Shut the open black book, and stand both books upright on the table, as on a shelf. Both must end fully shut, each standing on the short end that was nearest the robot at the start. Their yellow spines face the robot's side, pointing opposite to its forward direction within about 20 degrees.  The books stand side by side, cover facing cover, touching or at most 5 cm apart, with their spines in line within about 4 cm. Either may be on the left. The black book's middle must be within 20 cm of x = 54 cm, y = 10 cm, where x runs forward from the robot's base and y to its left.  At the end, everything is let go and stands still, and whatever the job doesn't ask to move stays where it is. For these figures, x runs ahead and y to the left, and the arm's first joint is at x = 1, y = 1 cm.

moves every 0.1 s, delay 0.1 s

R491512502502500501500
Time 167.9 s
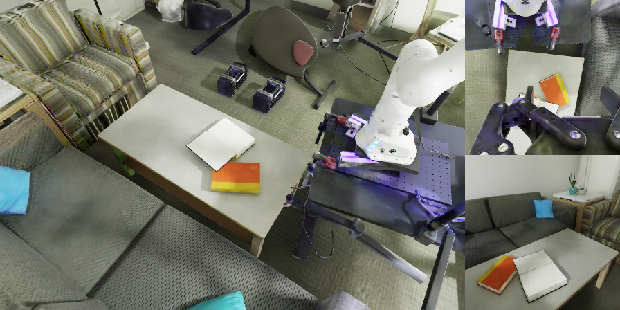C554 R579619440507598483457488411088e684563409

R482524505504501501500
R473534507506501502500
R478530505506501501500
R477532506506502500500
R475532508507503501500
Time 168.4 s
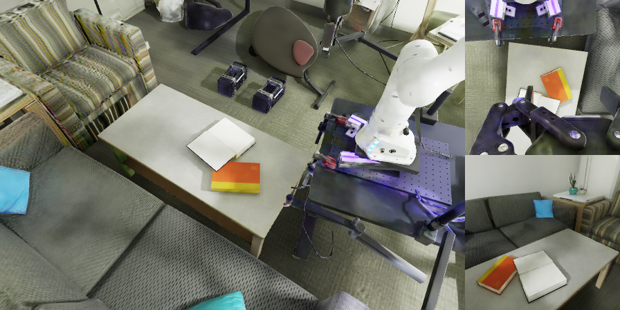C554 R571629441504599488457491410088e681561409

R471536510508503501500
R478528509507503500500
R478530510507503500500
R475531511508503501500
R471536513509503501500
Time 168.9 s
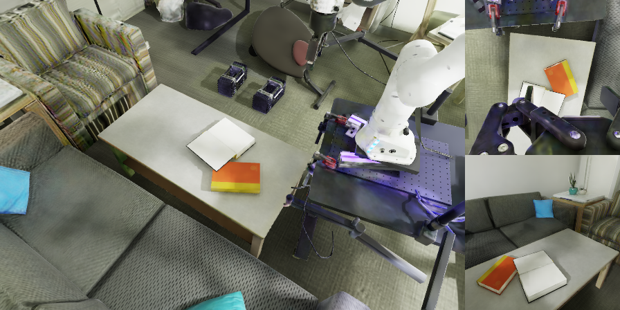C554 R562640443501600494456496411088e675558410

R478529511507502500500
R478531511507502500500
R475532513508503501500
R472536514509503501500
R478529512508503500500
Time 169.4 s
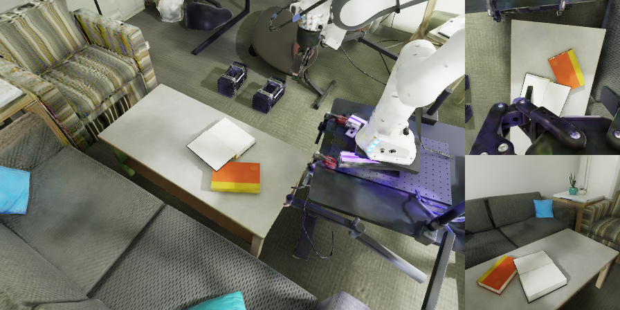C554 R554650445499600501454501411088e667554412

R477531512507503500500
R475532513508503501500
R471536514508503501500
R478530511507502500500
R476532510507502500500
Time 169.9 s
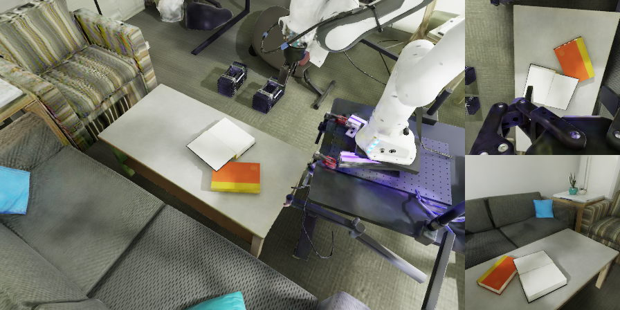C554 R546661447498600509453507412088e655551414

R473533511507502501500
R469536512508503502500
R475529510506502501500
R473531510506503501500
R469531511506503501500
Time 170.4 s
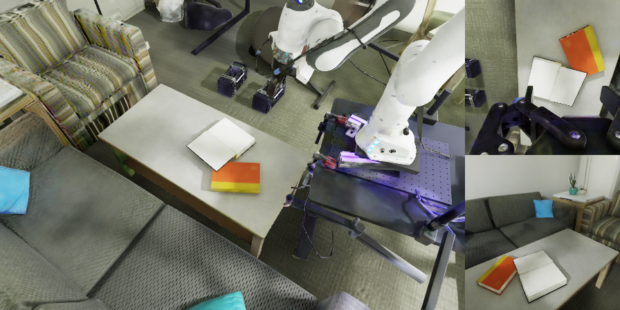C554 R539673449496599516451512414088e641549418

R464535512507503502500
R470528509505502501500
R469531508504502501500
R466533509505502502500
R462536510506503502500
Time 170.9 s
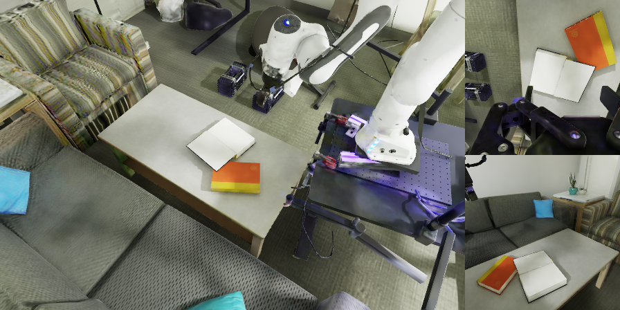C554 R529684452495596526449520416088e625550425

R469530507504502502500
R467533506503502502500
R465534508504502503500
R462538509506503503500
R468531508504503502500
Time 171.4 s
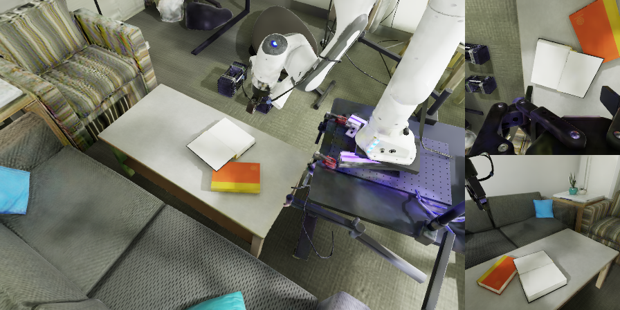C554 R521696454493594532447524418088e610555434

R467534508504503502500
R466535509505502502500
R463538510507502502500
R470531509506502501500
R469533510507503501500
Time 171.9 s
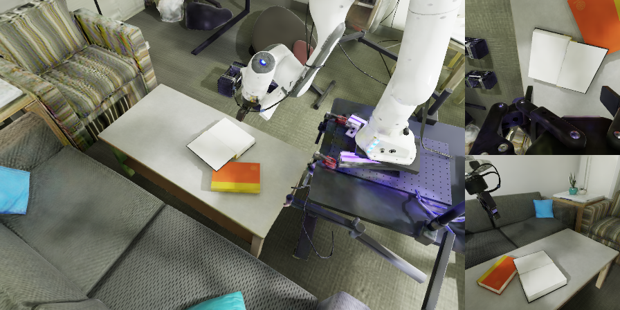C554 R512707455491593536446526420088e597563440

R467534512508503502500
R464537513510503502500
R470530511508502501500
R469532511508502501500
R467534512509502502500
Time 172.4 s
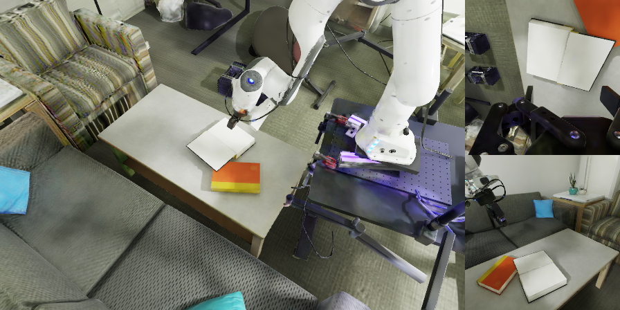C554 R504718457491591541444529423088e586572442

R463537514510502503500
R469530512509502502500
R468533511508502502500
R467534511509502502500
R463537513510502503500
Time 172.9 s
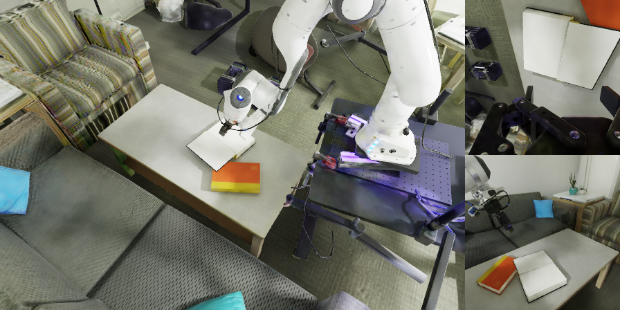C554 R495730459490587548441534427088e575584442

R470530511508501503500
R469533509508501503500
R468535509508501503500
R465539509509502503500
R470531508508501502500
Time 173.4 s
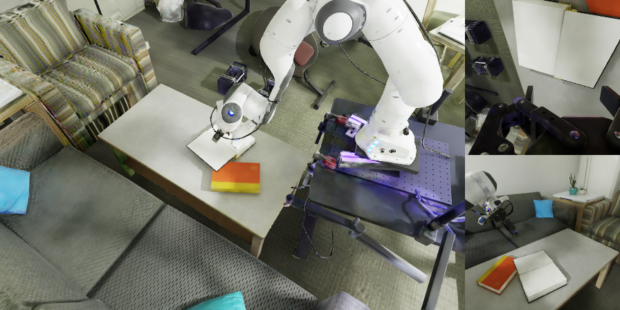C554 R487740461489584553440537429088e568596440

R470535505507501502500
R470537504507501502500
R467541504507501503500
R473533504506501502500
R474536501506501502500
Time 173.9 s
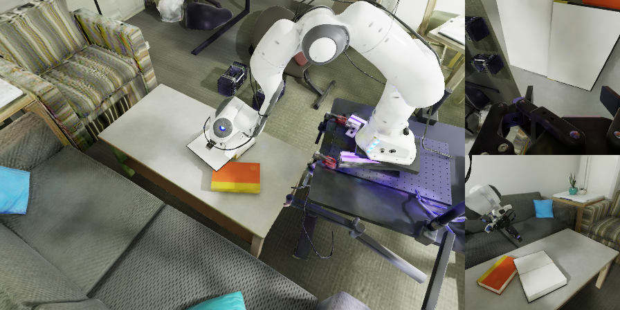C554 R480753460489582556439539431088e562610437

R474538499505501502500
R473539497505501502500
R477533498504501502500
R479531498504501501500
R481527499503501501500
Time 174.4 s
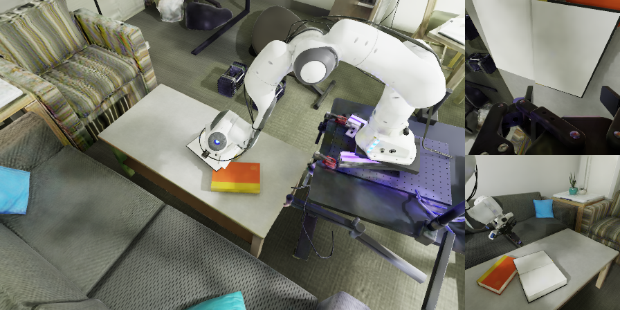C554 R474766457488581558438539432088e559626435

R483523499503501500500
R485521499503501500500
R487517500503500499500
R489514500503500499500
R490512501503500498500
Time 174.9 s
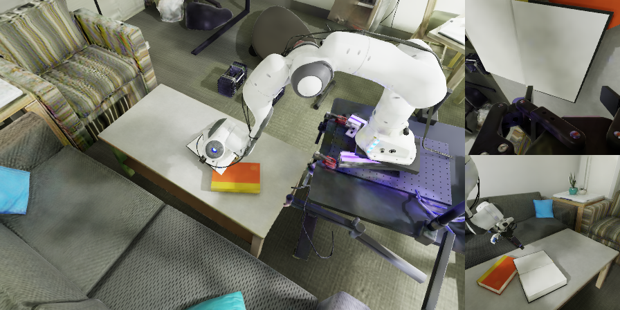C554 R471773455487580558437539432088e559635433

R491511501502500498500
R491510501
R492510500
R493508501
R495505501
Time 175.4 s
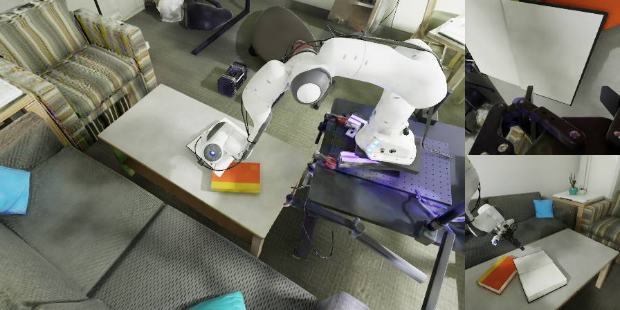C554 R469776455487580558438539432088e559640432

R496503501502500498500
R497501502502500498500
R498501502502500498500
R498500502502500498500
R498501501
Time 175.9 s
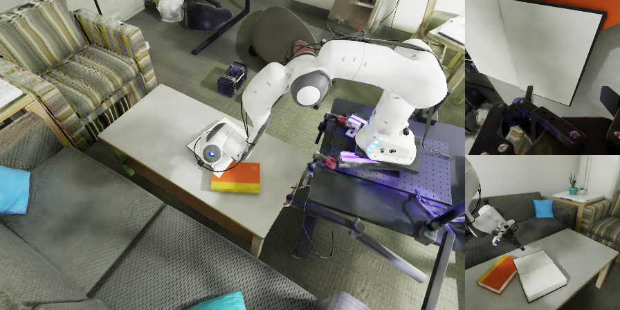C554 R468777455487580559438540432088e559642432

hold
hold
hold
hold
R500499502
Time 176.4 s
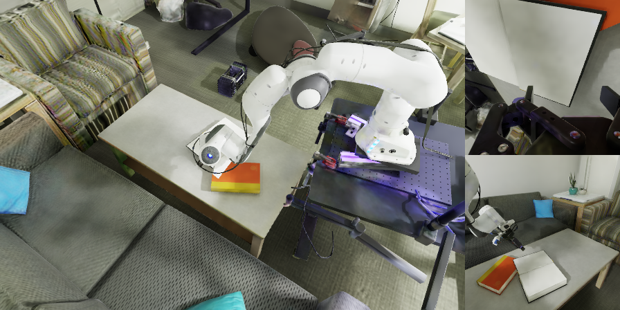C554 R468777455488579560438541433088e560644431

R500499501
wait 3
R503511501
R505523502
R507534502
R507542502
R505541501500500501500
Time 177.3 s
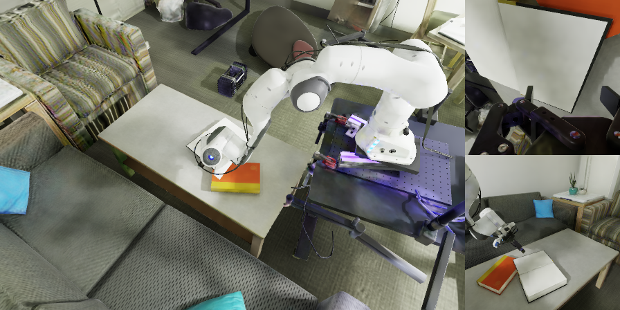C554 R471785457490579560438543434088e561650430

R501538501
R498532502
R496528503
R497519505
R499513507
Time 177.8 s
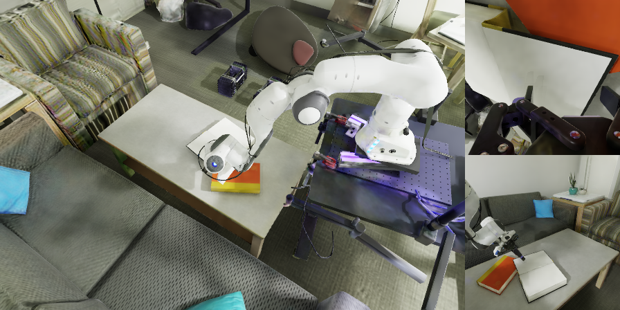C554 R473795457490579560438543434088e564660430

R501507508
R501503508
R502500507
R503498506
R504491504499500500500
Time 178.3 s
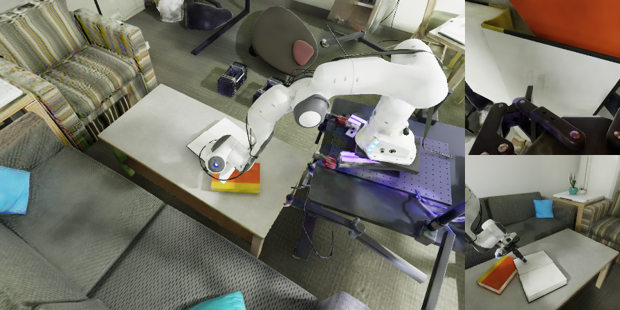C554 R474796461490578562439544434088e565662430

R505485503500500499500
R505475504501501498487
R506467506502501496487
R508457511503502493472
R512450517504503491482e484444501
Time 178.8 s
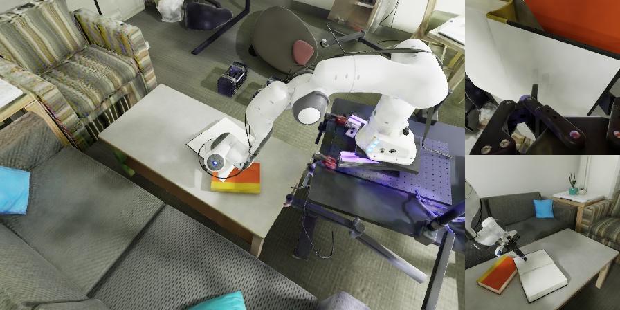C554 R472788461491577563440546435071e563655431

R514444524501505490469e486436509
R516440531498505490477
R517442540492506492486
R519446547486507494500
R522458547479506499489
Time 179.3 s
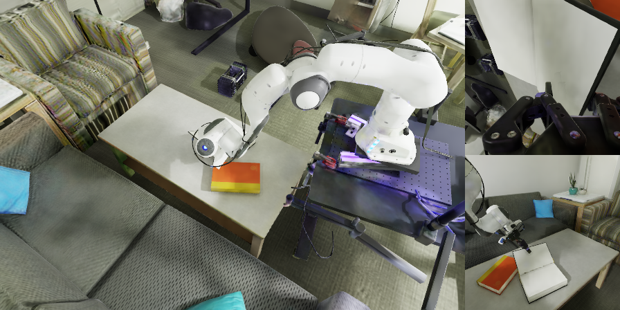C554 R472770475502580560439549437043e561639438

R521470540475504504488
R520482522479502505491
R521489513479501508487
R520492503479501510488
R517494496483500508490
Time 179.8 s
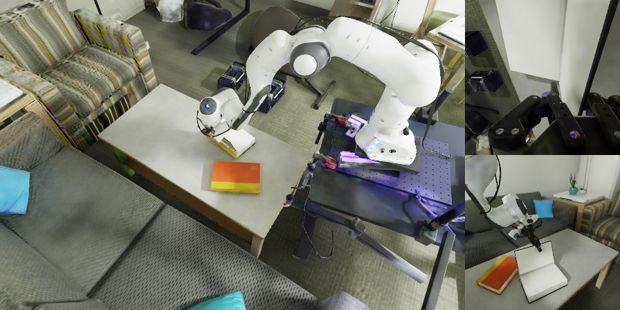C554 R476765489496591541434528431020e564628454

R518493497483500510500
R517492497484499510500
R516492496484499511500
R515492495488499508500
R513491494489499508500
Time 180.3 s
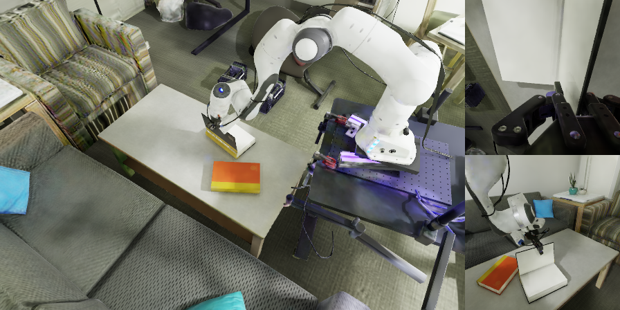C554 R480766492486595527431510428020e568624464

R511491492490499508500
R511491491489498508500
R512491493489498509500
R512491494489498509500
R510491493492498507480
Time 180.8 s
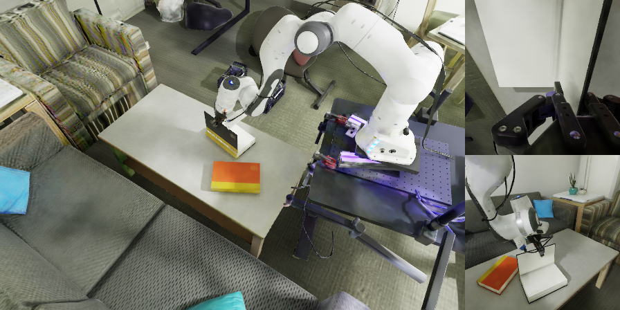C554 R482766494478596518430498428020e572624469

R507491490494498504480
R504491487496498503482
R502490485496498502492
R504491488497498501495
R504491488497498501500e502488501
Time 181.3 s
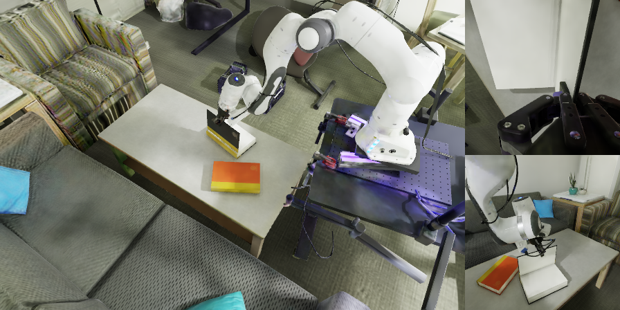C554 R482766494476596515431494428005e574623472

R504491489498498501500e502489501
R503491491
R501491495
R499492499
R498493503
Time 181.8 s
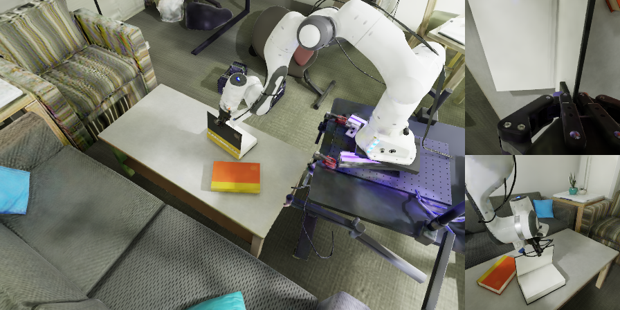C554 R484765491476596513432493427005e574622472

R497496503
R497498503
R496500502
R496500502
R496500502
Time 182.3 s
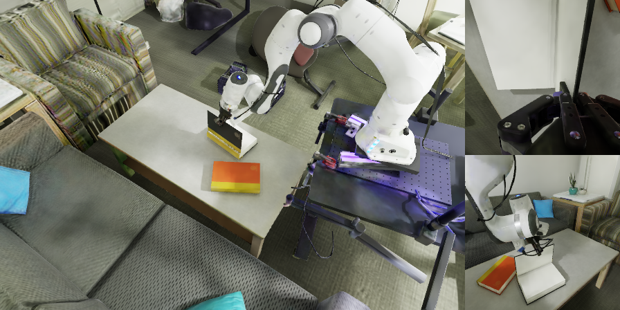C554 R484764491475596513432492427005e574620473

R496500502
R496500502
R496501502
R497501502
R507493504500505501496
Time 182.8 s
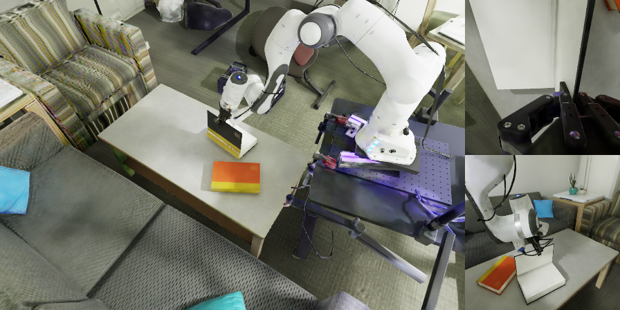C554 R484764491475596513432492427005e574619472

R517485506500510501496
R530479507500515500496
R542475506501518499496
R554478502501521497496
R561482498500523496496
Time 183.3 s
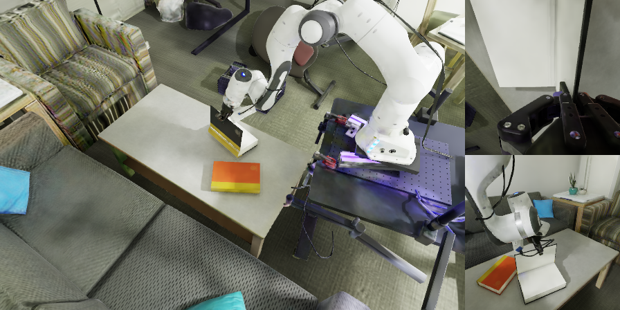C554 R491758495474595517420489441005e573613468

R552488496500518496496
R554492494500519496496
R556494495500521497496
R547496496500517497496
R551497496500518497496
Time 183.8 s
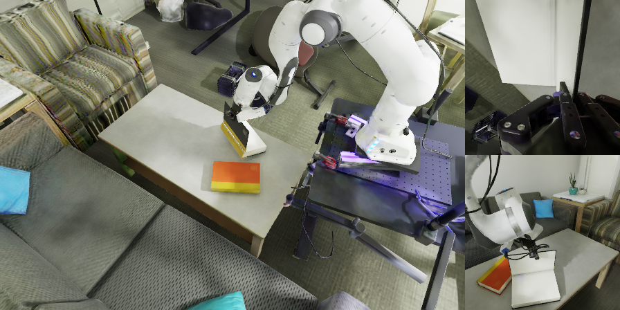C554 R504756494479595522409489460005e570605459

R554497496500520497496
R546497498500516497496
R551497497500518496496
R554497497500520497496
R546496498501517497496e494491469
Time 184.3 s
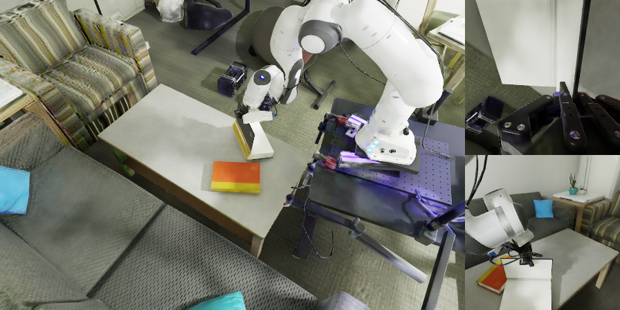C554 R518756493485596524402489481005e567603448

R550498497501518497496
R554499496501520497496
R545499497501516498496
R550501498501518498496
R553503498501520498496
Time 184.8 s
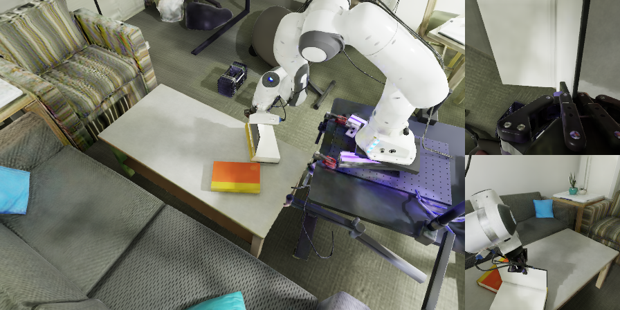C554 R531756491490596526401490500005e565602439

R545503501501516498496
R547505500502516497496
R545505501502515497496
R545506502502515497496
R537505503502511497496
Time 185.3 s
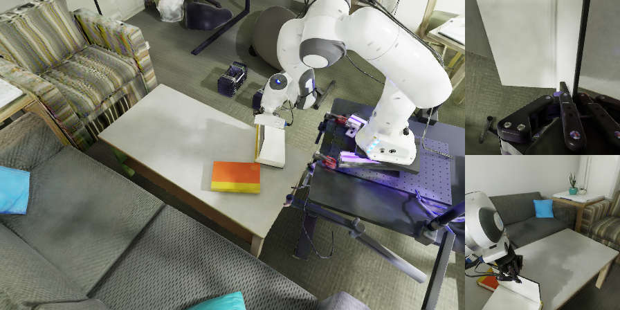C554 R542758489495596527402490518005e564602434

R534504503502510498496
R531504504502509498496
R530503505502508498496e498502493
R529504505502507497496
R528503504502506497496
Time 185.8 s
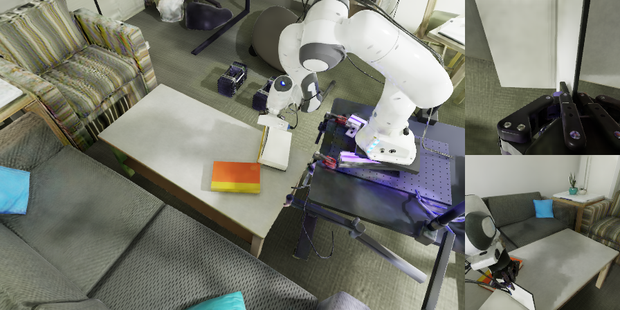C554 R548758488498596527405490529005e563603432

R526503503502504497496
R526503502502504497496
R526504502502504497496
R524503503502503497496
R521503504502502497496
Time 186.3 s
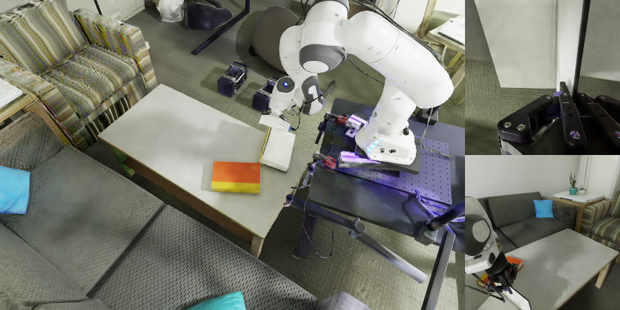C554 R551759487499596527406489533005e563603432

R519502505502501497496
R518502506502501497496e500500500
R518501506502501497496e500500500
R517501506502500496496
R515501505501499496496
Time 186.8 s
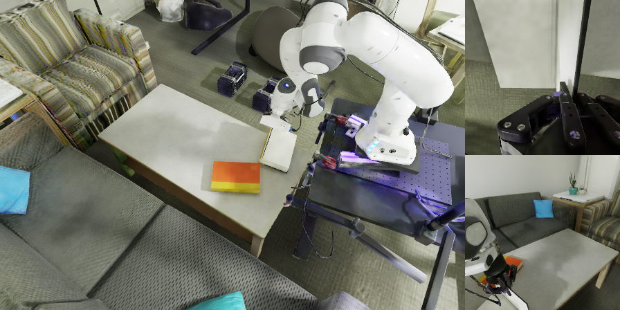C554 R553760488499596528407489534005e563603431

R512500504501499497496
R508500503
R504500502
hold
hold
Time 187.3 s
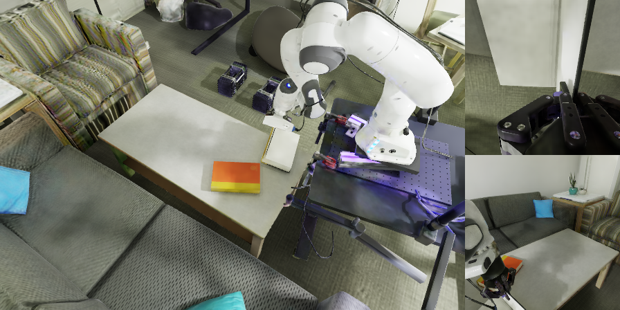C554 R556760489501596528406491533005e563604431

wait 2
R501505503
R503510505
R505515507
R506519508
R506522509
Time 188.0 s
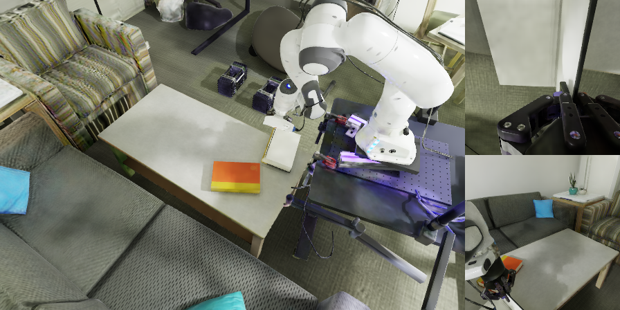C554 R558762490503596529406493534005e562606431

R505524509
R502520506498498501540
R499516503497496501540
R497511498494493500540
R495509492492490500540
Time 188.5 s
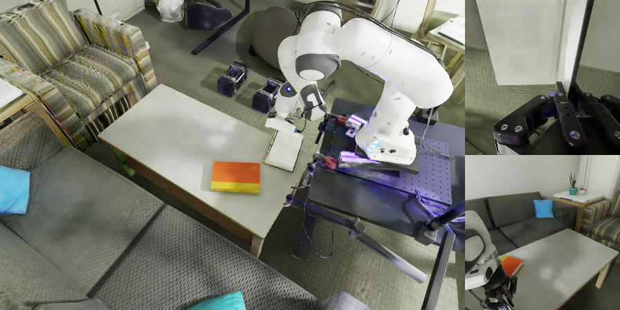C554 R561766492505596529405496531028e562610436

R504516488487486499540
R513521487483482499540e512504560
R520525487480481500540
R522527489479480501538
R520527490478480502529
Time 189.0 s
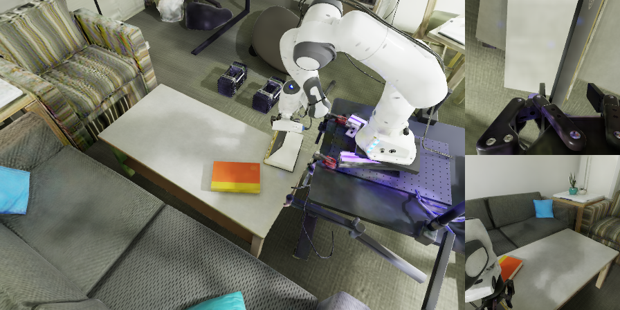C554 R569772488507599514401505512068e567611451

R517528491478480503520e555510603
R514529492478480503512e576510611
R512527493480483503500
R503517498484486505500
R502514503485485506500e606517580
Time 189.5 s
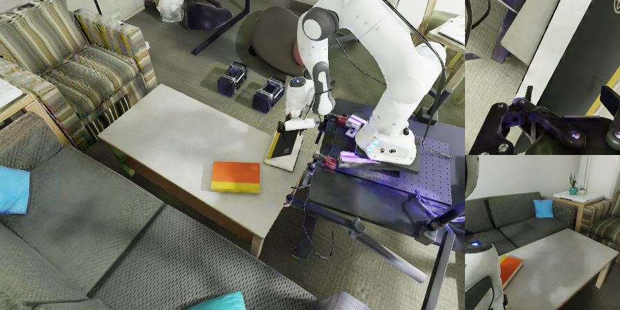C554 R578781484508599490401506487088e588613483

R503515506485483507500e610525566
R505519507483481508500e612535556
R506523509482481511500
R507522515483482514500
R506520519484482515500
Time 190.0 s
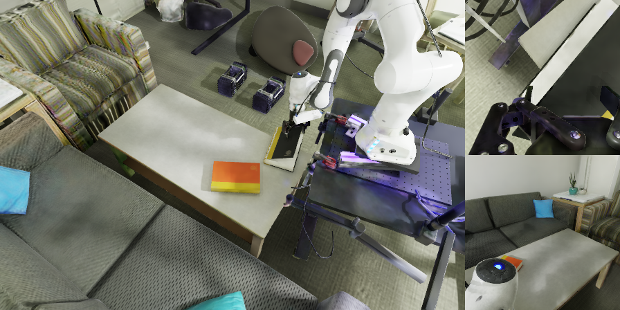C554 R587783488507595470409494460088e626617503

R503513526487482517500
R500507533490482518500
R491509531494484521500
R485513526497485522500
R478519517499486523500
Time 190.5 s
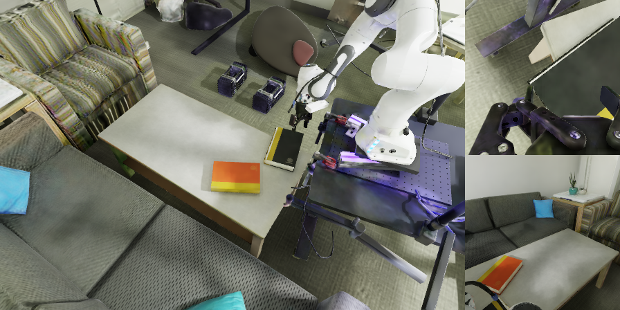C554 R590783500496592461426471439088e651626505

R474524512499487524500
R471526511500488525500
R471527512500488525500e527554490
R476523510500494519500e516542492
R478521510500494517500
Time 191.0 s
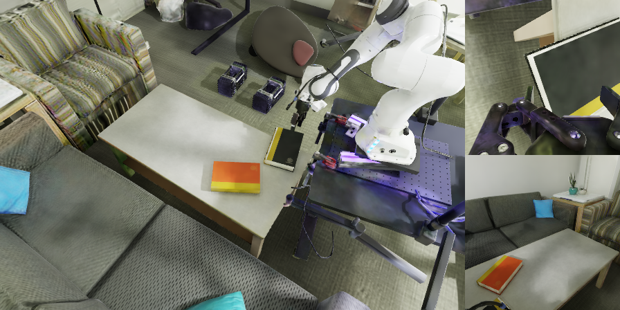C554 R585788503479589458449454427088e662636503

R478519510501495515500
R478517511501495515500
R482515509500498511500
R484515508499498511500e502527495
R485515507499498510500e499524495
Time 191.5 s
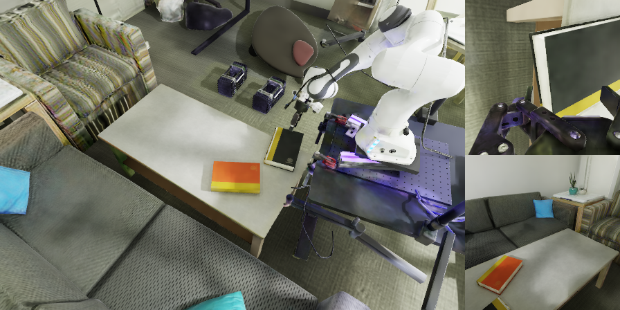C554 R582790505470585456464448423088e665644501

R484516507500498510500
R484516508500497510500
R485516507500498510500
R487514506500500507500e497521496
R490513505499502505500e496516497
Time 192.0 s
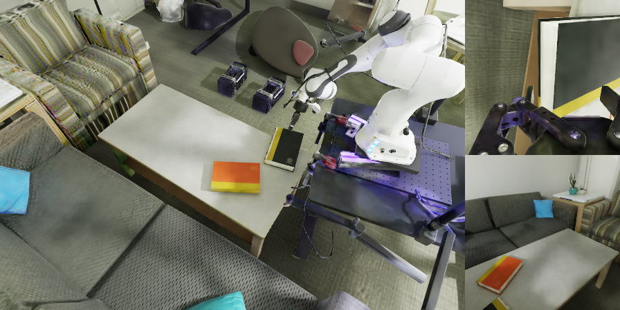C554 R579792507465582455474445420088e666647500

R491511503499503503500
R493511503500503501500
R493511503500503500500
R494511502500503500500
R494510502500503500500
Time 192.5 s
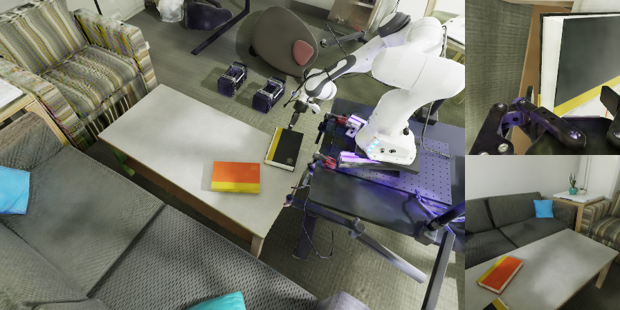C554 R578792507463581454476444421088e666649500

R495509502
R496506502
R497503503
R499500503
R500498502
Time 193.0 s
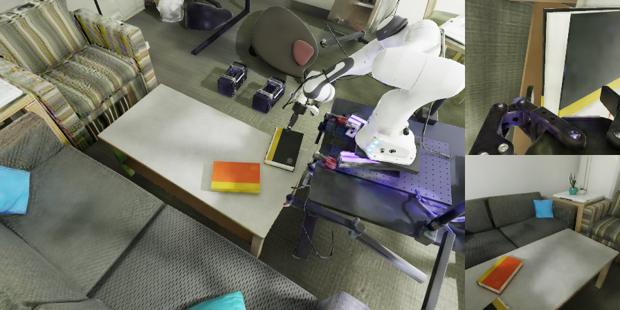C554 R577795507462581454475444421088e665652500

R501498501
R501498500
R501498499
R501498499
R501498499
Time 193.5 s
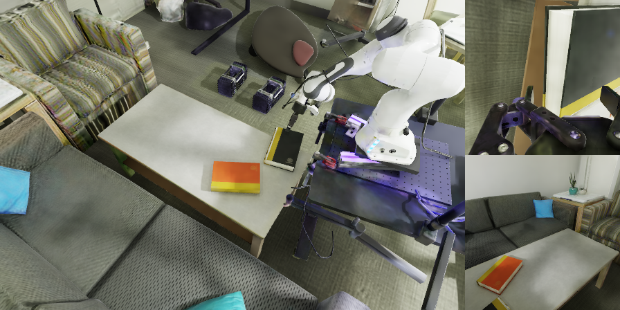C554 R577795508462581455474444421088e665652500

R501498499
R501498499
R501498499
R501498499
R501498499
R501498499
R501498499
R501498500
hold
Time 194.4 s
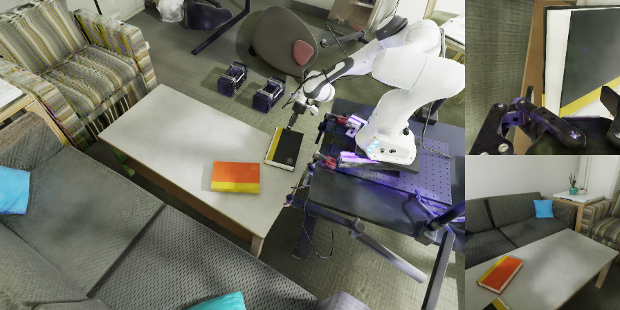C554 R577794507462581455474444422088e665651500

hold
hold
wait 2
R502507495493500502500
R504513491486500505500
R505520488479500507500
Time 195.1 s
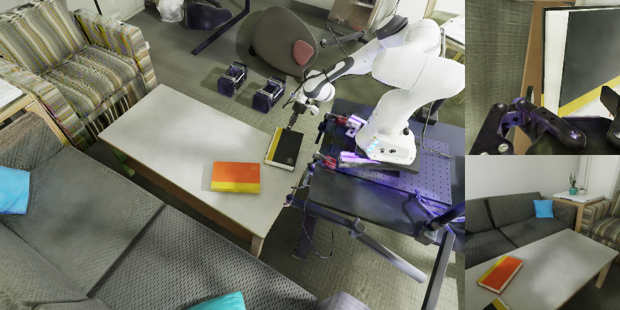C554 R579795505463578450473439425088e663653500

R502525489476501511500e473538494
R496524491479501512500e461534498
R493523492483500511500
R491519493488498508500
R490515492490497507500e455520500
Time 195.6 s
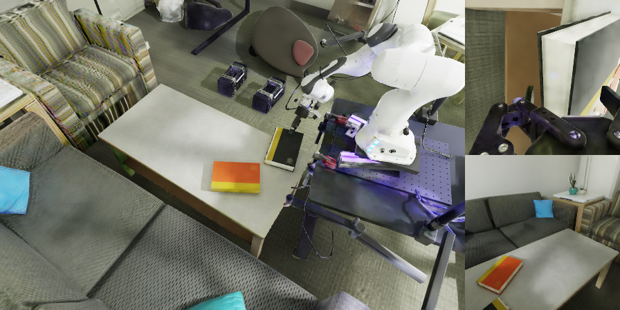C554 R580800502455562436476422442088e657658500

R491511490493497506500e464514500
R494509488495497505500
R495507488497497505500
R497504490497498505500
R498503490497499505500e488505499
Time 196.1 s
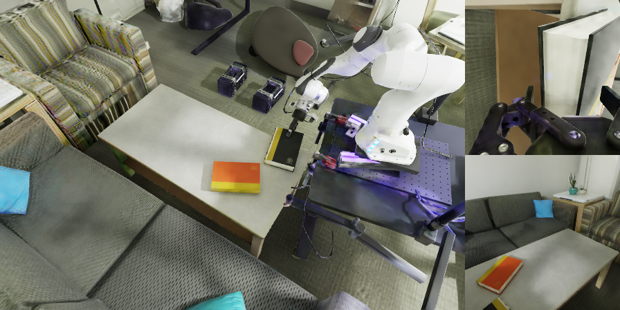C554 R577802499455558432478419446088e646659501

R498503488497499505500e486503500
R498503486497498504500
R498502487498497504500
R498500491499497504500
R499499495499497504500e491500500
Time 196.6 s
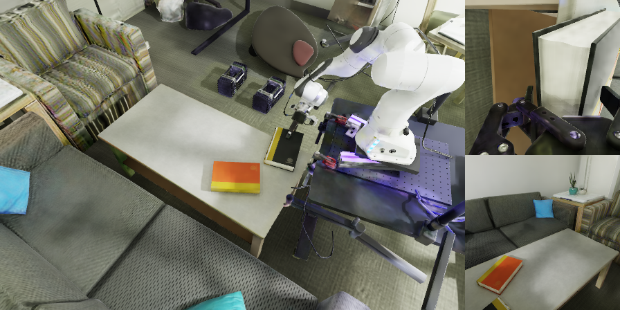C554 R576803496453556431479418447088e644659501

R500499495499498504500e493501500
R501499495499498503500
R501499495499497503500
R501499495499497503500
R501499495499498503500
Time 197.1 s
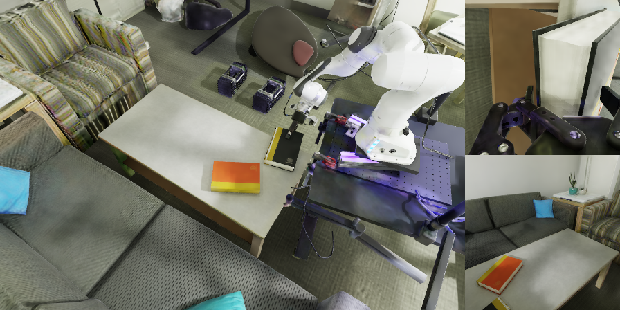C554 R576803496453556431480418447088e643659501

R500499496498499502500
R500500496
R500501497
R499502498
R499503499
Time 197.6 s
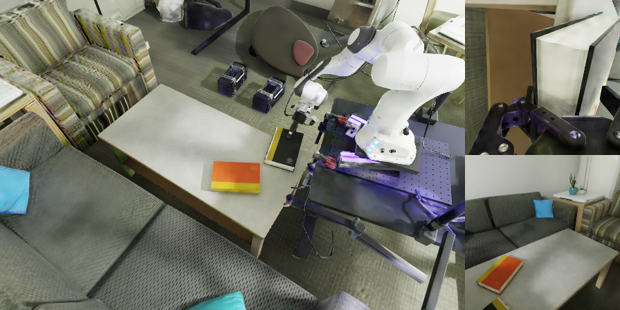C554 R576802495453554430482417448088e642659501

R499503499
R499503499
R499503499
R499503499
R499503499
R499495498503500499500
R499486497506500498500
R499473494511500496500
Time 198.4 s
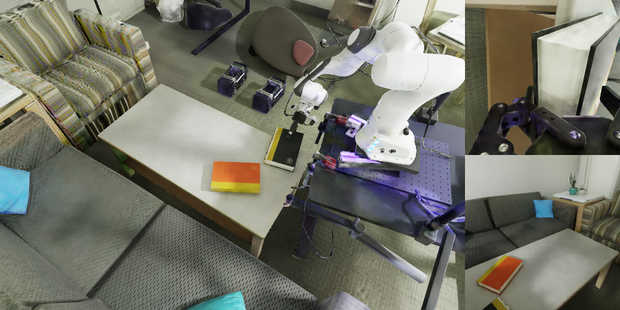C554 R576802495453555430482417447088e642657502

R498459491515500495500
R497442485518499494500e501410518
R498428481518498493500e499399515
R498416474515496492500
R502427476510496494500
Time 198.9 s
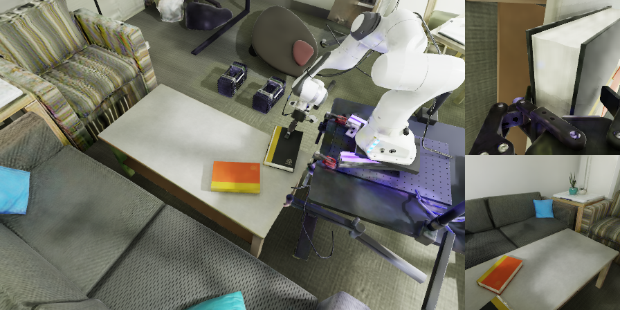C554 R573793493457570443476430432088e641642505

R503426473507496493500
R503428470505497492484
R500425467505497492484
R498422462504496491486
R500437469504497492500
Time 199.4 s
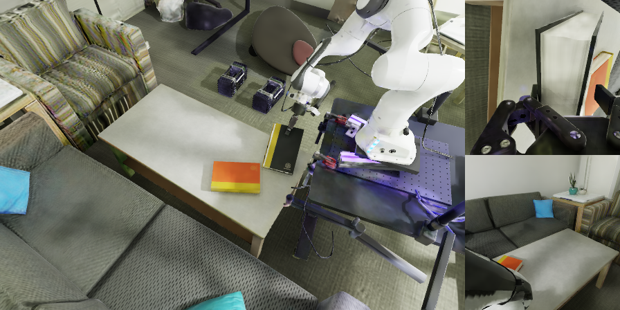C554 R570774485463575445477435427072e638621506

R502438469504497491500
R505454479504498493460
R507465486503499495460
R508475493503500496460
R508481495503501497460
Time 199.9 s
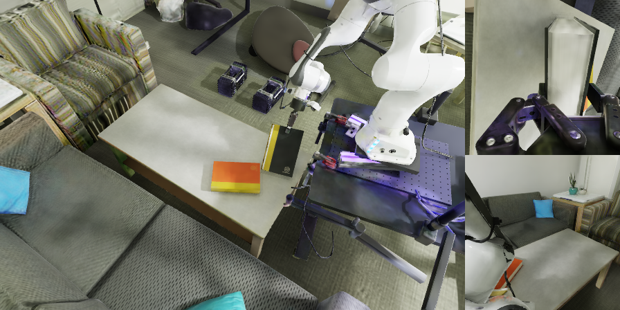C554 R569763478469578445477438425051e633607503

R507484496502502497460
R506485496502502497460
R506486497502501498460
R505487498502501498460
R504490500
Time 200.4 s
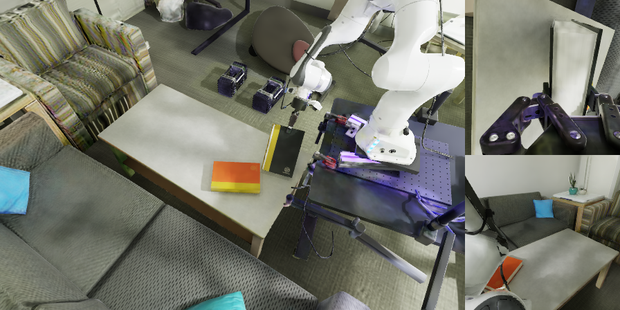C554 R570760477471579447474440424049e633604502

R502493501
R501496502
R499499502
R498501501
R497502499
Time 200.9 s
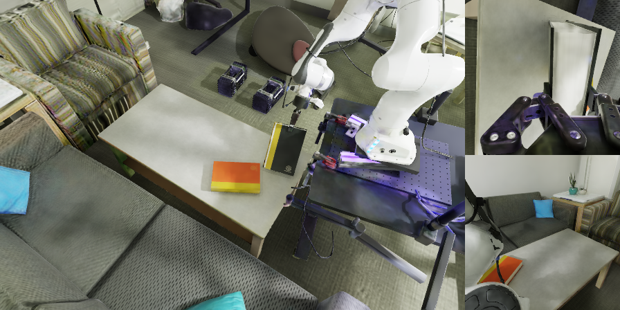C554 R571758478471580448473441424048e633601501

R496502499
R496502498
R496502498
R496502498
R496502499
R497502499
R497502499
R498502499
R499502499
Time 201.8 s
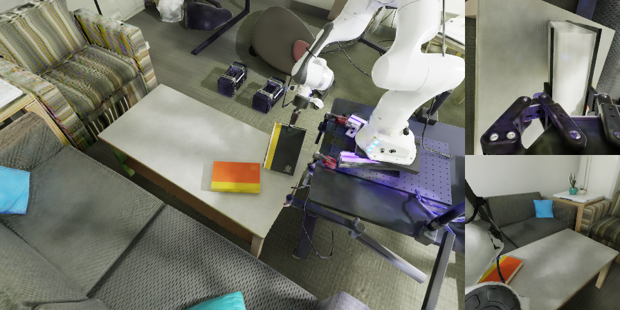C554 R571758477471580448473441424048e633601501

R499502499
R500502499
R500502499
R500502499
R500502499
R500502499
R494483489507497498490
R488464479515494496490
R485457480520488495490
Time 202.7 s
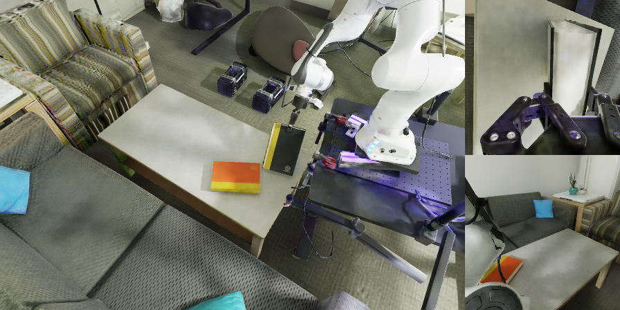C554 R568757476470581450475442422049e631599499

R487453483523483493490
R492456494523479492490
R494459506523478493490
R496464515523477495490
R496467520522477496490
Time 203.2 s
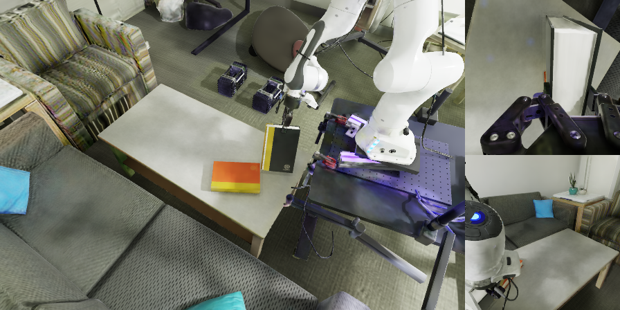C554 R559747470483591462496460408048e616587490

R495471522521476498490
R492473522520476499490
R488475522519475500490
R484476523518473502490
R479478525516472503490
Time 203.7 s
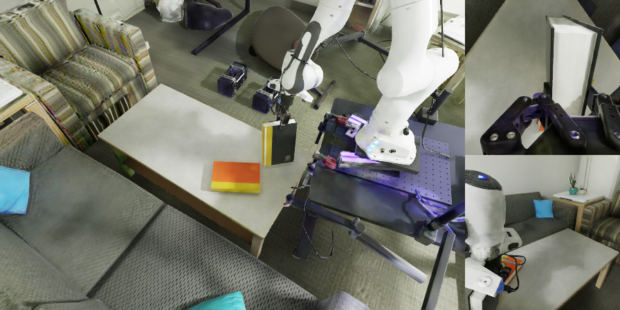C554 R555744472493596474524477406048e604580478

R475480527514471505490
R473482528513471505490
R473483528512471505490
R472484527511471505490
R471485526510470505490
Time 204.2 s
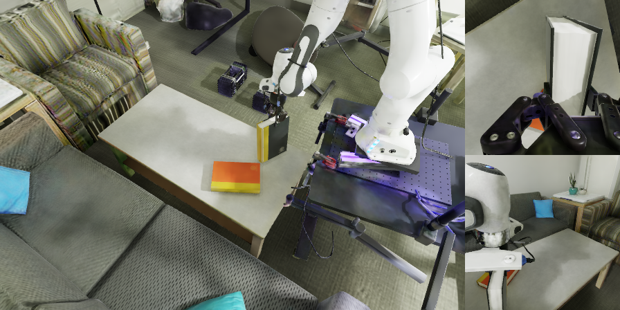C554 R546742476495598482556488418048e598579473

R468486525510470505490
R466488525509470504490
R463489524508470504490
R460490523507470504490
R457491523507470504490
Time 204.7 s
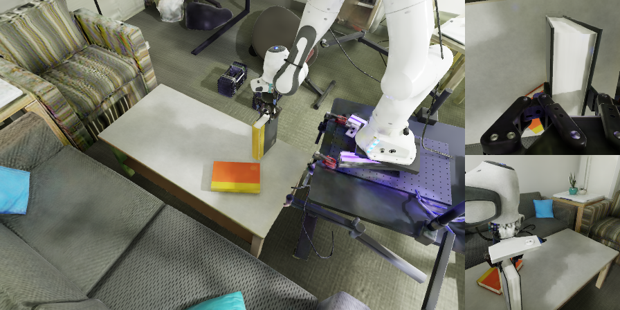C554 R537742480497599486582495443048e595581472

R454491522506470504490
R451491520505469504490
R448490519504469503490
R447490518504469503490
R446490519504469503490
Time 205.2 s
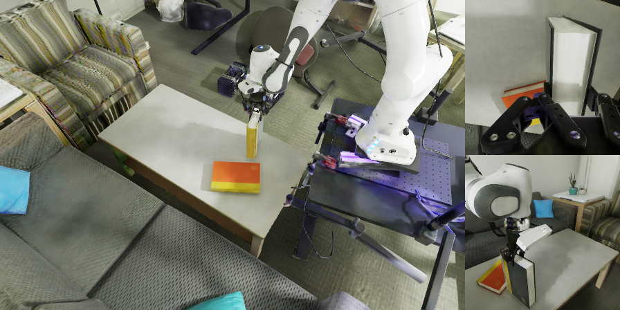C554 R523743483500599486598497480048e591588475

R446491519503469503490
R446491519503469503490
R445492518503470503490
R445492518503470504490
R444492517503470503490
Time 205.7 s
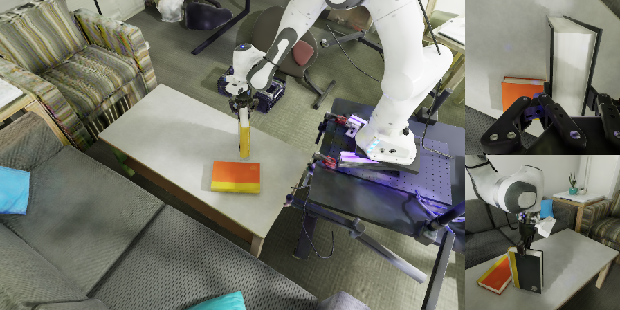C554 R509744485504599486599498517048e587596477

R444492515503469503490
R444492512504469503490
R444492509503469504490
R445492503503469504490
R446492499503469504490
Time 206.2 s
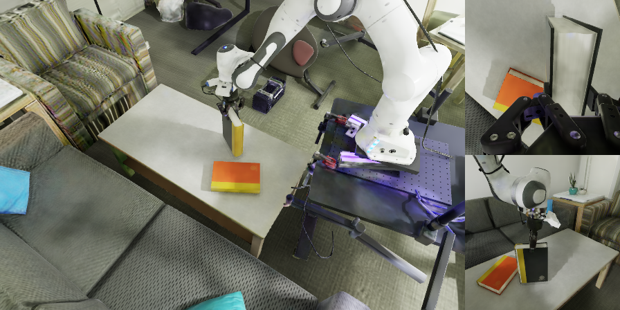C554 R496745486507599487588500548048e582606477

R447492495503469504490
R448492491502469504490
R448492488502469504490
R450492488502471504490
R458490493502478503490
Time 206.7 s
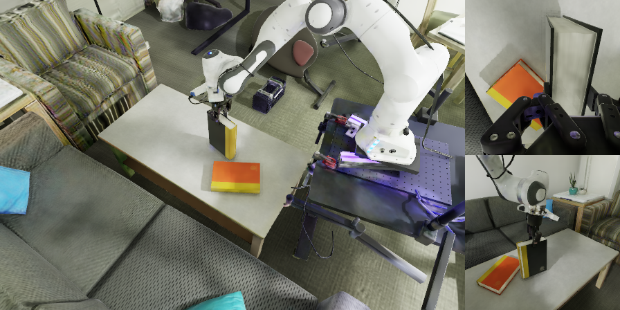C554 R484747480509599489564503576048e576615474

R462492496503481503490
R465492498503483503490
R468492500503486504490e492520492
R473493502503490503490e495518496
R477494503502494503490
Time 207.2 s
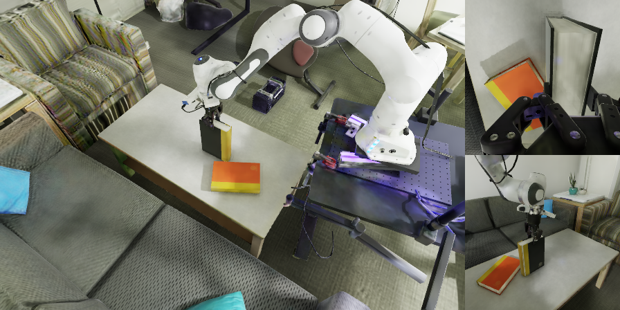C554 R478750476511599491549503587048e573623470

R480494505502496504490
R481497505501497504490
R483500505502497504490
R483501504502497504490
R483504504502497504490e500515501
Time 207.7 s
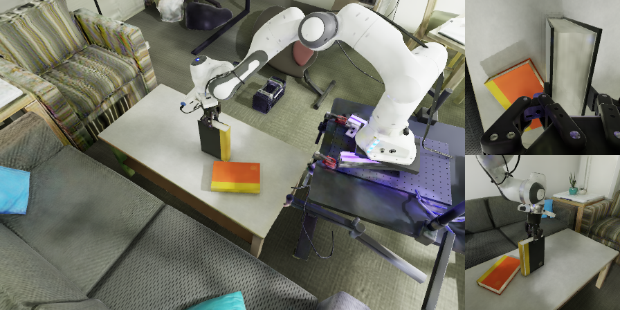C554 R477750477512599490549503587048e573626471

R484507504502497505490e500518501
R484508504502498505490
R484508504502499505490
R484508503502499505490
R483509502502499505490
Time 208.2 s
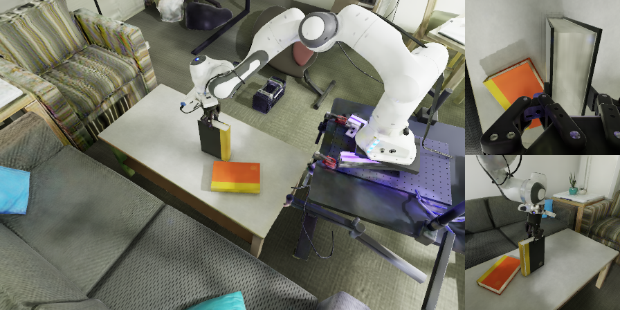C554 R477750477512599490547503588048e573627472

R484509502502499505490
R484509502502499505490
R484509502502499505490
R484509502503499505490
R484509502503499505490
R492505501501500502524
R501501500500500500524
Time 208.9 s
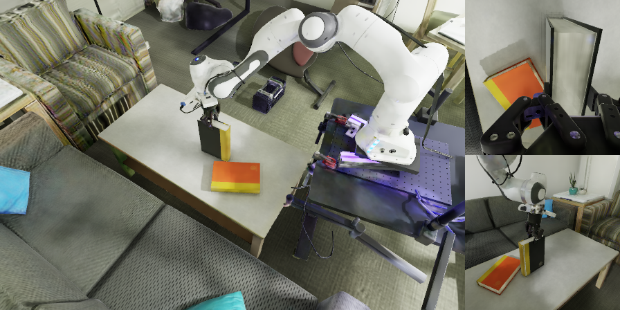C554 R477750477512599490547503588048e573627472

R500492500500500500524
R499482500500500500517
R496464496501499502525
R495448493502498502517e510464508
R495452478504496504516e511459507
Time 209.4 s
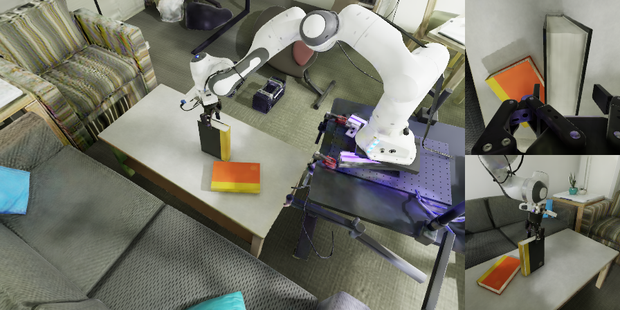C554 R476743477511599487548506587085e575624474

R497462465506494506507
R499477457507493507500
R499489450508492509500
R498494448508492510500
R497495450507493511500
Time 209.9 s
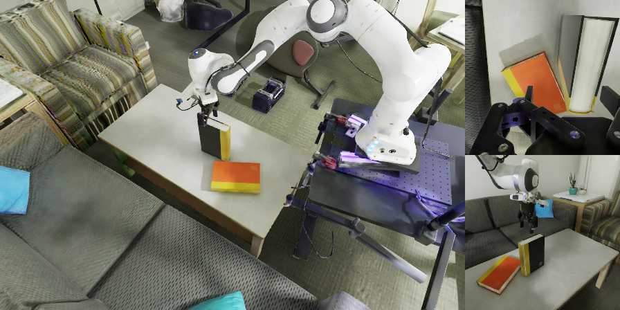C554 R475737462505599491541506591089e576616474

R496497450508493512500
R494499451508492512500
R494500452508492512500
R494512459508493512500
R494522466508493512500
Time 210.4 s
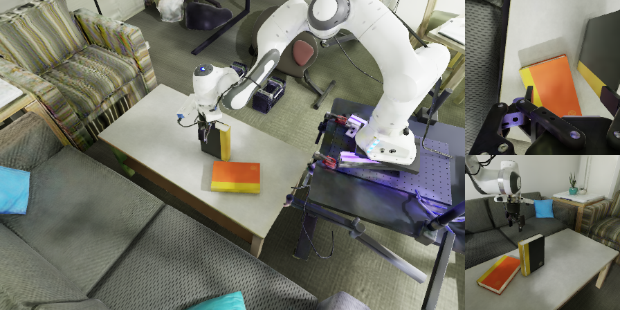C554 R473740444495600497532505595089e574614470

R494529472507493512500
R494536480506494510500
R493541485504495510500
R491545488503496509500
R488548491502496509500
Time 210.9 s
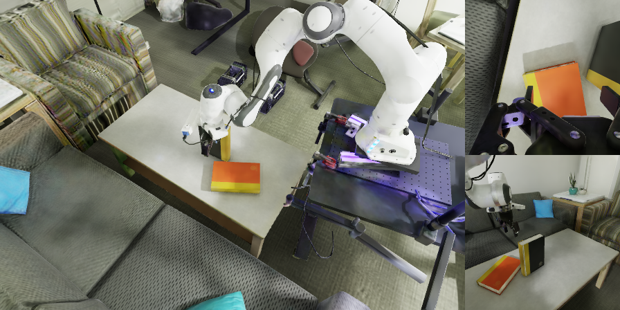C554 R474752439489599502526501597089e571618466

R485549491502496509500
R483549490502496510500e485538477
R482550489502496510500e485540474
R482549489502496510500
R482546489502496510500
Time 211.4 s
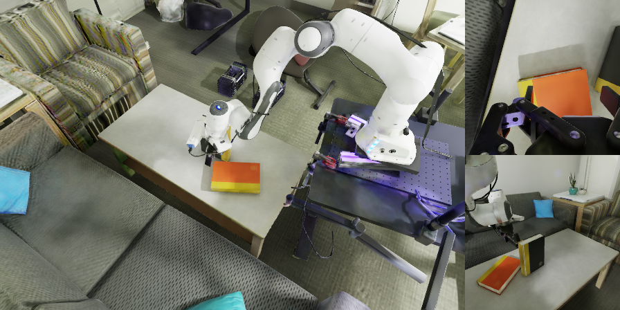C554 R474772439483599504522500597089e567631462

R482533490502496509500
R482528491501496508500
R482523492501497508500
R482520492501496508500
R484518492501496508500
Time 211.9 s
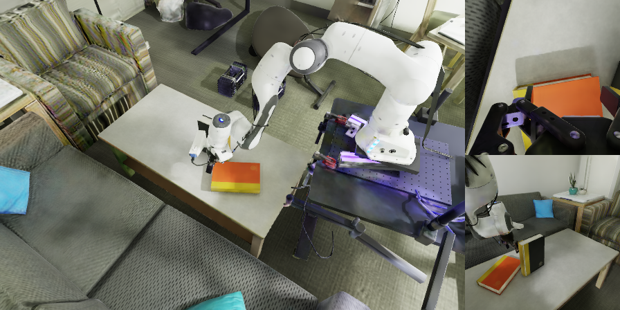C554 R473782438481598505521499598089e566641458

R485516491501496508500e495518480
R486513490501496507500e495515480
R486510490501496507500
R486508489500497506500
R486507489499498506500
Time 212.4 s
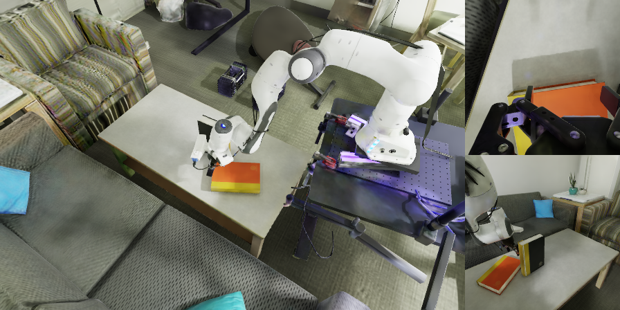C554 R472788438478597506518498598089e566646455

R487507490499498506500
R488505490499498506500
R488503490499498505500
R488500490499498505500
R488498490499498505500e495501487
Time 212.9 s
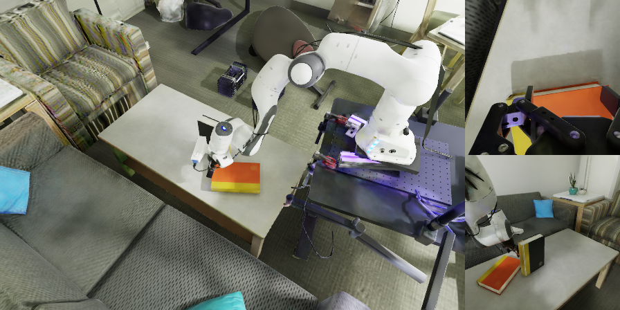C554 R472790438477597506519498598089e566649453

R489497489499498505500
R489497489499497505500
R491496490500497504500
R494496494
R497497499
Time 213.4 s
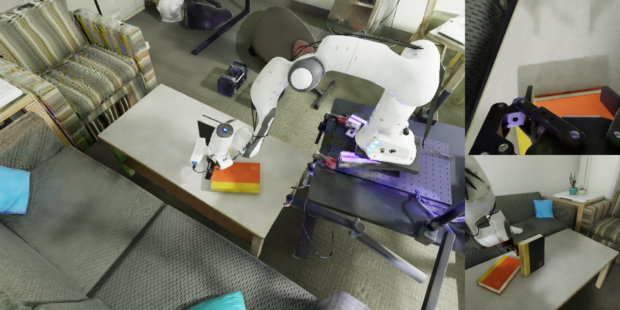C554 R469790435473596505516499599089e565649451

R500498502
R501499503
R502499502
R502499500
R502499500
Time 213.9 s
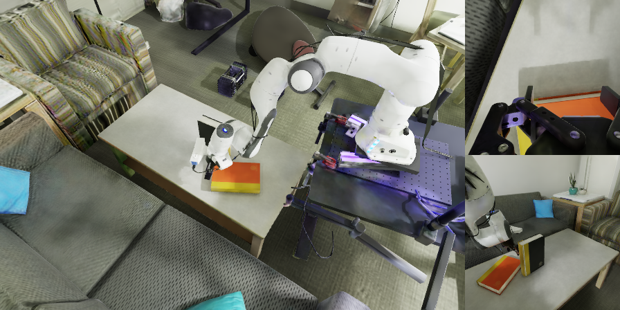C554 R469790436472596505516499599089e565649450

R502499499
R502499499
R503499499
R503499499
R503499499
R503499499
R502500500
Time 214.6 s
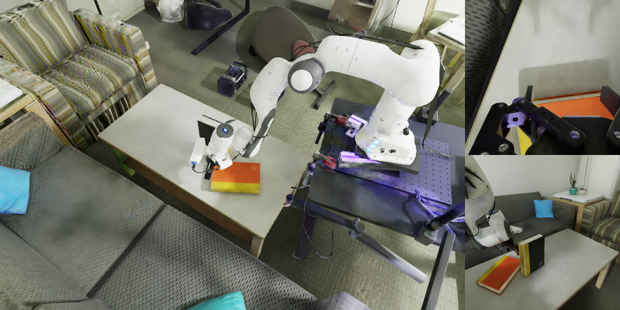C554 R469789435473596505517499599089e565649450

hold
hold
hold
hold
hold
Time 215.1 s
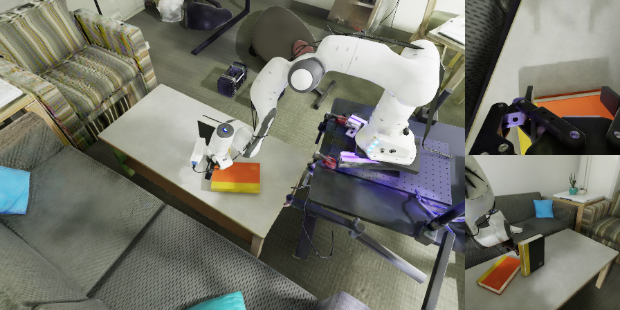C554 R469789436473596505517500599089e565650450

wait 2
R497511500
R495523501
R492533501
R490542502
R489542502
R490538503
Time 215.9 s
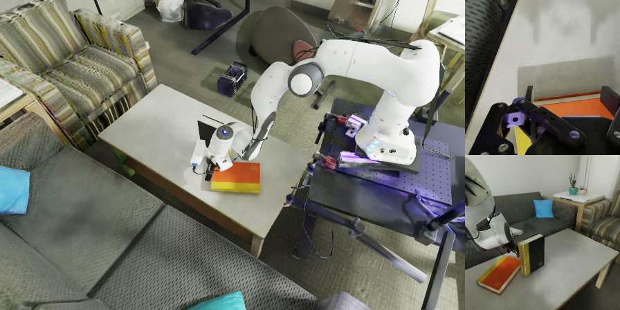C554 R469796436474596504517501599089e566654449

R494528502
R500500500500500500500
R500500500
R501499498
R501499498
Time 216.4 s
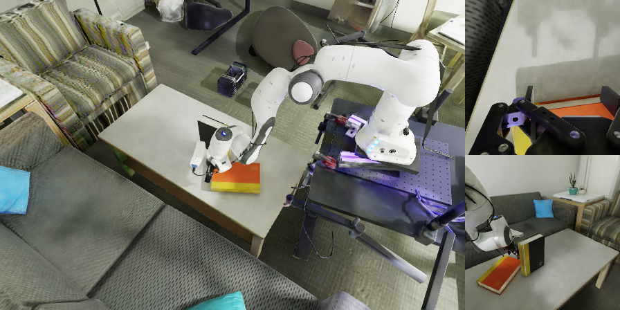C554 R469797436474596503518501598088e566657447

hold
Re503503505
Re503504505
hold
R500502502
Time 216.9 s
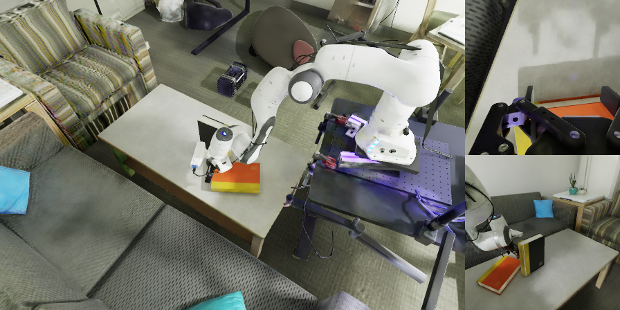C554 R469797434473596503516501599088e566657447

R501502503
R500502503
R500503502
R500503500
R499503500
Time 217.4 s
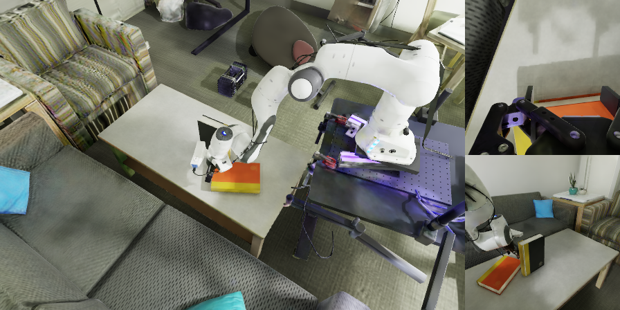C554 R469797435474597503517501599089e567657448

R498502500
R498502500
R498502500
R499502500
hold
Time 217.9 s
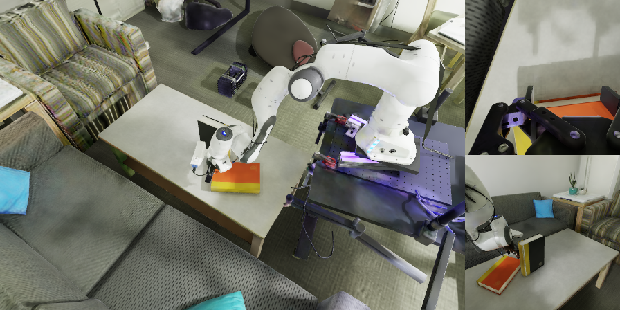C554 R469797435474596503517502598089e567658448

hold
hold
hold
hold
hold
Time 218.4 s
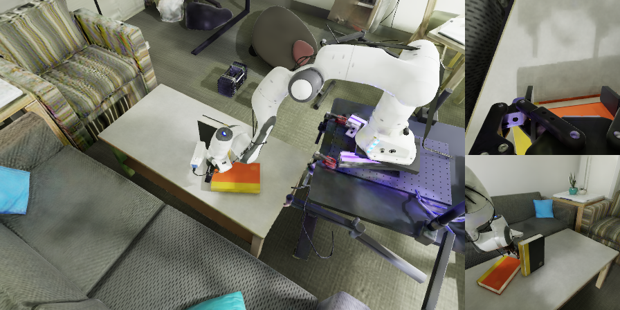C554 R469797435474596503517501598089e567658448

hold
R497499501
R494499502501499500500
R492500502
R490500503502498501500
R490503502
R491506502
R493508502e503514487
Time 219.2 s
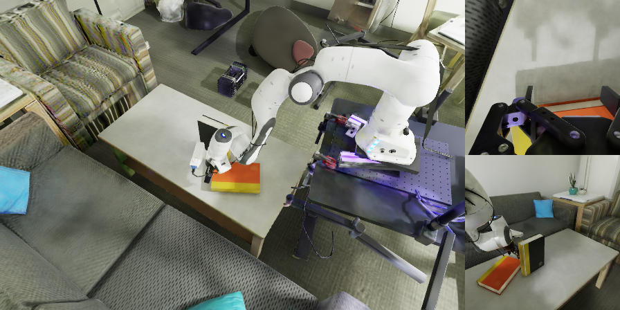C554 R468799436473596505517499599089e567661446

R494509501e503515487
R493507501
R492505501
R493506502
R495507502
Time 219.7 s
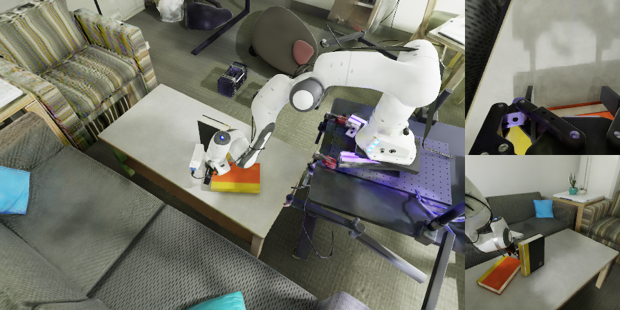C554 R467802436475597506517498598089e568664442

R496506500
R496505498
R497504500
R498503503
R499503504
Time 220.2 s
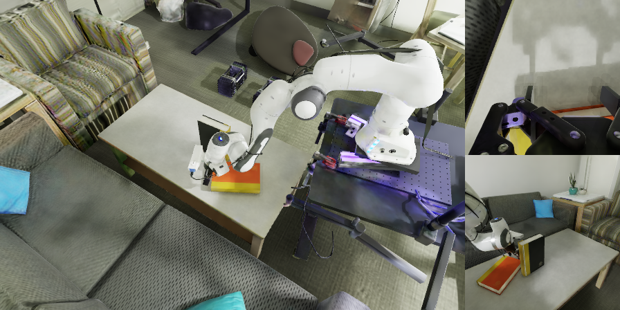C554 R466802435474596506516498599089e567665438

R499503504
R500503503
R503505501
R506507499
R508508498
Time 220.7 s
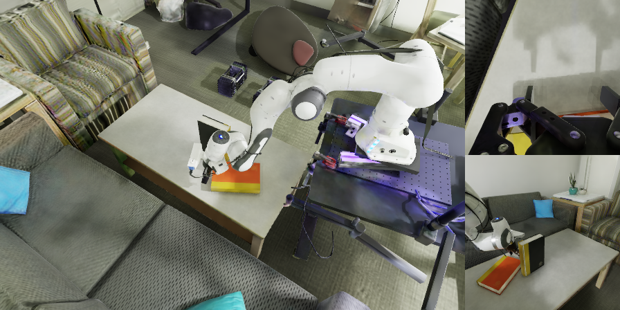C554 R464801437472596505515499599089e567665438

R509509498
R509509498
R509508498
R509508498
R508508498
R507506498
R505505499
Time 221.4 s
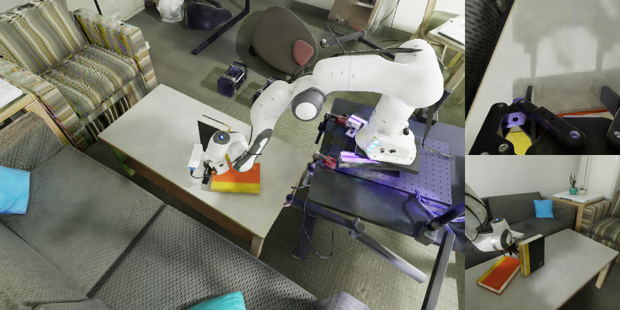C554 R465802436472596505515499599089e567665438

R505504499
R504503499
R504503499
R503502499
hold
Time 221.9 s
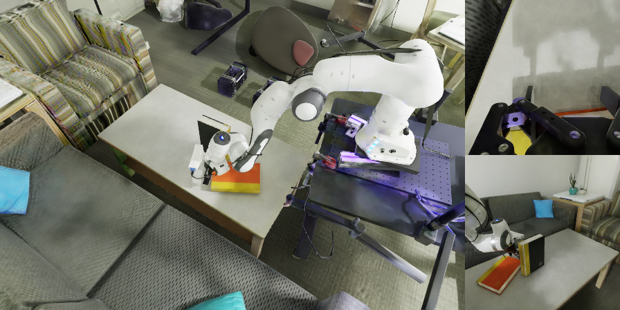C554 R466803436473596505515499599089e568666438

hold
hold
R499498500
R498496501
R496495501
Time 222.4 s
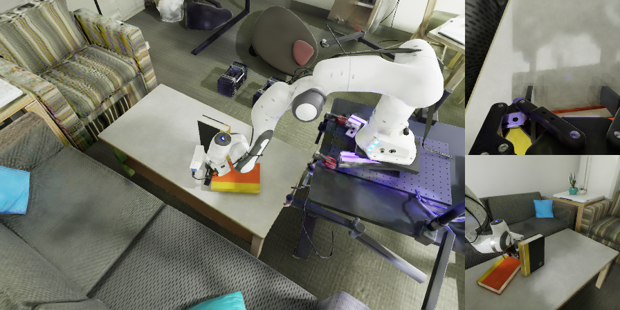C554 R467804436473596505515500599089e568666438

R495494501
R495494501
R500494501500501501500
R504493501500502500500
R513489499499503498500
R520485498499504495500
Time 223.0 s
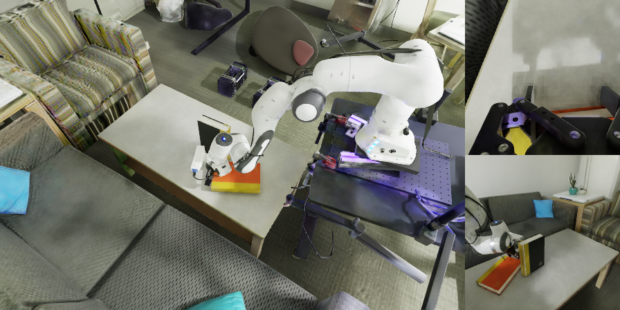C554 R469805435473596504515501599089e568666438

R527484496499505492500
R530481496499505490500
R500500500500500500500
hold
R498500501
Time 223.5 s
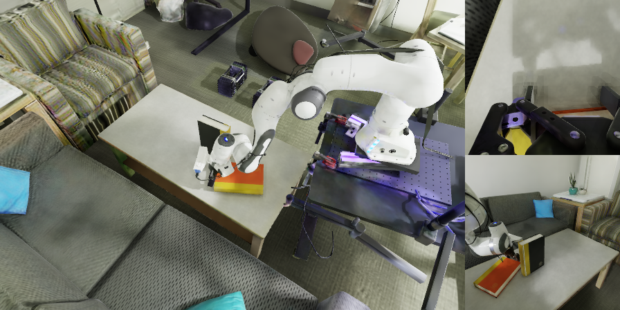C554 R471806435474597503516501599089e567663438

R497499501
R497498501
R497497501
R496496501
R496495501
R495494501
R495493501
R495492502
R495491502
R494491502
R494490502
R493488502
R492486502501501500500
R492483503
R491480504
R492477505
R493474506
R492474506
R490474506
R488474506
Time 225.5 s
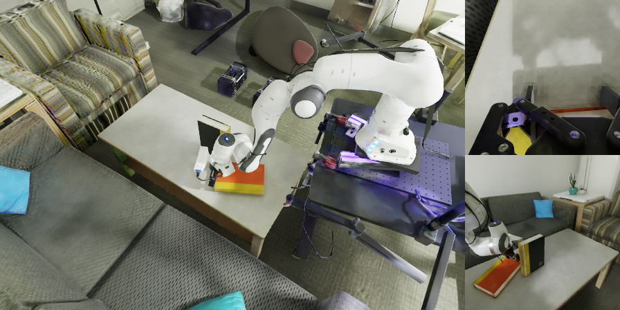C554 R473806435475597503515501599089e566662439

R487475505
R486475505
R485476505
R485478505
R486483505
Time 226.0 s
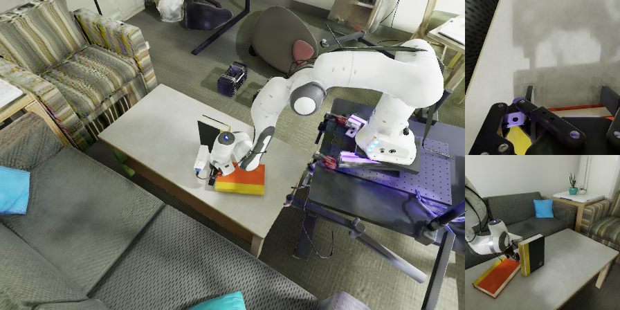C554 R471801435475597504517501599089e565658439

R490490504
R496497502
R500503500
R501504499
R500504499
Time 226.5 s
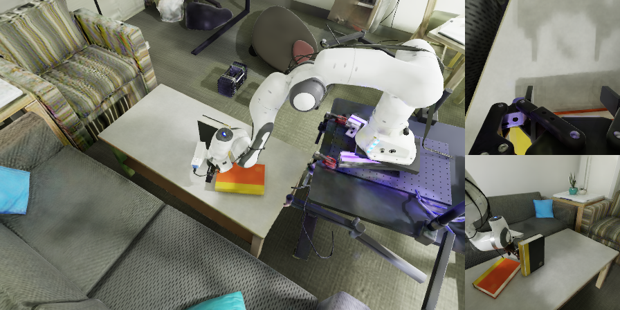C554 R470799436475597504516500599089e564656440

R498503500
R498502500
R498502500
R498502500
R497502500
R497502500
R497501500
R497501500
R498501499
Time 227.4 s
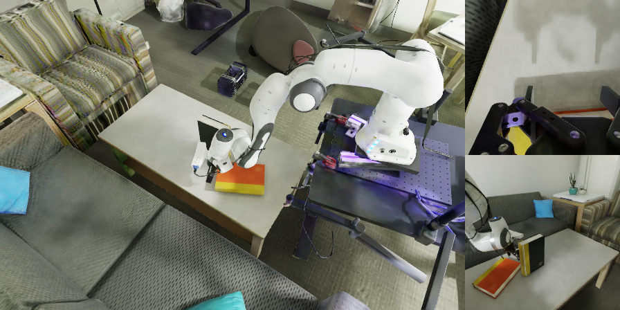C554 R470799436474597504517500599089e564656440

hold
hold
hold
hold
hold
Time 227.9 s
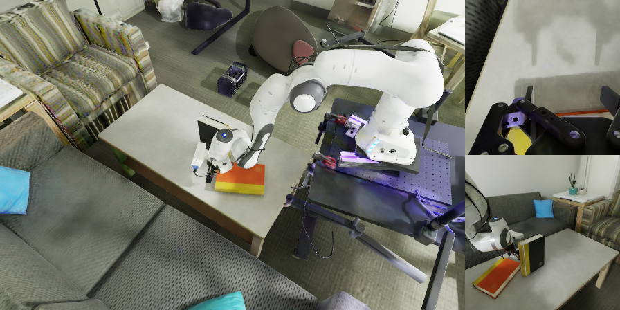C554 R469799436474596504516500599089e564657440

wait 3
R506501500500501499500
R511502499500501498500
R517502499500501497500
R521503498500501496500
R526501498500501495500
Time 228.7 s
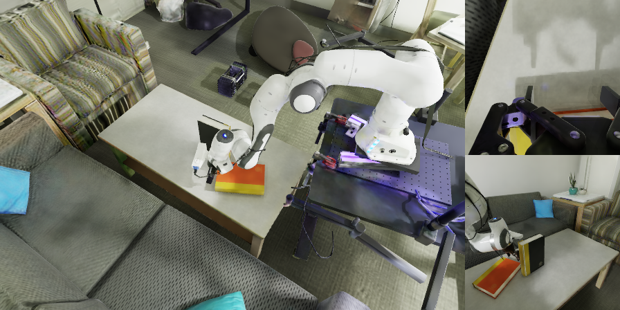C554 R472801435475597504517500599089e564657440

R528499498500501494500
R530495499499502492500
R533493498499503491500
R540494497499504489500
R546495495498504488500
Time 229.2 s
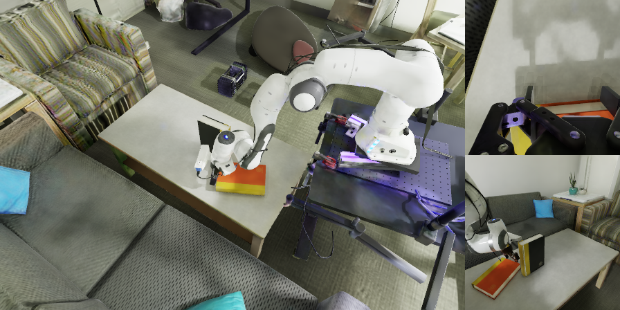C554 R477802434480598504518500598089e564654440

R551496493497505488500
R554497492497505488500
R557497491497505489500
R557496491497505490500
R549492492497505491500
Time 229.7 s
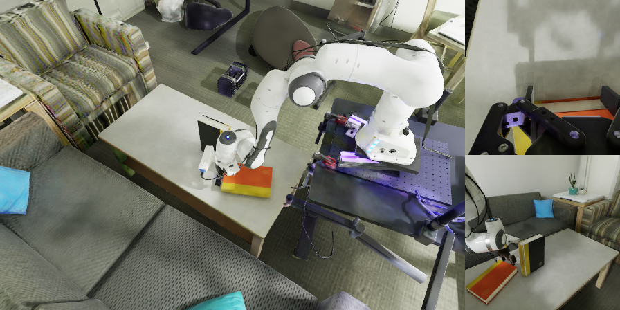C554 R486802432488599503522499598089e562649440

R541489494498505493500
R530477493498510494500
R522466492498516495500
R520461488498522496500
R521459484498527496500
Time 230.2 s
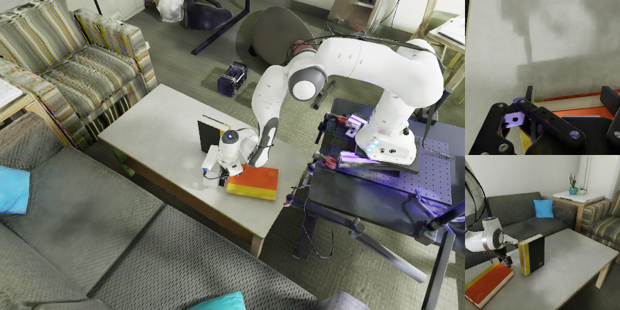C554 R490798430491600503534500594089e561642440

R526467480498529496500
R529474480498529496500
R528481482499529496500
R525485484499530497500
R523488486499530499500
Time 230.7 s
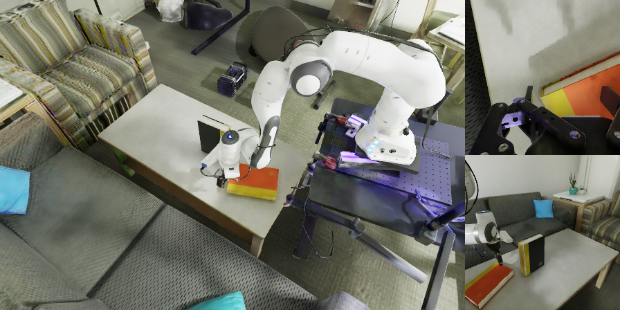C554 R496792420497600502567501574089e559633433

R521489486499530499500
R520489486499530500500
R519489486500530500500
R518488486500530501500
R518488486500530501500
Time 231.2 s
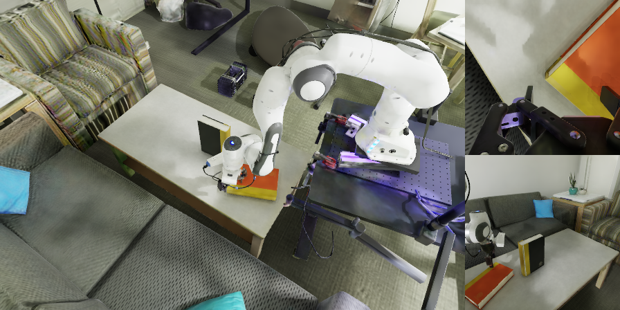C554 R501792412499600502589500546089e558631426

R518488486500530501500
R518488487500530501500
R517488488500530501500
R517488489500530501500
R513488495500522501500
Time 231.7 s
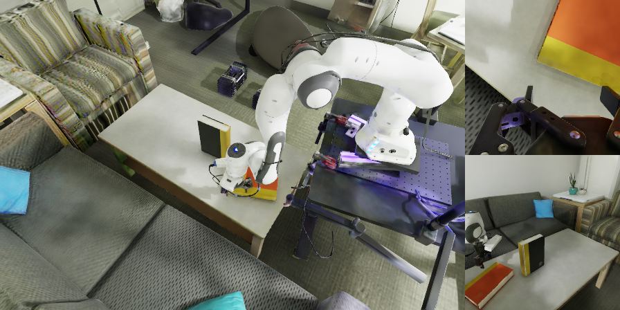C554 R505792405500600501599499515089e559630419

R512488497500520501500
R511487499500519501500
R511488499500519501500
R509488502501514501500
R509488502501513502500
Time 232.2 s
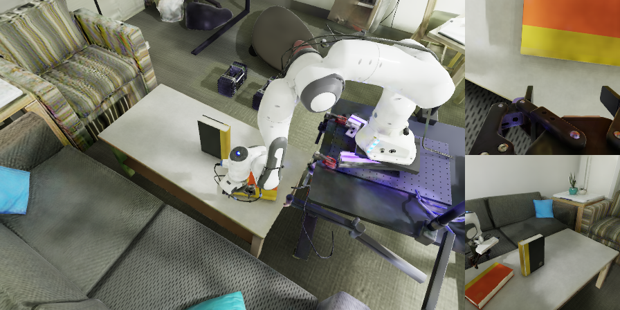C554 R508792400502600500600498494089e559629414

R508488502501513502500
R509488502501514502500
R509488502501514501500
R509488502501513501500
R507488505501509501500
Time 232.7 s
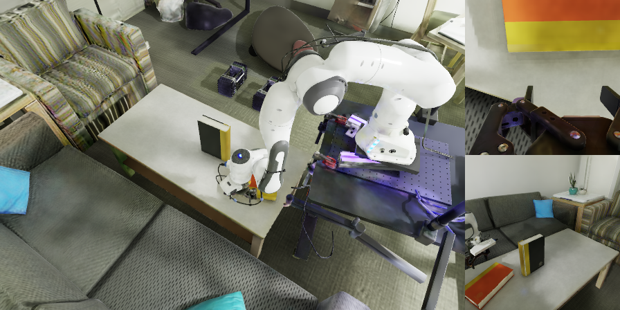C554 R509792397502600499598498480089e559629412

R506488508501506502500
R505488510501504502500
R504488511501503502500
R504488511502503502500
R504488510501503502500
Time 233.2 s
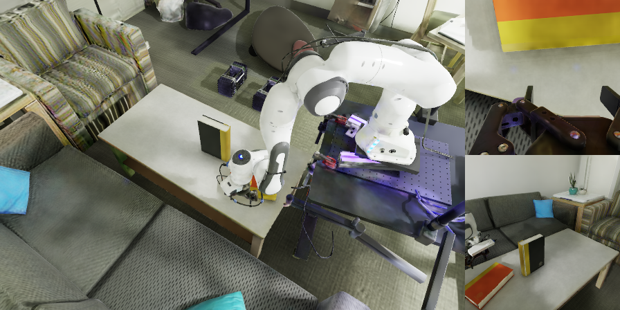C554 R509792397501600499597499476089e560628411

R506490509
R508493506
R509497504
R506500501
R503502500
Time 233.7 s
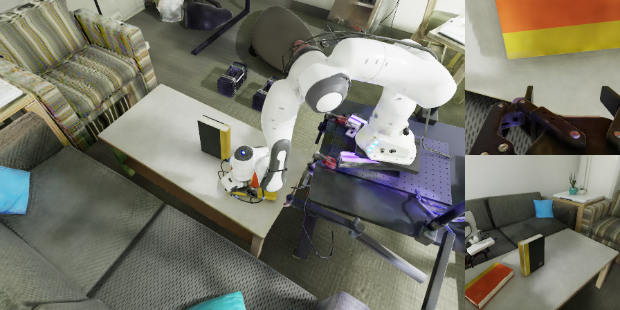C554 R511788399500600500597500474089e560625411

R500503499
R498503499
R498503499
R498503500
R498503500
R498503500
R498503500
R498503500
R498503500
R498503500
R498503500
R498502500
R499502500
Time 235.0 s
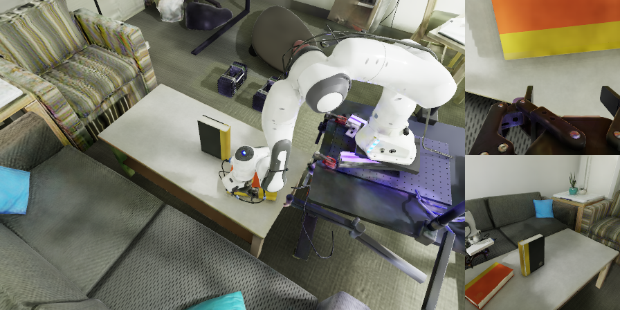C554 R511789399500600500597500474089e560625410

hold
hold
hold
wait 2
R497513504500496499500
R494527508500492499500
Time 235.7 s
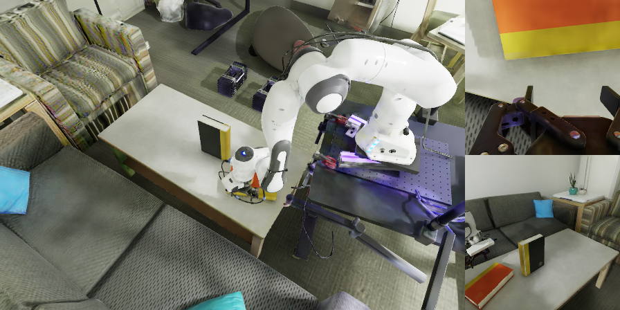C554 R510790399500600500597500476089e560628411

R493533510500491499500
R494538510500492499500
R495537509500494499500
R497528511500496499500
R499519512500497499500
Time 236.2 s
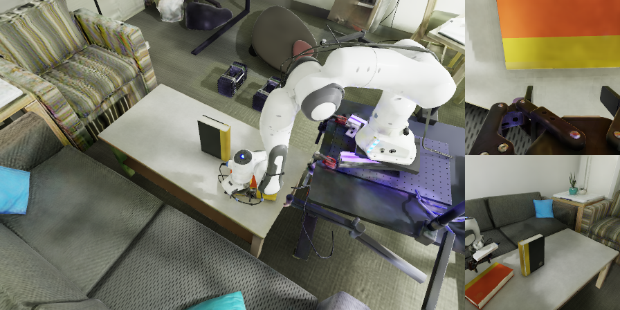C554 R509801403499600500598501482089e559636413

R500510516
R500503518
R498500524500505499500
R496499529500510499500
R496498538500516499500
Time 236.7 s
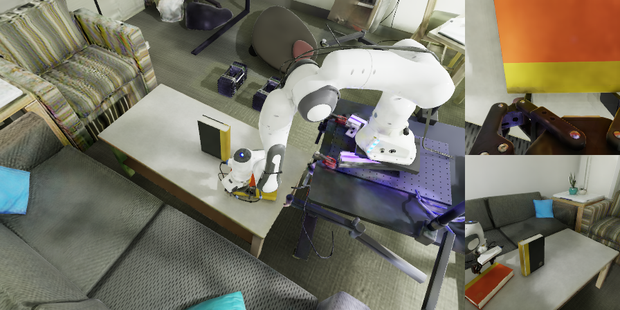C554 R509803409499600500598501481089e559639417

R498499546500522499500
R502499553500525498500
R505500557500527498500
R507500544500521498500
R511500544500521498500
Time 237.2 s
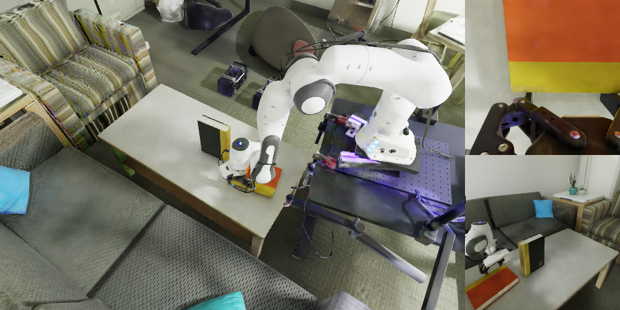C554 R507803425498600500591502458089e559640425

R515500544500522498500
R515500534500518498500
R520499538500518498500
R526498541500518498500
R524498533500515498500
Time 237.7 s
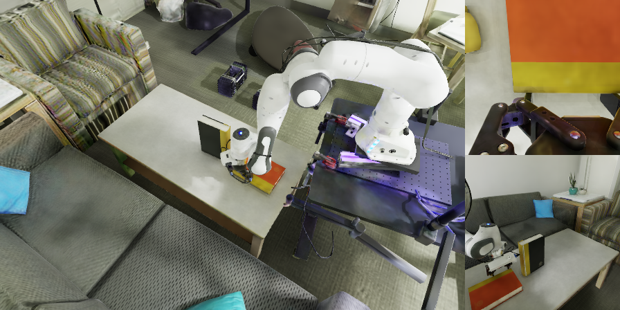C554 R508803437498600500581501441089e559640432

R532496535500511498500
R538494535500507498500
R535493528500504498500
R538493532500506497500
R539493536499508497500
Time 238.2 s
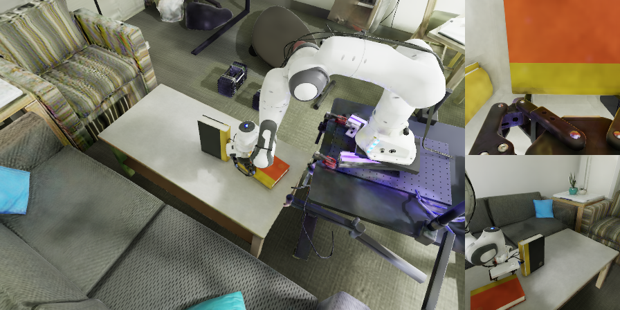C554 R515804449498600501574502433089e560639440

R533492530499507497500
R534492535499512497500
R535491537499516498500
R530491529499514498500
R533491531499517498500
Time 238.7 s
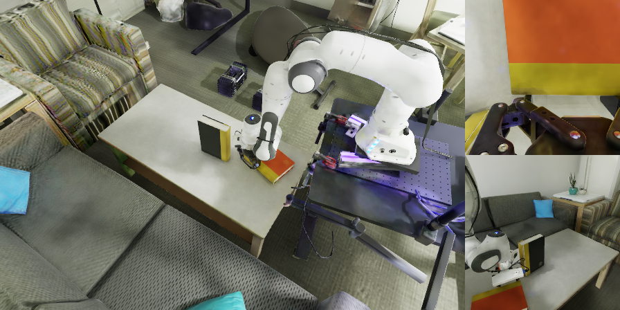C554 R522804461499600501565502424089e562638447

R535491532499520498500
R531491524499517498500
R535491525499519498500
R539491527498521498500
R534491520498518498500
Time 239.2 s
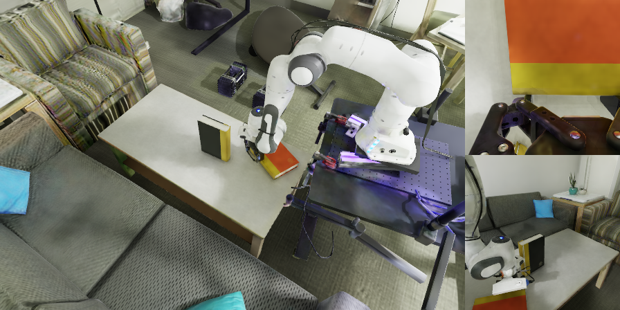C554 R529804472499600502550502414089e564638455

R539491521498520499500
R542491522498522499500
R537491515498519499500
R540491513498519498500
R539491511498518498500
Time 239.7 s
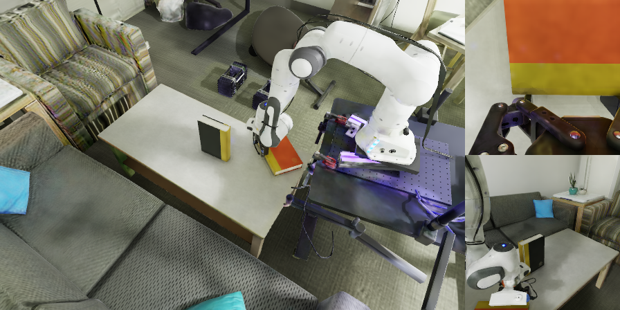C554 R539804482499600502530503405089e568637463

R539491509498518498500
R532491504498514498500
R530491501497513499500
R528491499497512499500
R527491498497511499500
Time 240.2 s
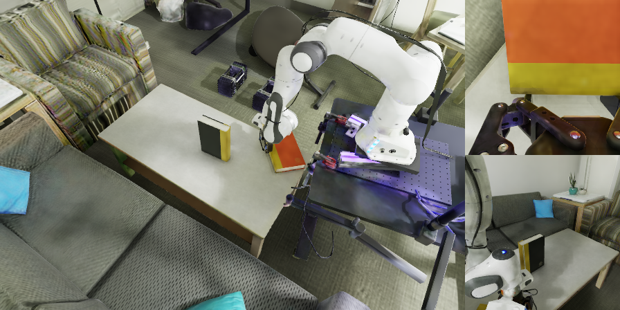C554 R546804487499600503518503402089e571637468

R526491497497511498500
R525492496497510498500
R523492495498509498500
R523492495498509498500
R523492495498509498500
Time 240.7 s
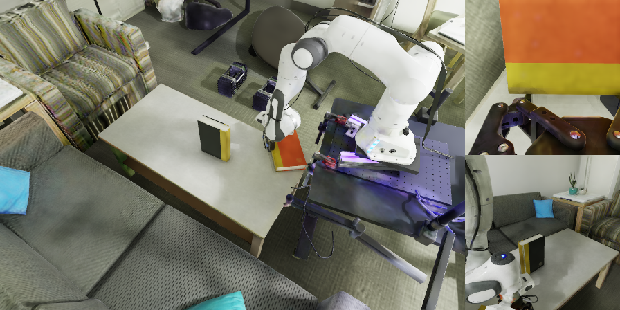C554 R550804489499600503511503401089e573637471

R521492494497508498500
R519492493497507499500
R516492492497505499500
R515492492497505499500
R514492491497504498500
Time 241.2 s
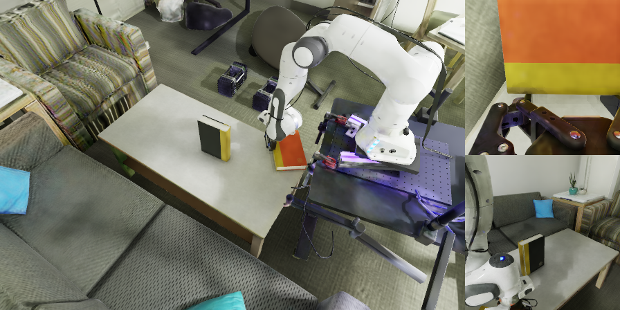C554 R552804490499600502507503400089e574636472

R513492491497504498500
R512493491498503498500
R509494491498502499500
R506495492
R504496493
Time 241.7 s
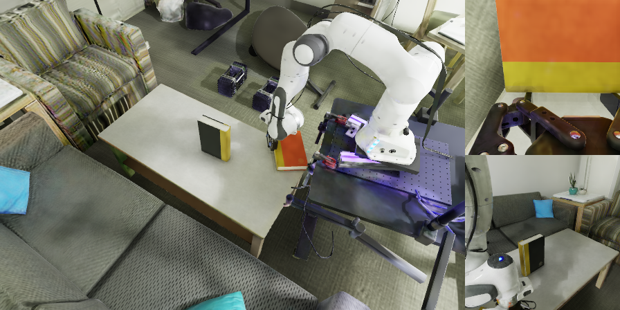C554 R555803489500600501504501400089e574635473

R503497495
R502498496
R501499498
hold
hold
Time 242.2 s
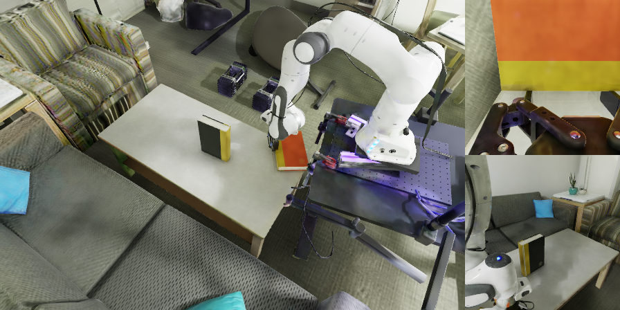C554 R556802488500600500504500400089e575633474

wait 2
R492478503496500500500
R485456506492500500500
R494450516486500499500
R504450526481499500500
R511462528483498501500
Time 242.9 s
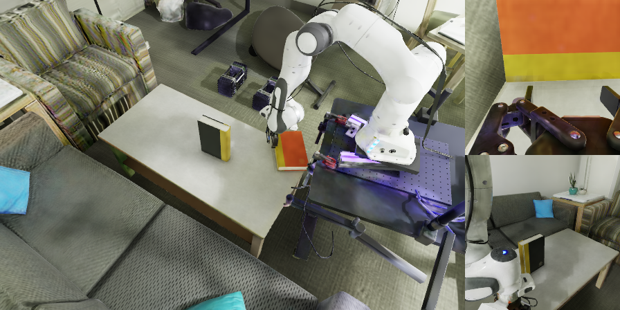C554 R556791491502599488501488401089e582625480

R522479530483498502500
R528494527484497502500
R529504525484497501500
R517507521488496502500
R514511524488497502500
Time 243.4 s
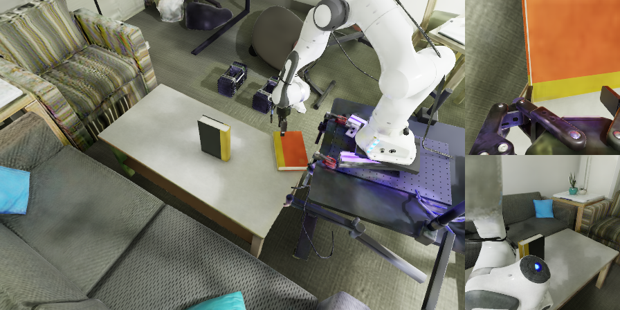C554 R569786499502595470499470405089e597618493

R514515526487496503500
R518518529485497503500
R515528523482497503500
R510537515480498503500
R500544502478498503500
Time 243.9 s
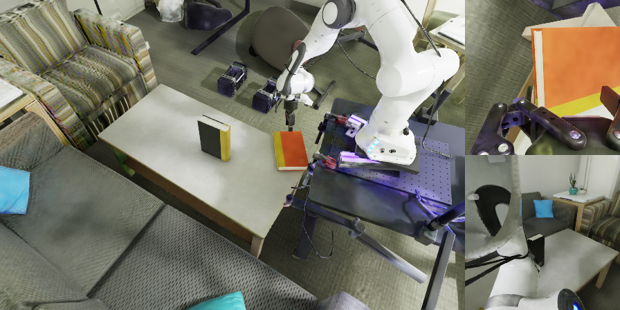C554 R580788504503587451499451413089e607625499

R492548493477498503500
R487546490477497503500
R486542491478497503500
R486534499485498504500
R488527504490498504500
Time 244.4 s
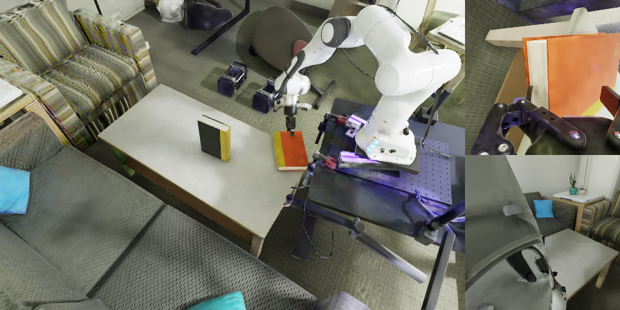C554 R580799498503568427499427432089e611646500

R490522501492499504500
R491517496493498503500
R491514495496498503500
R492512496497498503500
R492509496499498503500
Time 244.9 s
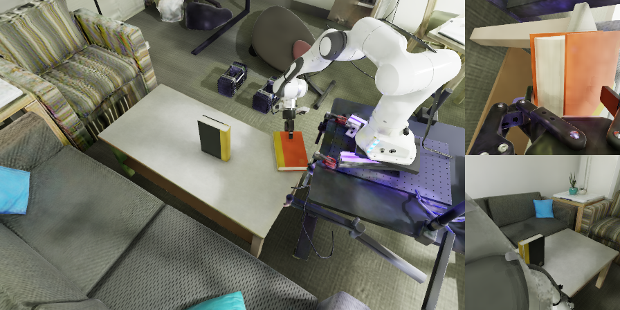C554 R580802494503563422499422437089e612655498

R493508497499498503500e492511493
R493507496499498503500e491509493
R493507493499498503500
R493507492499498503500
R493506493499498503500
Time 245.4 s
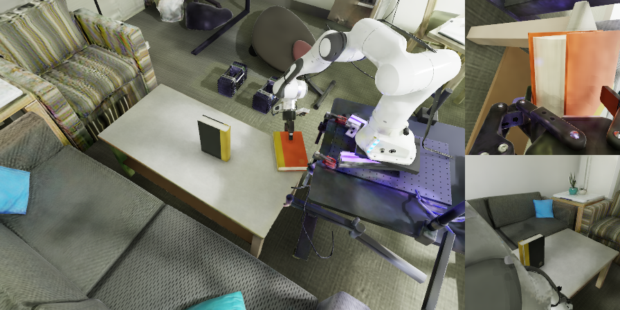C554 R580802493502562422500422438089e612656497

R493506493499498502500
R493506494
R493506494
R493506495
R494505496
R495504498
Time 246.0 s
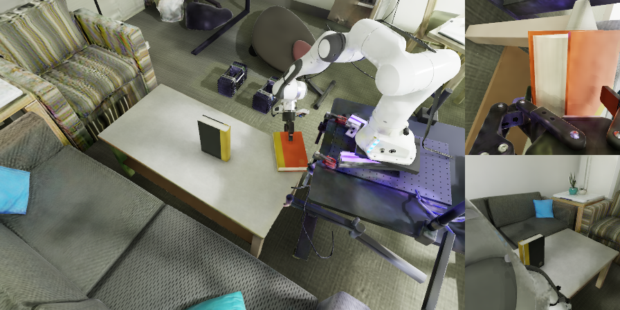C554 R579803491503562421501421438089e611656496

R496503501
R498502503
R499502503
R500502504
R500502504
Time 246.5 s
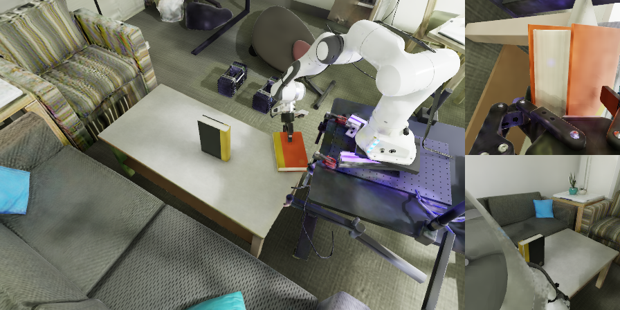C554 R578803491503561421502421439089e609657496

R500502504
R500501503
R501501503
R501500502
hold
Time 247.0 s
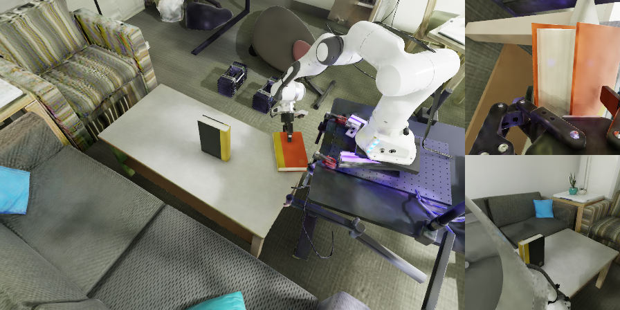C554 R578804491503561421502421439089e610657496

hold
R501499501
R501491500504501501500
R501483499507501501500
R501469496512501502500
R501454491515500502500
R501439484515500501500
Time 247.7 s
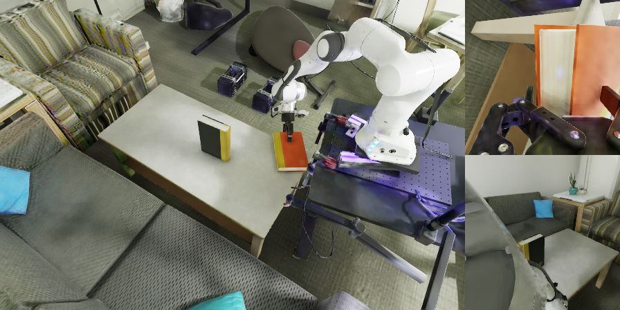C554 R577802493501570429503429430089e609647498

R504428477515500500500
R506419467510500500500
R508431469506499499500
R509430464503499499500
R509431461503500499476
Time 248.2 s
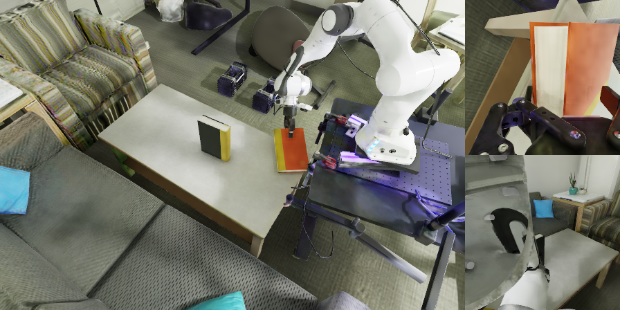C554 R577786489500577436504436423089e608625499

R508428457503500499476
R508440462502500499478
R509438460502500499488
R509437460503501498500
R509449466503501498460
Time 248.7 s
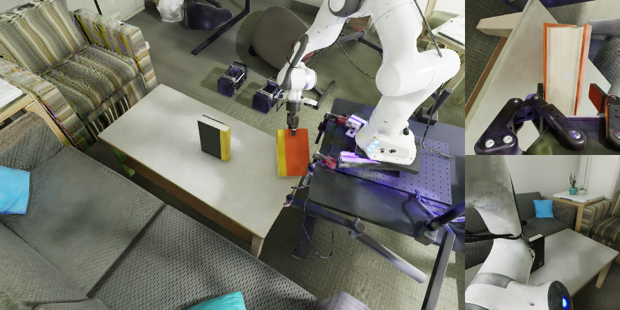C554 R577770481500579438505438422064e608609497

R509461473503501498460
R508472481502502498460
R508481485502502498460
R507486487501502498460
R507487488501502498460
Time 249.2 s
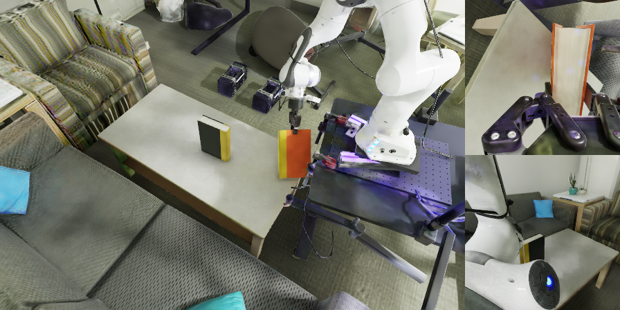C554 R577763477500580440505440420045e609600494

R507488488501501498460
R506489489
R505492492
R503495494
R502498498
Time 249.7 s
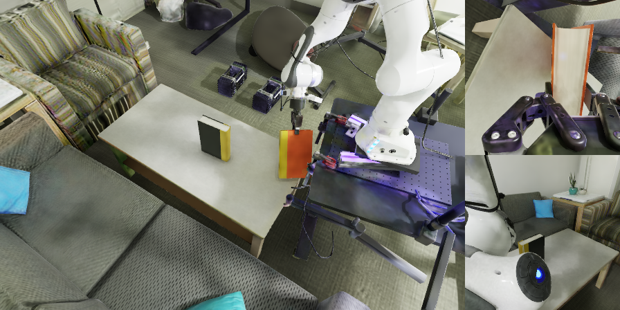C554 R579760474501580441503441420044e609596493

hold
R500502501
R499502501
R499502501
R499502501
R499502501
R499502501
R499502501
R498484490507498501490
R496465479515495501490
R490458474520489503490
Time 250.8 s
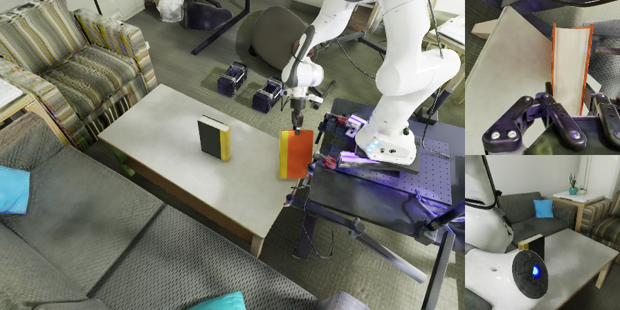C554 R578758472501582443504443418044e608593490

R486454473523484503490
R481458477522480503490
R478464482521478503490
R476468483519477503490
R476472485518477504490
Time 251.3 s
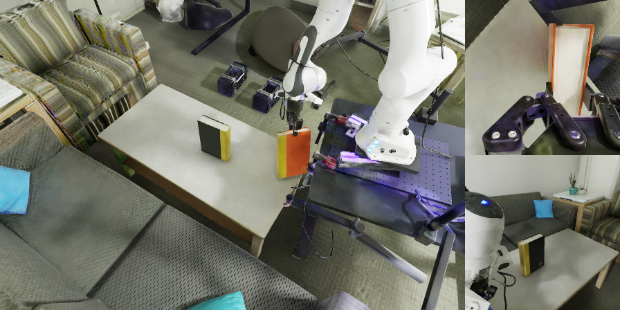C554 R570748463506593464528464411043e600580476

R476475489517476504490
R475478493516476505490
R473480497515475505490
R470481500513475506490
R467483503511474507490
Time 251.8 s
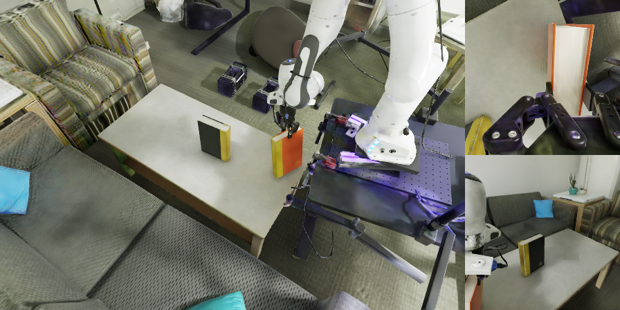C554 R561744457510598481556479420043e592575461

R465485506510474507490
R462488509509472508490
R460490511508471508490
R458491511507470508490
R456492511507470508490
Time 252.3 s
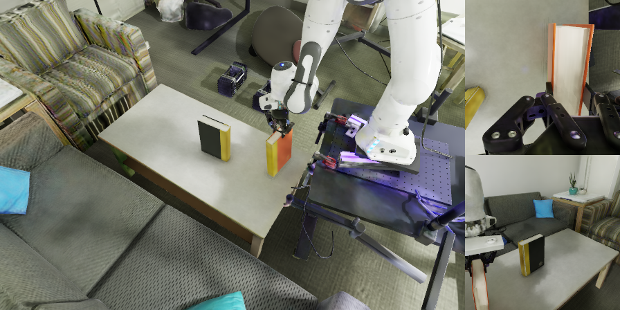C554 R551742457508599491580489441043e587574452

R456493508506470508490
R457495505506470508490
R458497500505469507490
R459498497504469507490
R460498491504469506490
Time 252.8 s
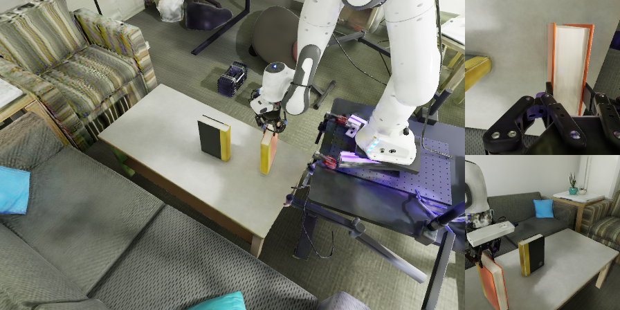C554 R540740456504600497596496472043e585575449

R461498488503469505490
R463498483503469505490
R464497480502469504490
R466497477502469503490
R466496475502468503490
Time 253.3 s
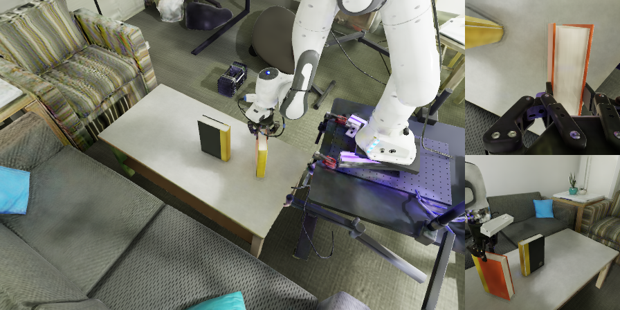C554 R532741449501600499600499508043e582577446

R466496475502468502490
R465496475501468502490
R463496478501469502490
R462496480501469503490
R460497485501469503490
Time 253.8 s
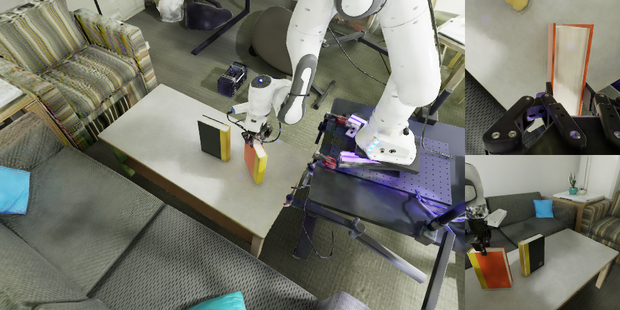C554 R524741439501600499590499543043e579579445

R459497488501469503490
R457498493500469503490
R455498498500469503490
R450498506499469503490
R446499512499469504490
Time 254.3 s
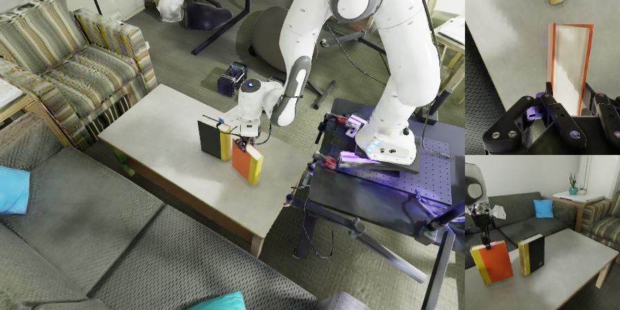C554 R515741436501600499569500572043e577583447

R441499518499473504490
R438500521499476504490
R448500516499483503490
R450500514499488503490
R452500513500492503490
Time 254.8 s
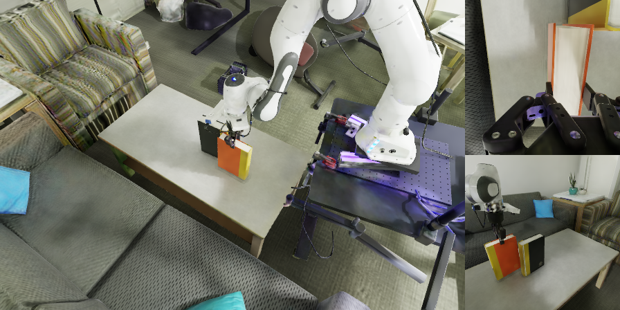C554 R499742444500600498548502587043e575591454

R452500514500494503490
R450499516500496503490
R449499518500497503490
R449499518499498502490
R449499518
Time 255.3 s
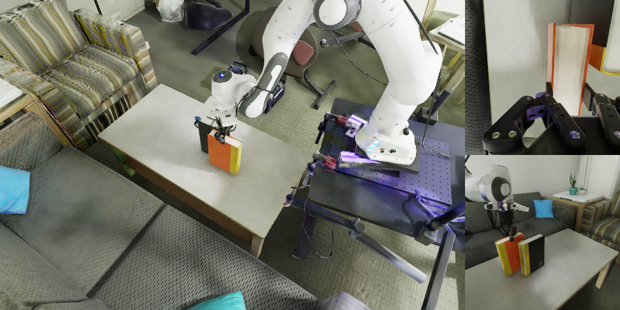C554 R488743452500600499546501589043e572598457

R448499517
R448499516498499502490
R450499514498499503490
R458499509498499503490e493531507
R462501506498499502490e493532506
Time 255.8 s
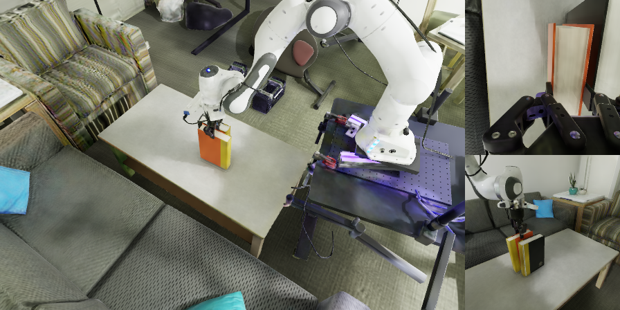C554 R476744459500600499546501589043e570606460

R467503505
R471503505
R475505505
R479506502500498503490
R482503500500498502490
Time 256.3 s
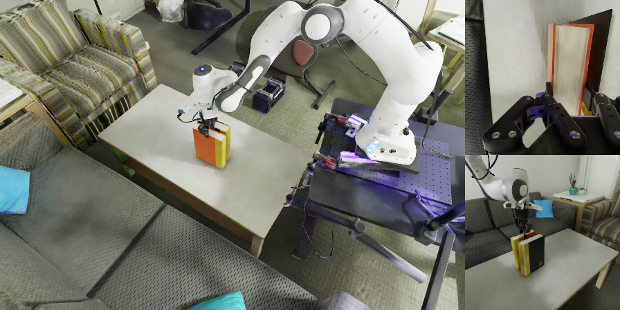C554 R472746461500600497547503588043e569612461

R484503499501498502490
R484503499501498502490e499516504
R485504498501498502490e499516505
R487506498
R488509500
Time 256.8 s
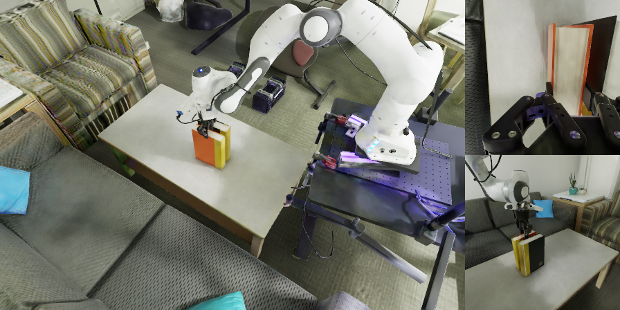C554 R471747462499600497545503589043e569615462

R490510499
R491509497
R493509496
R493509496
R493509496
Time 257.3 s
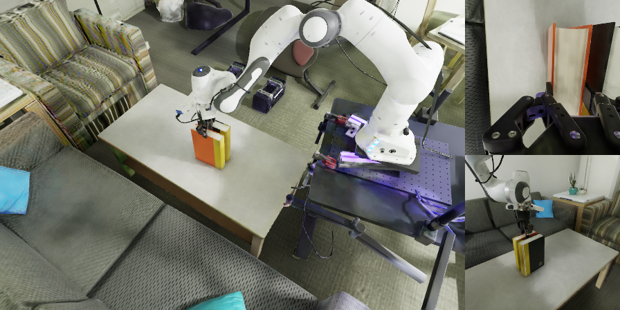C554 R470748462499600497545503589043e569616463

R494509496
R494509496
R494509496
R494508497
R495508498
R495508498
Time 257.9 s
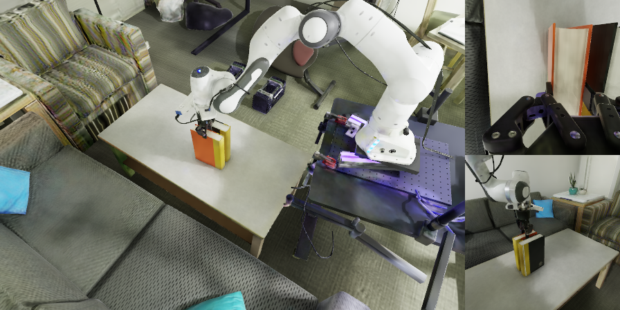C554 R470748462499600498545502589043e569617463

R495508498
R495509498
R495509498499500502520
R495509498499500502520
R495509498499500502520
R496508498500500502513
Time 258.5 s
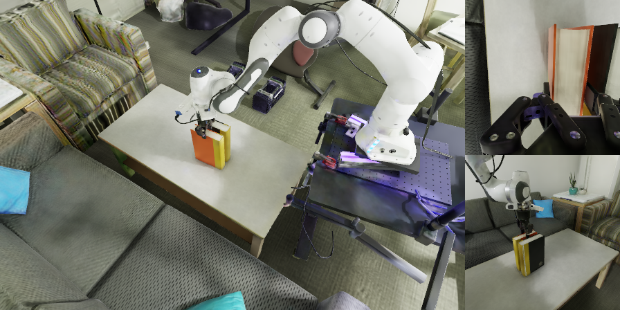C554 R469749462499600497546503589060e569618463

R497505498
R498501499
R499498499
R500497500
R501497500
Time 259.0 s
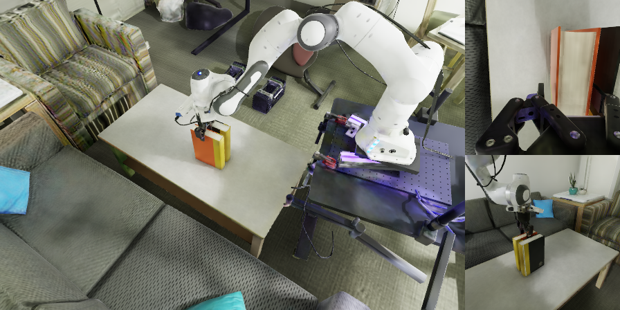C554 R468750461497600497546504589062e568620463

R502497500
R502498501
R502498502
R503489502
R503480502
R505461501
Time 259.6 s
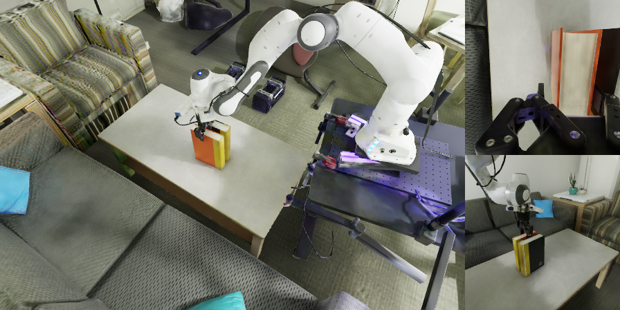C554 R467748461496600498545504589062e569616462

R509446498
R523435492
R537430486498500497500
R551429483497500495500
R549449486497500495500
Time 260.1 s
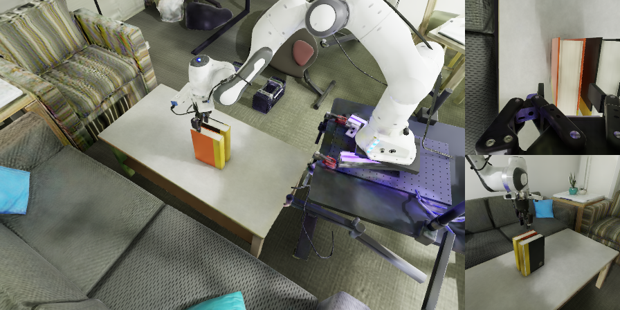C554 R467729460493600499545504589062e573604463

R553449485498501494500
R543467487498501495500
R534479488497501495500e520473504
R525489490497501496500e514484505
R519496492497501496500
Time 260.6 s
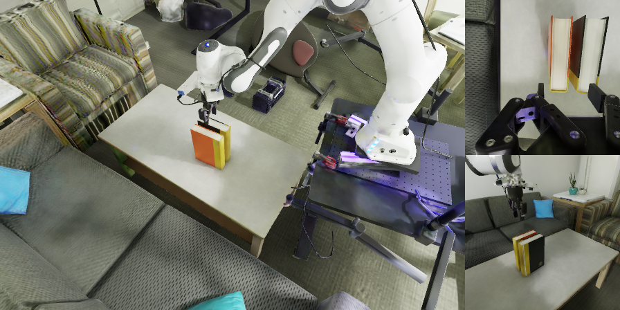C554 R476717458495600500545503589062e580590463

R516498495497500496500
R513498495498500497500
R510497496498500498500
R506496498
R504497499
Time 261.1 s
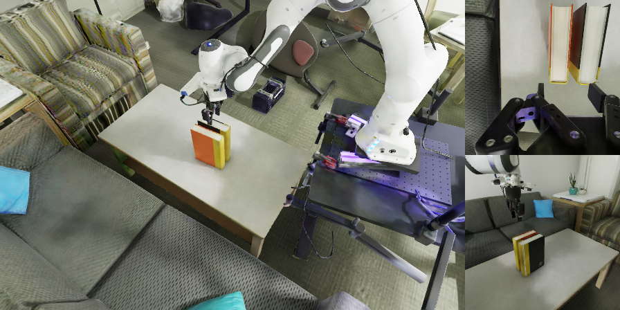C554 R480717456497600498546503589062e582589464

R502498499
hold
hold
hold
hold
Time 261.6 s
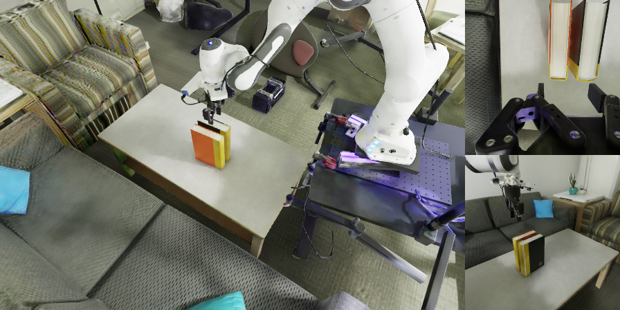C554 R481716456498600497546503589062e582588464

hold
hold
hold
hold
hold
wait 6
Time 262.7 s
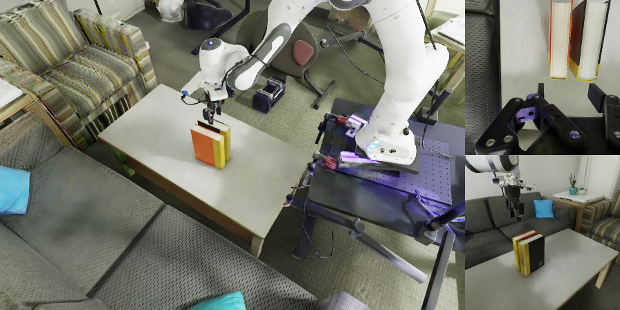C554 R481716456498600497545503589062e582588464

hold
R498501501
hold
hold
R498500501
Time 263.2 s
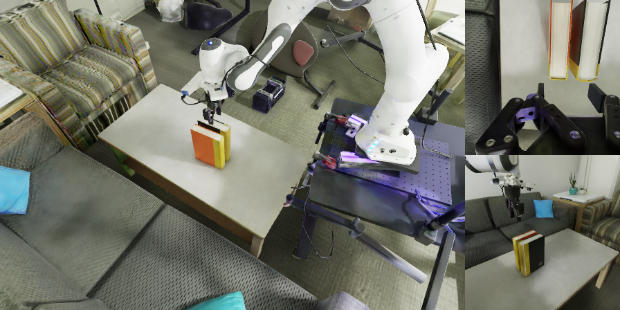C554 R481716456498600497545503589062e582588464

R498500500
R498500500
R498500500
hold
hold
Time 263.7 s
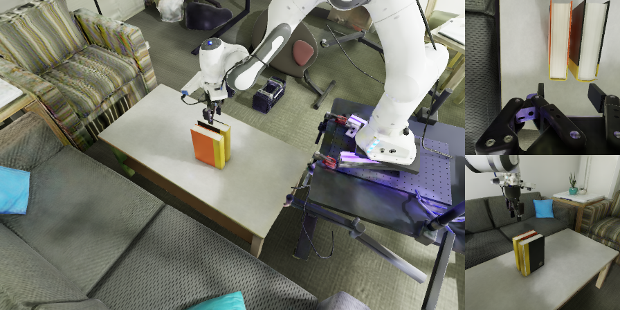C554 R480716456498600497545503589062e582588464

done
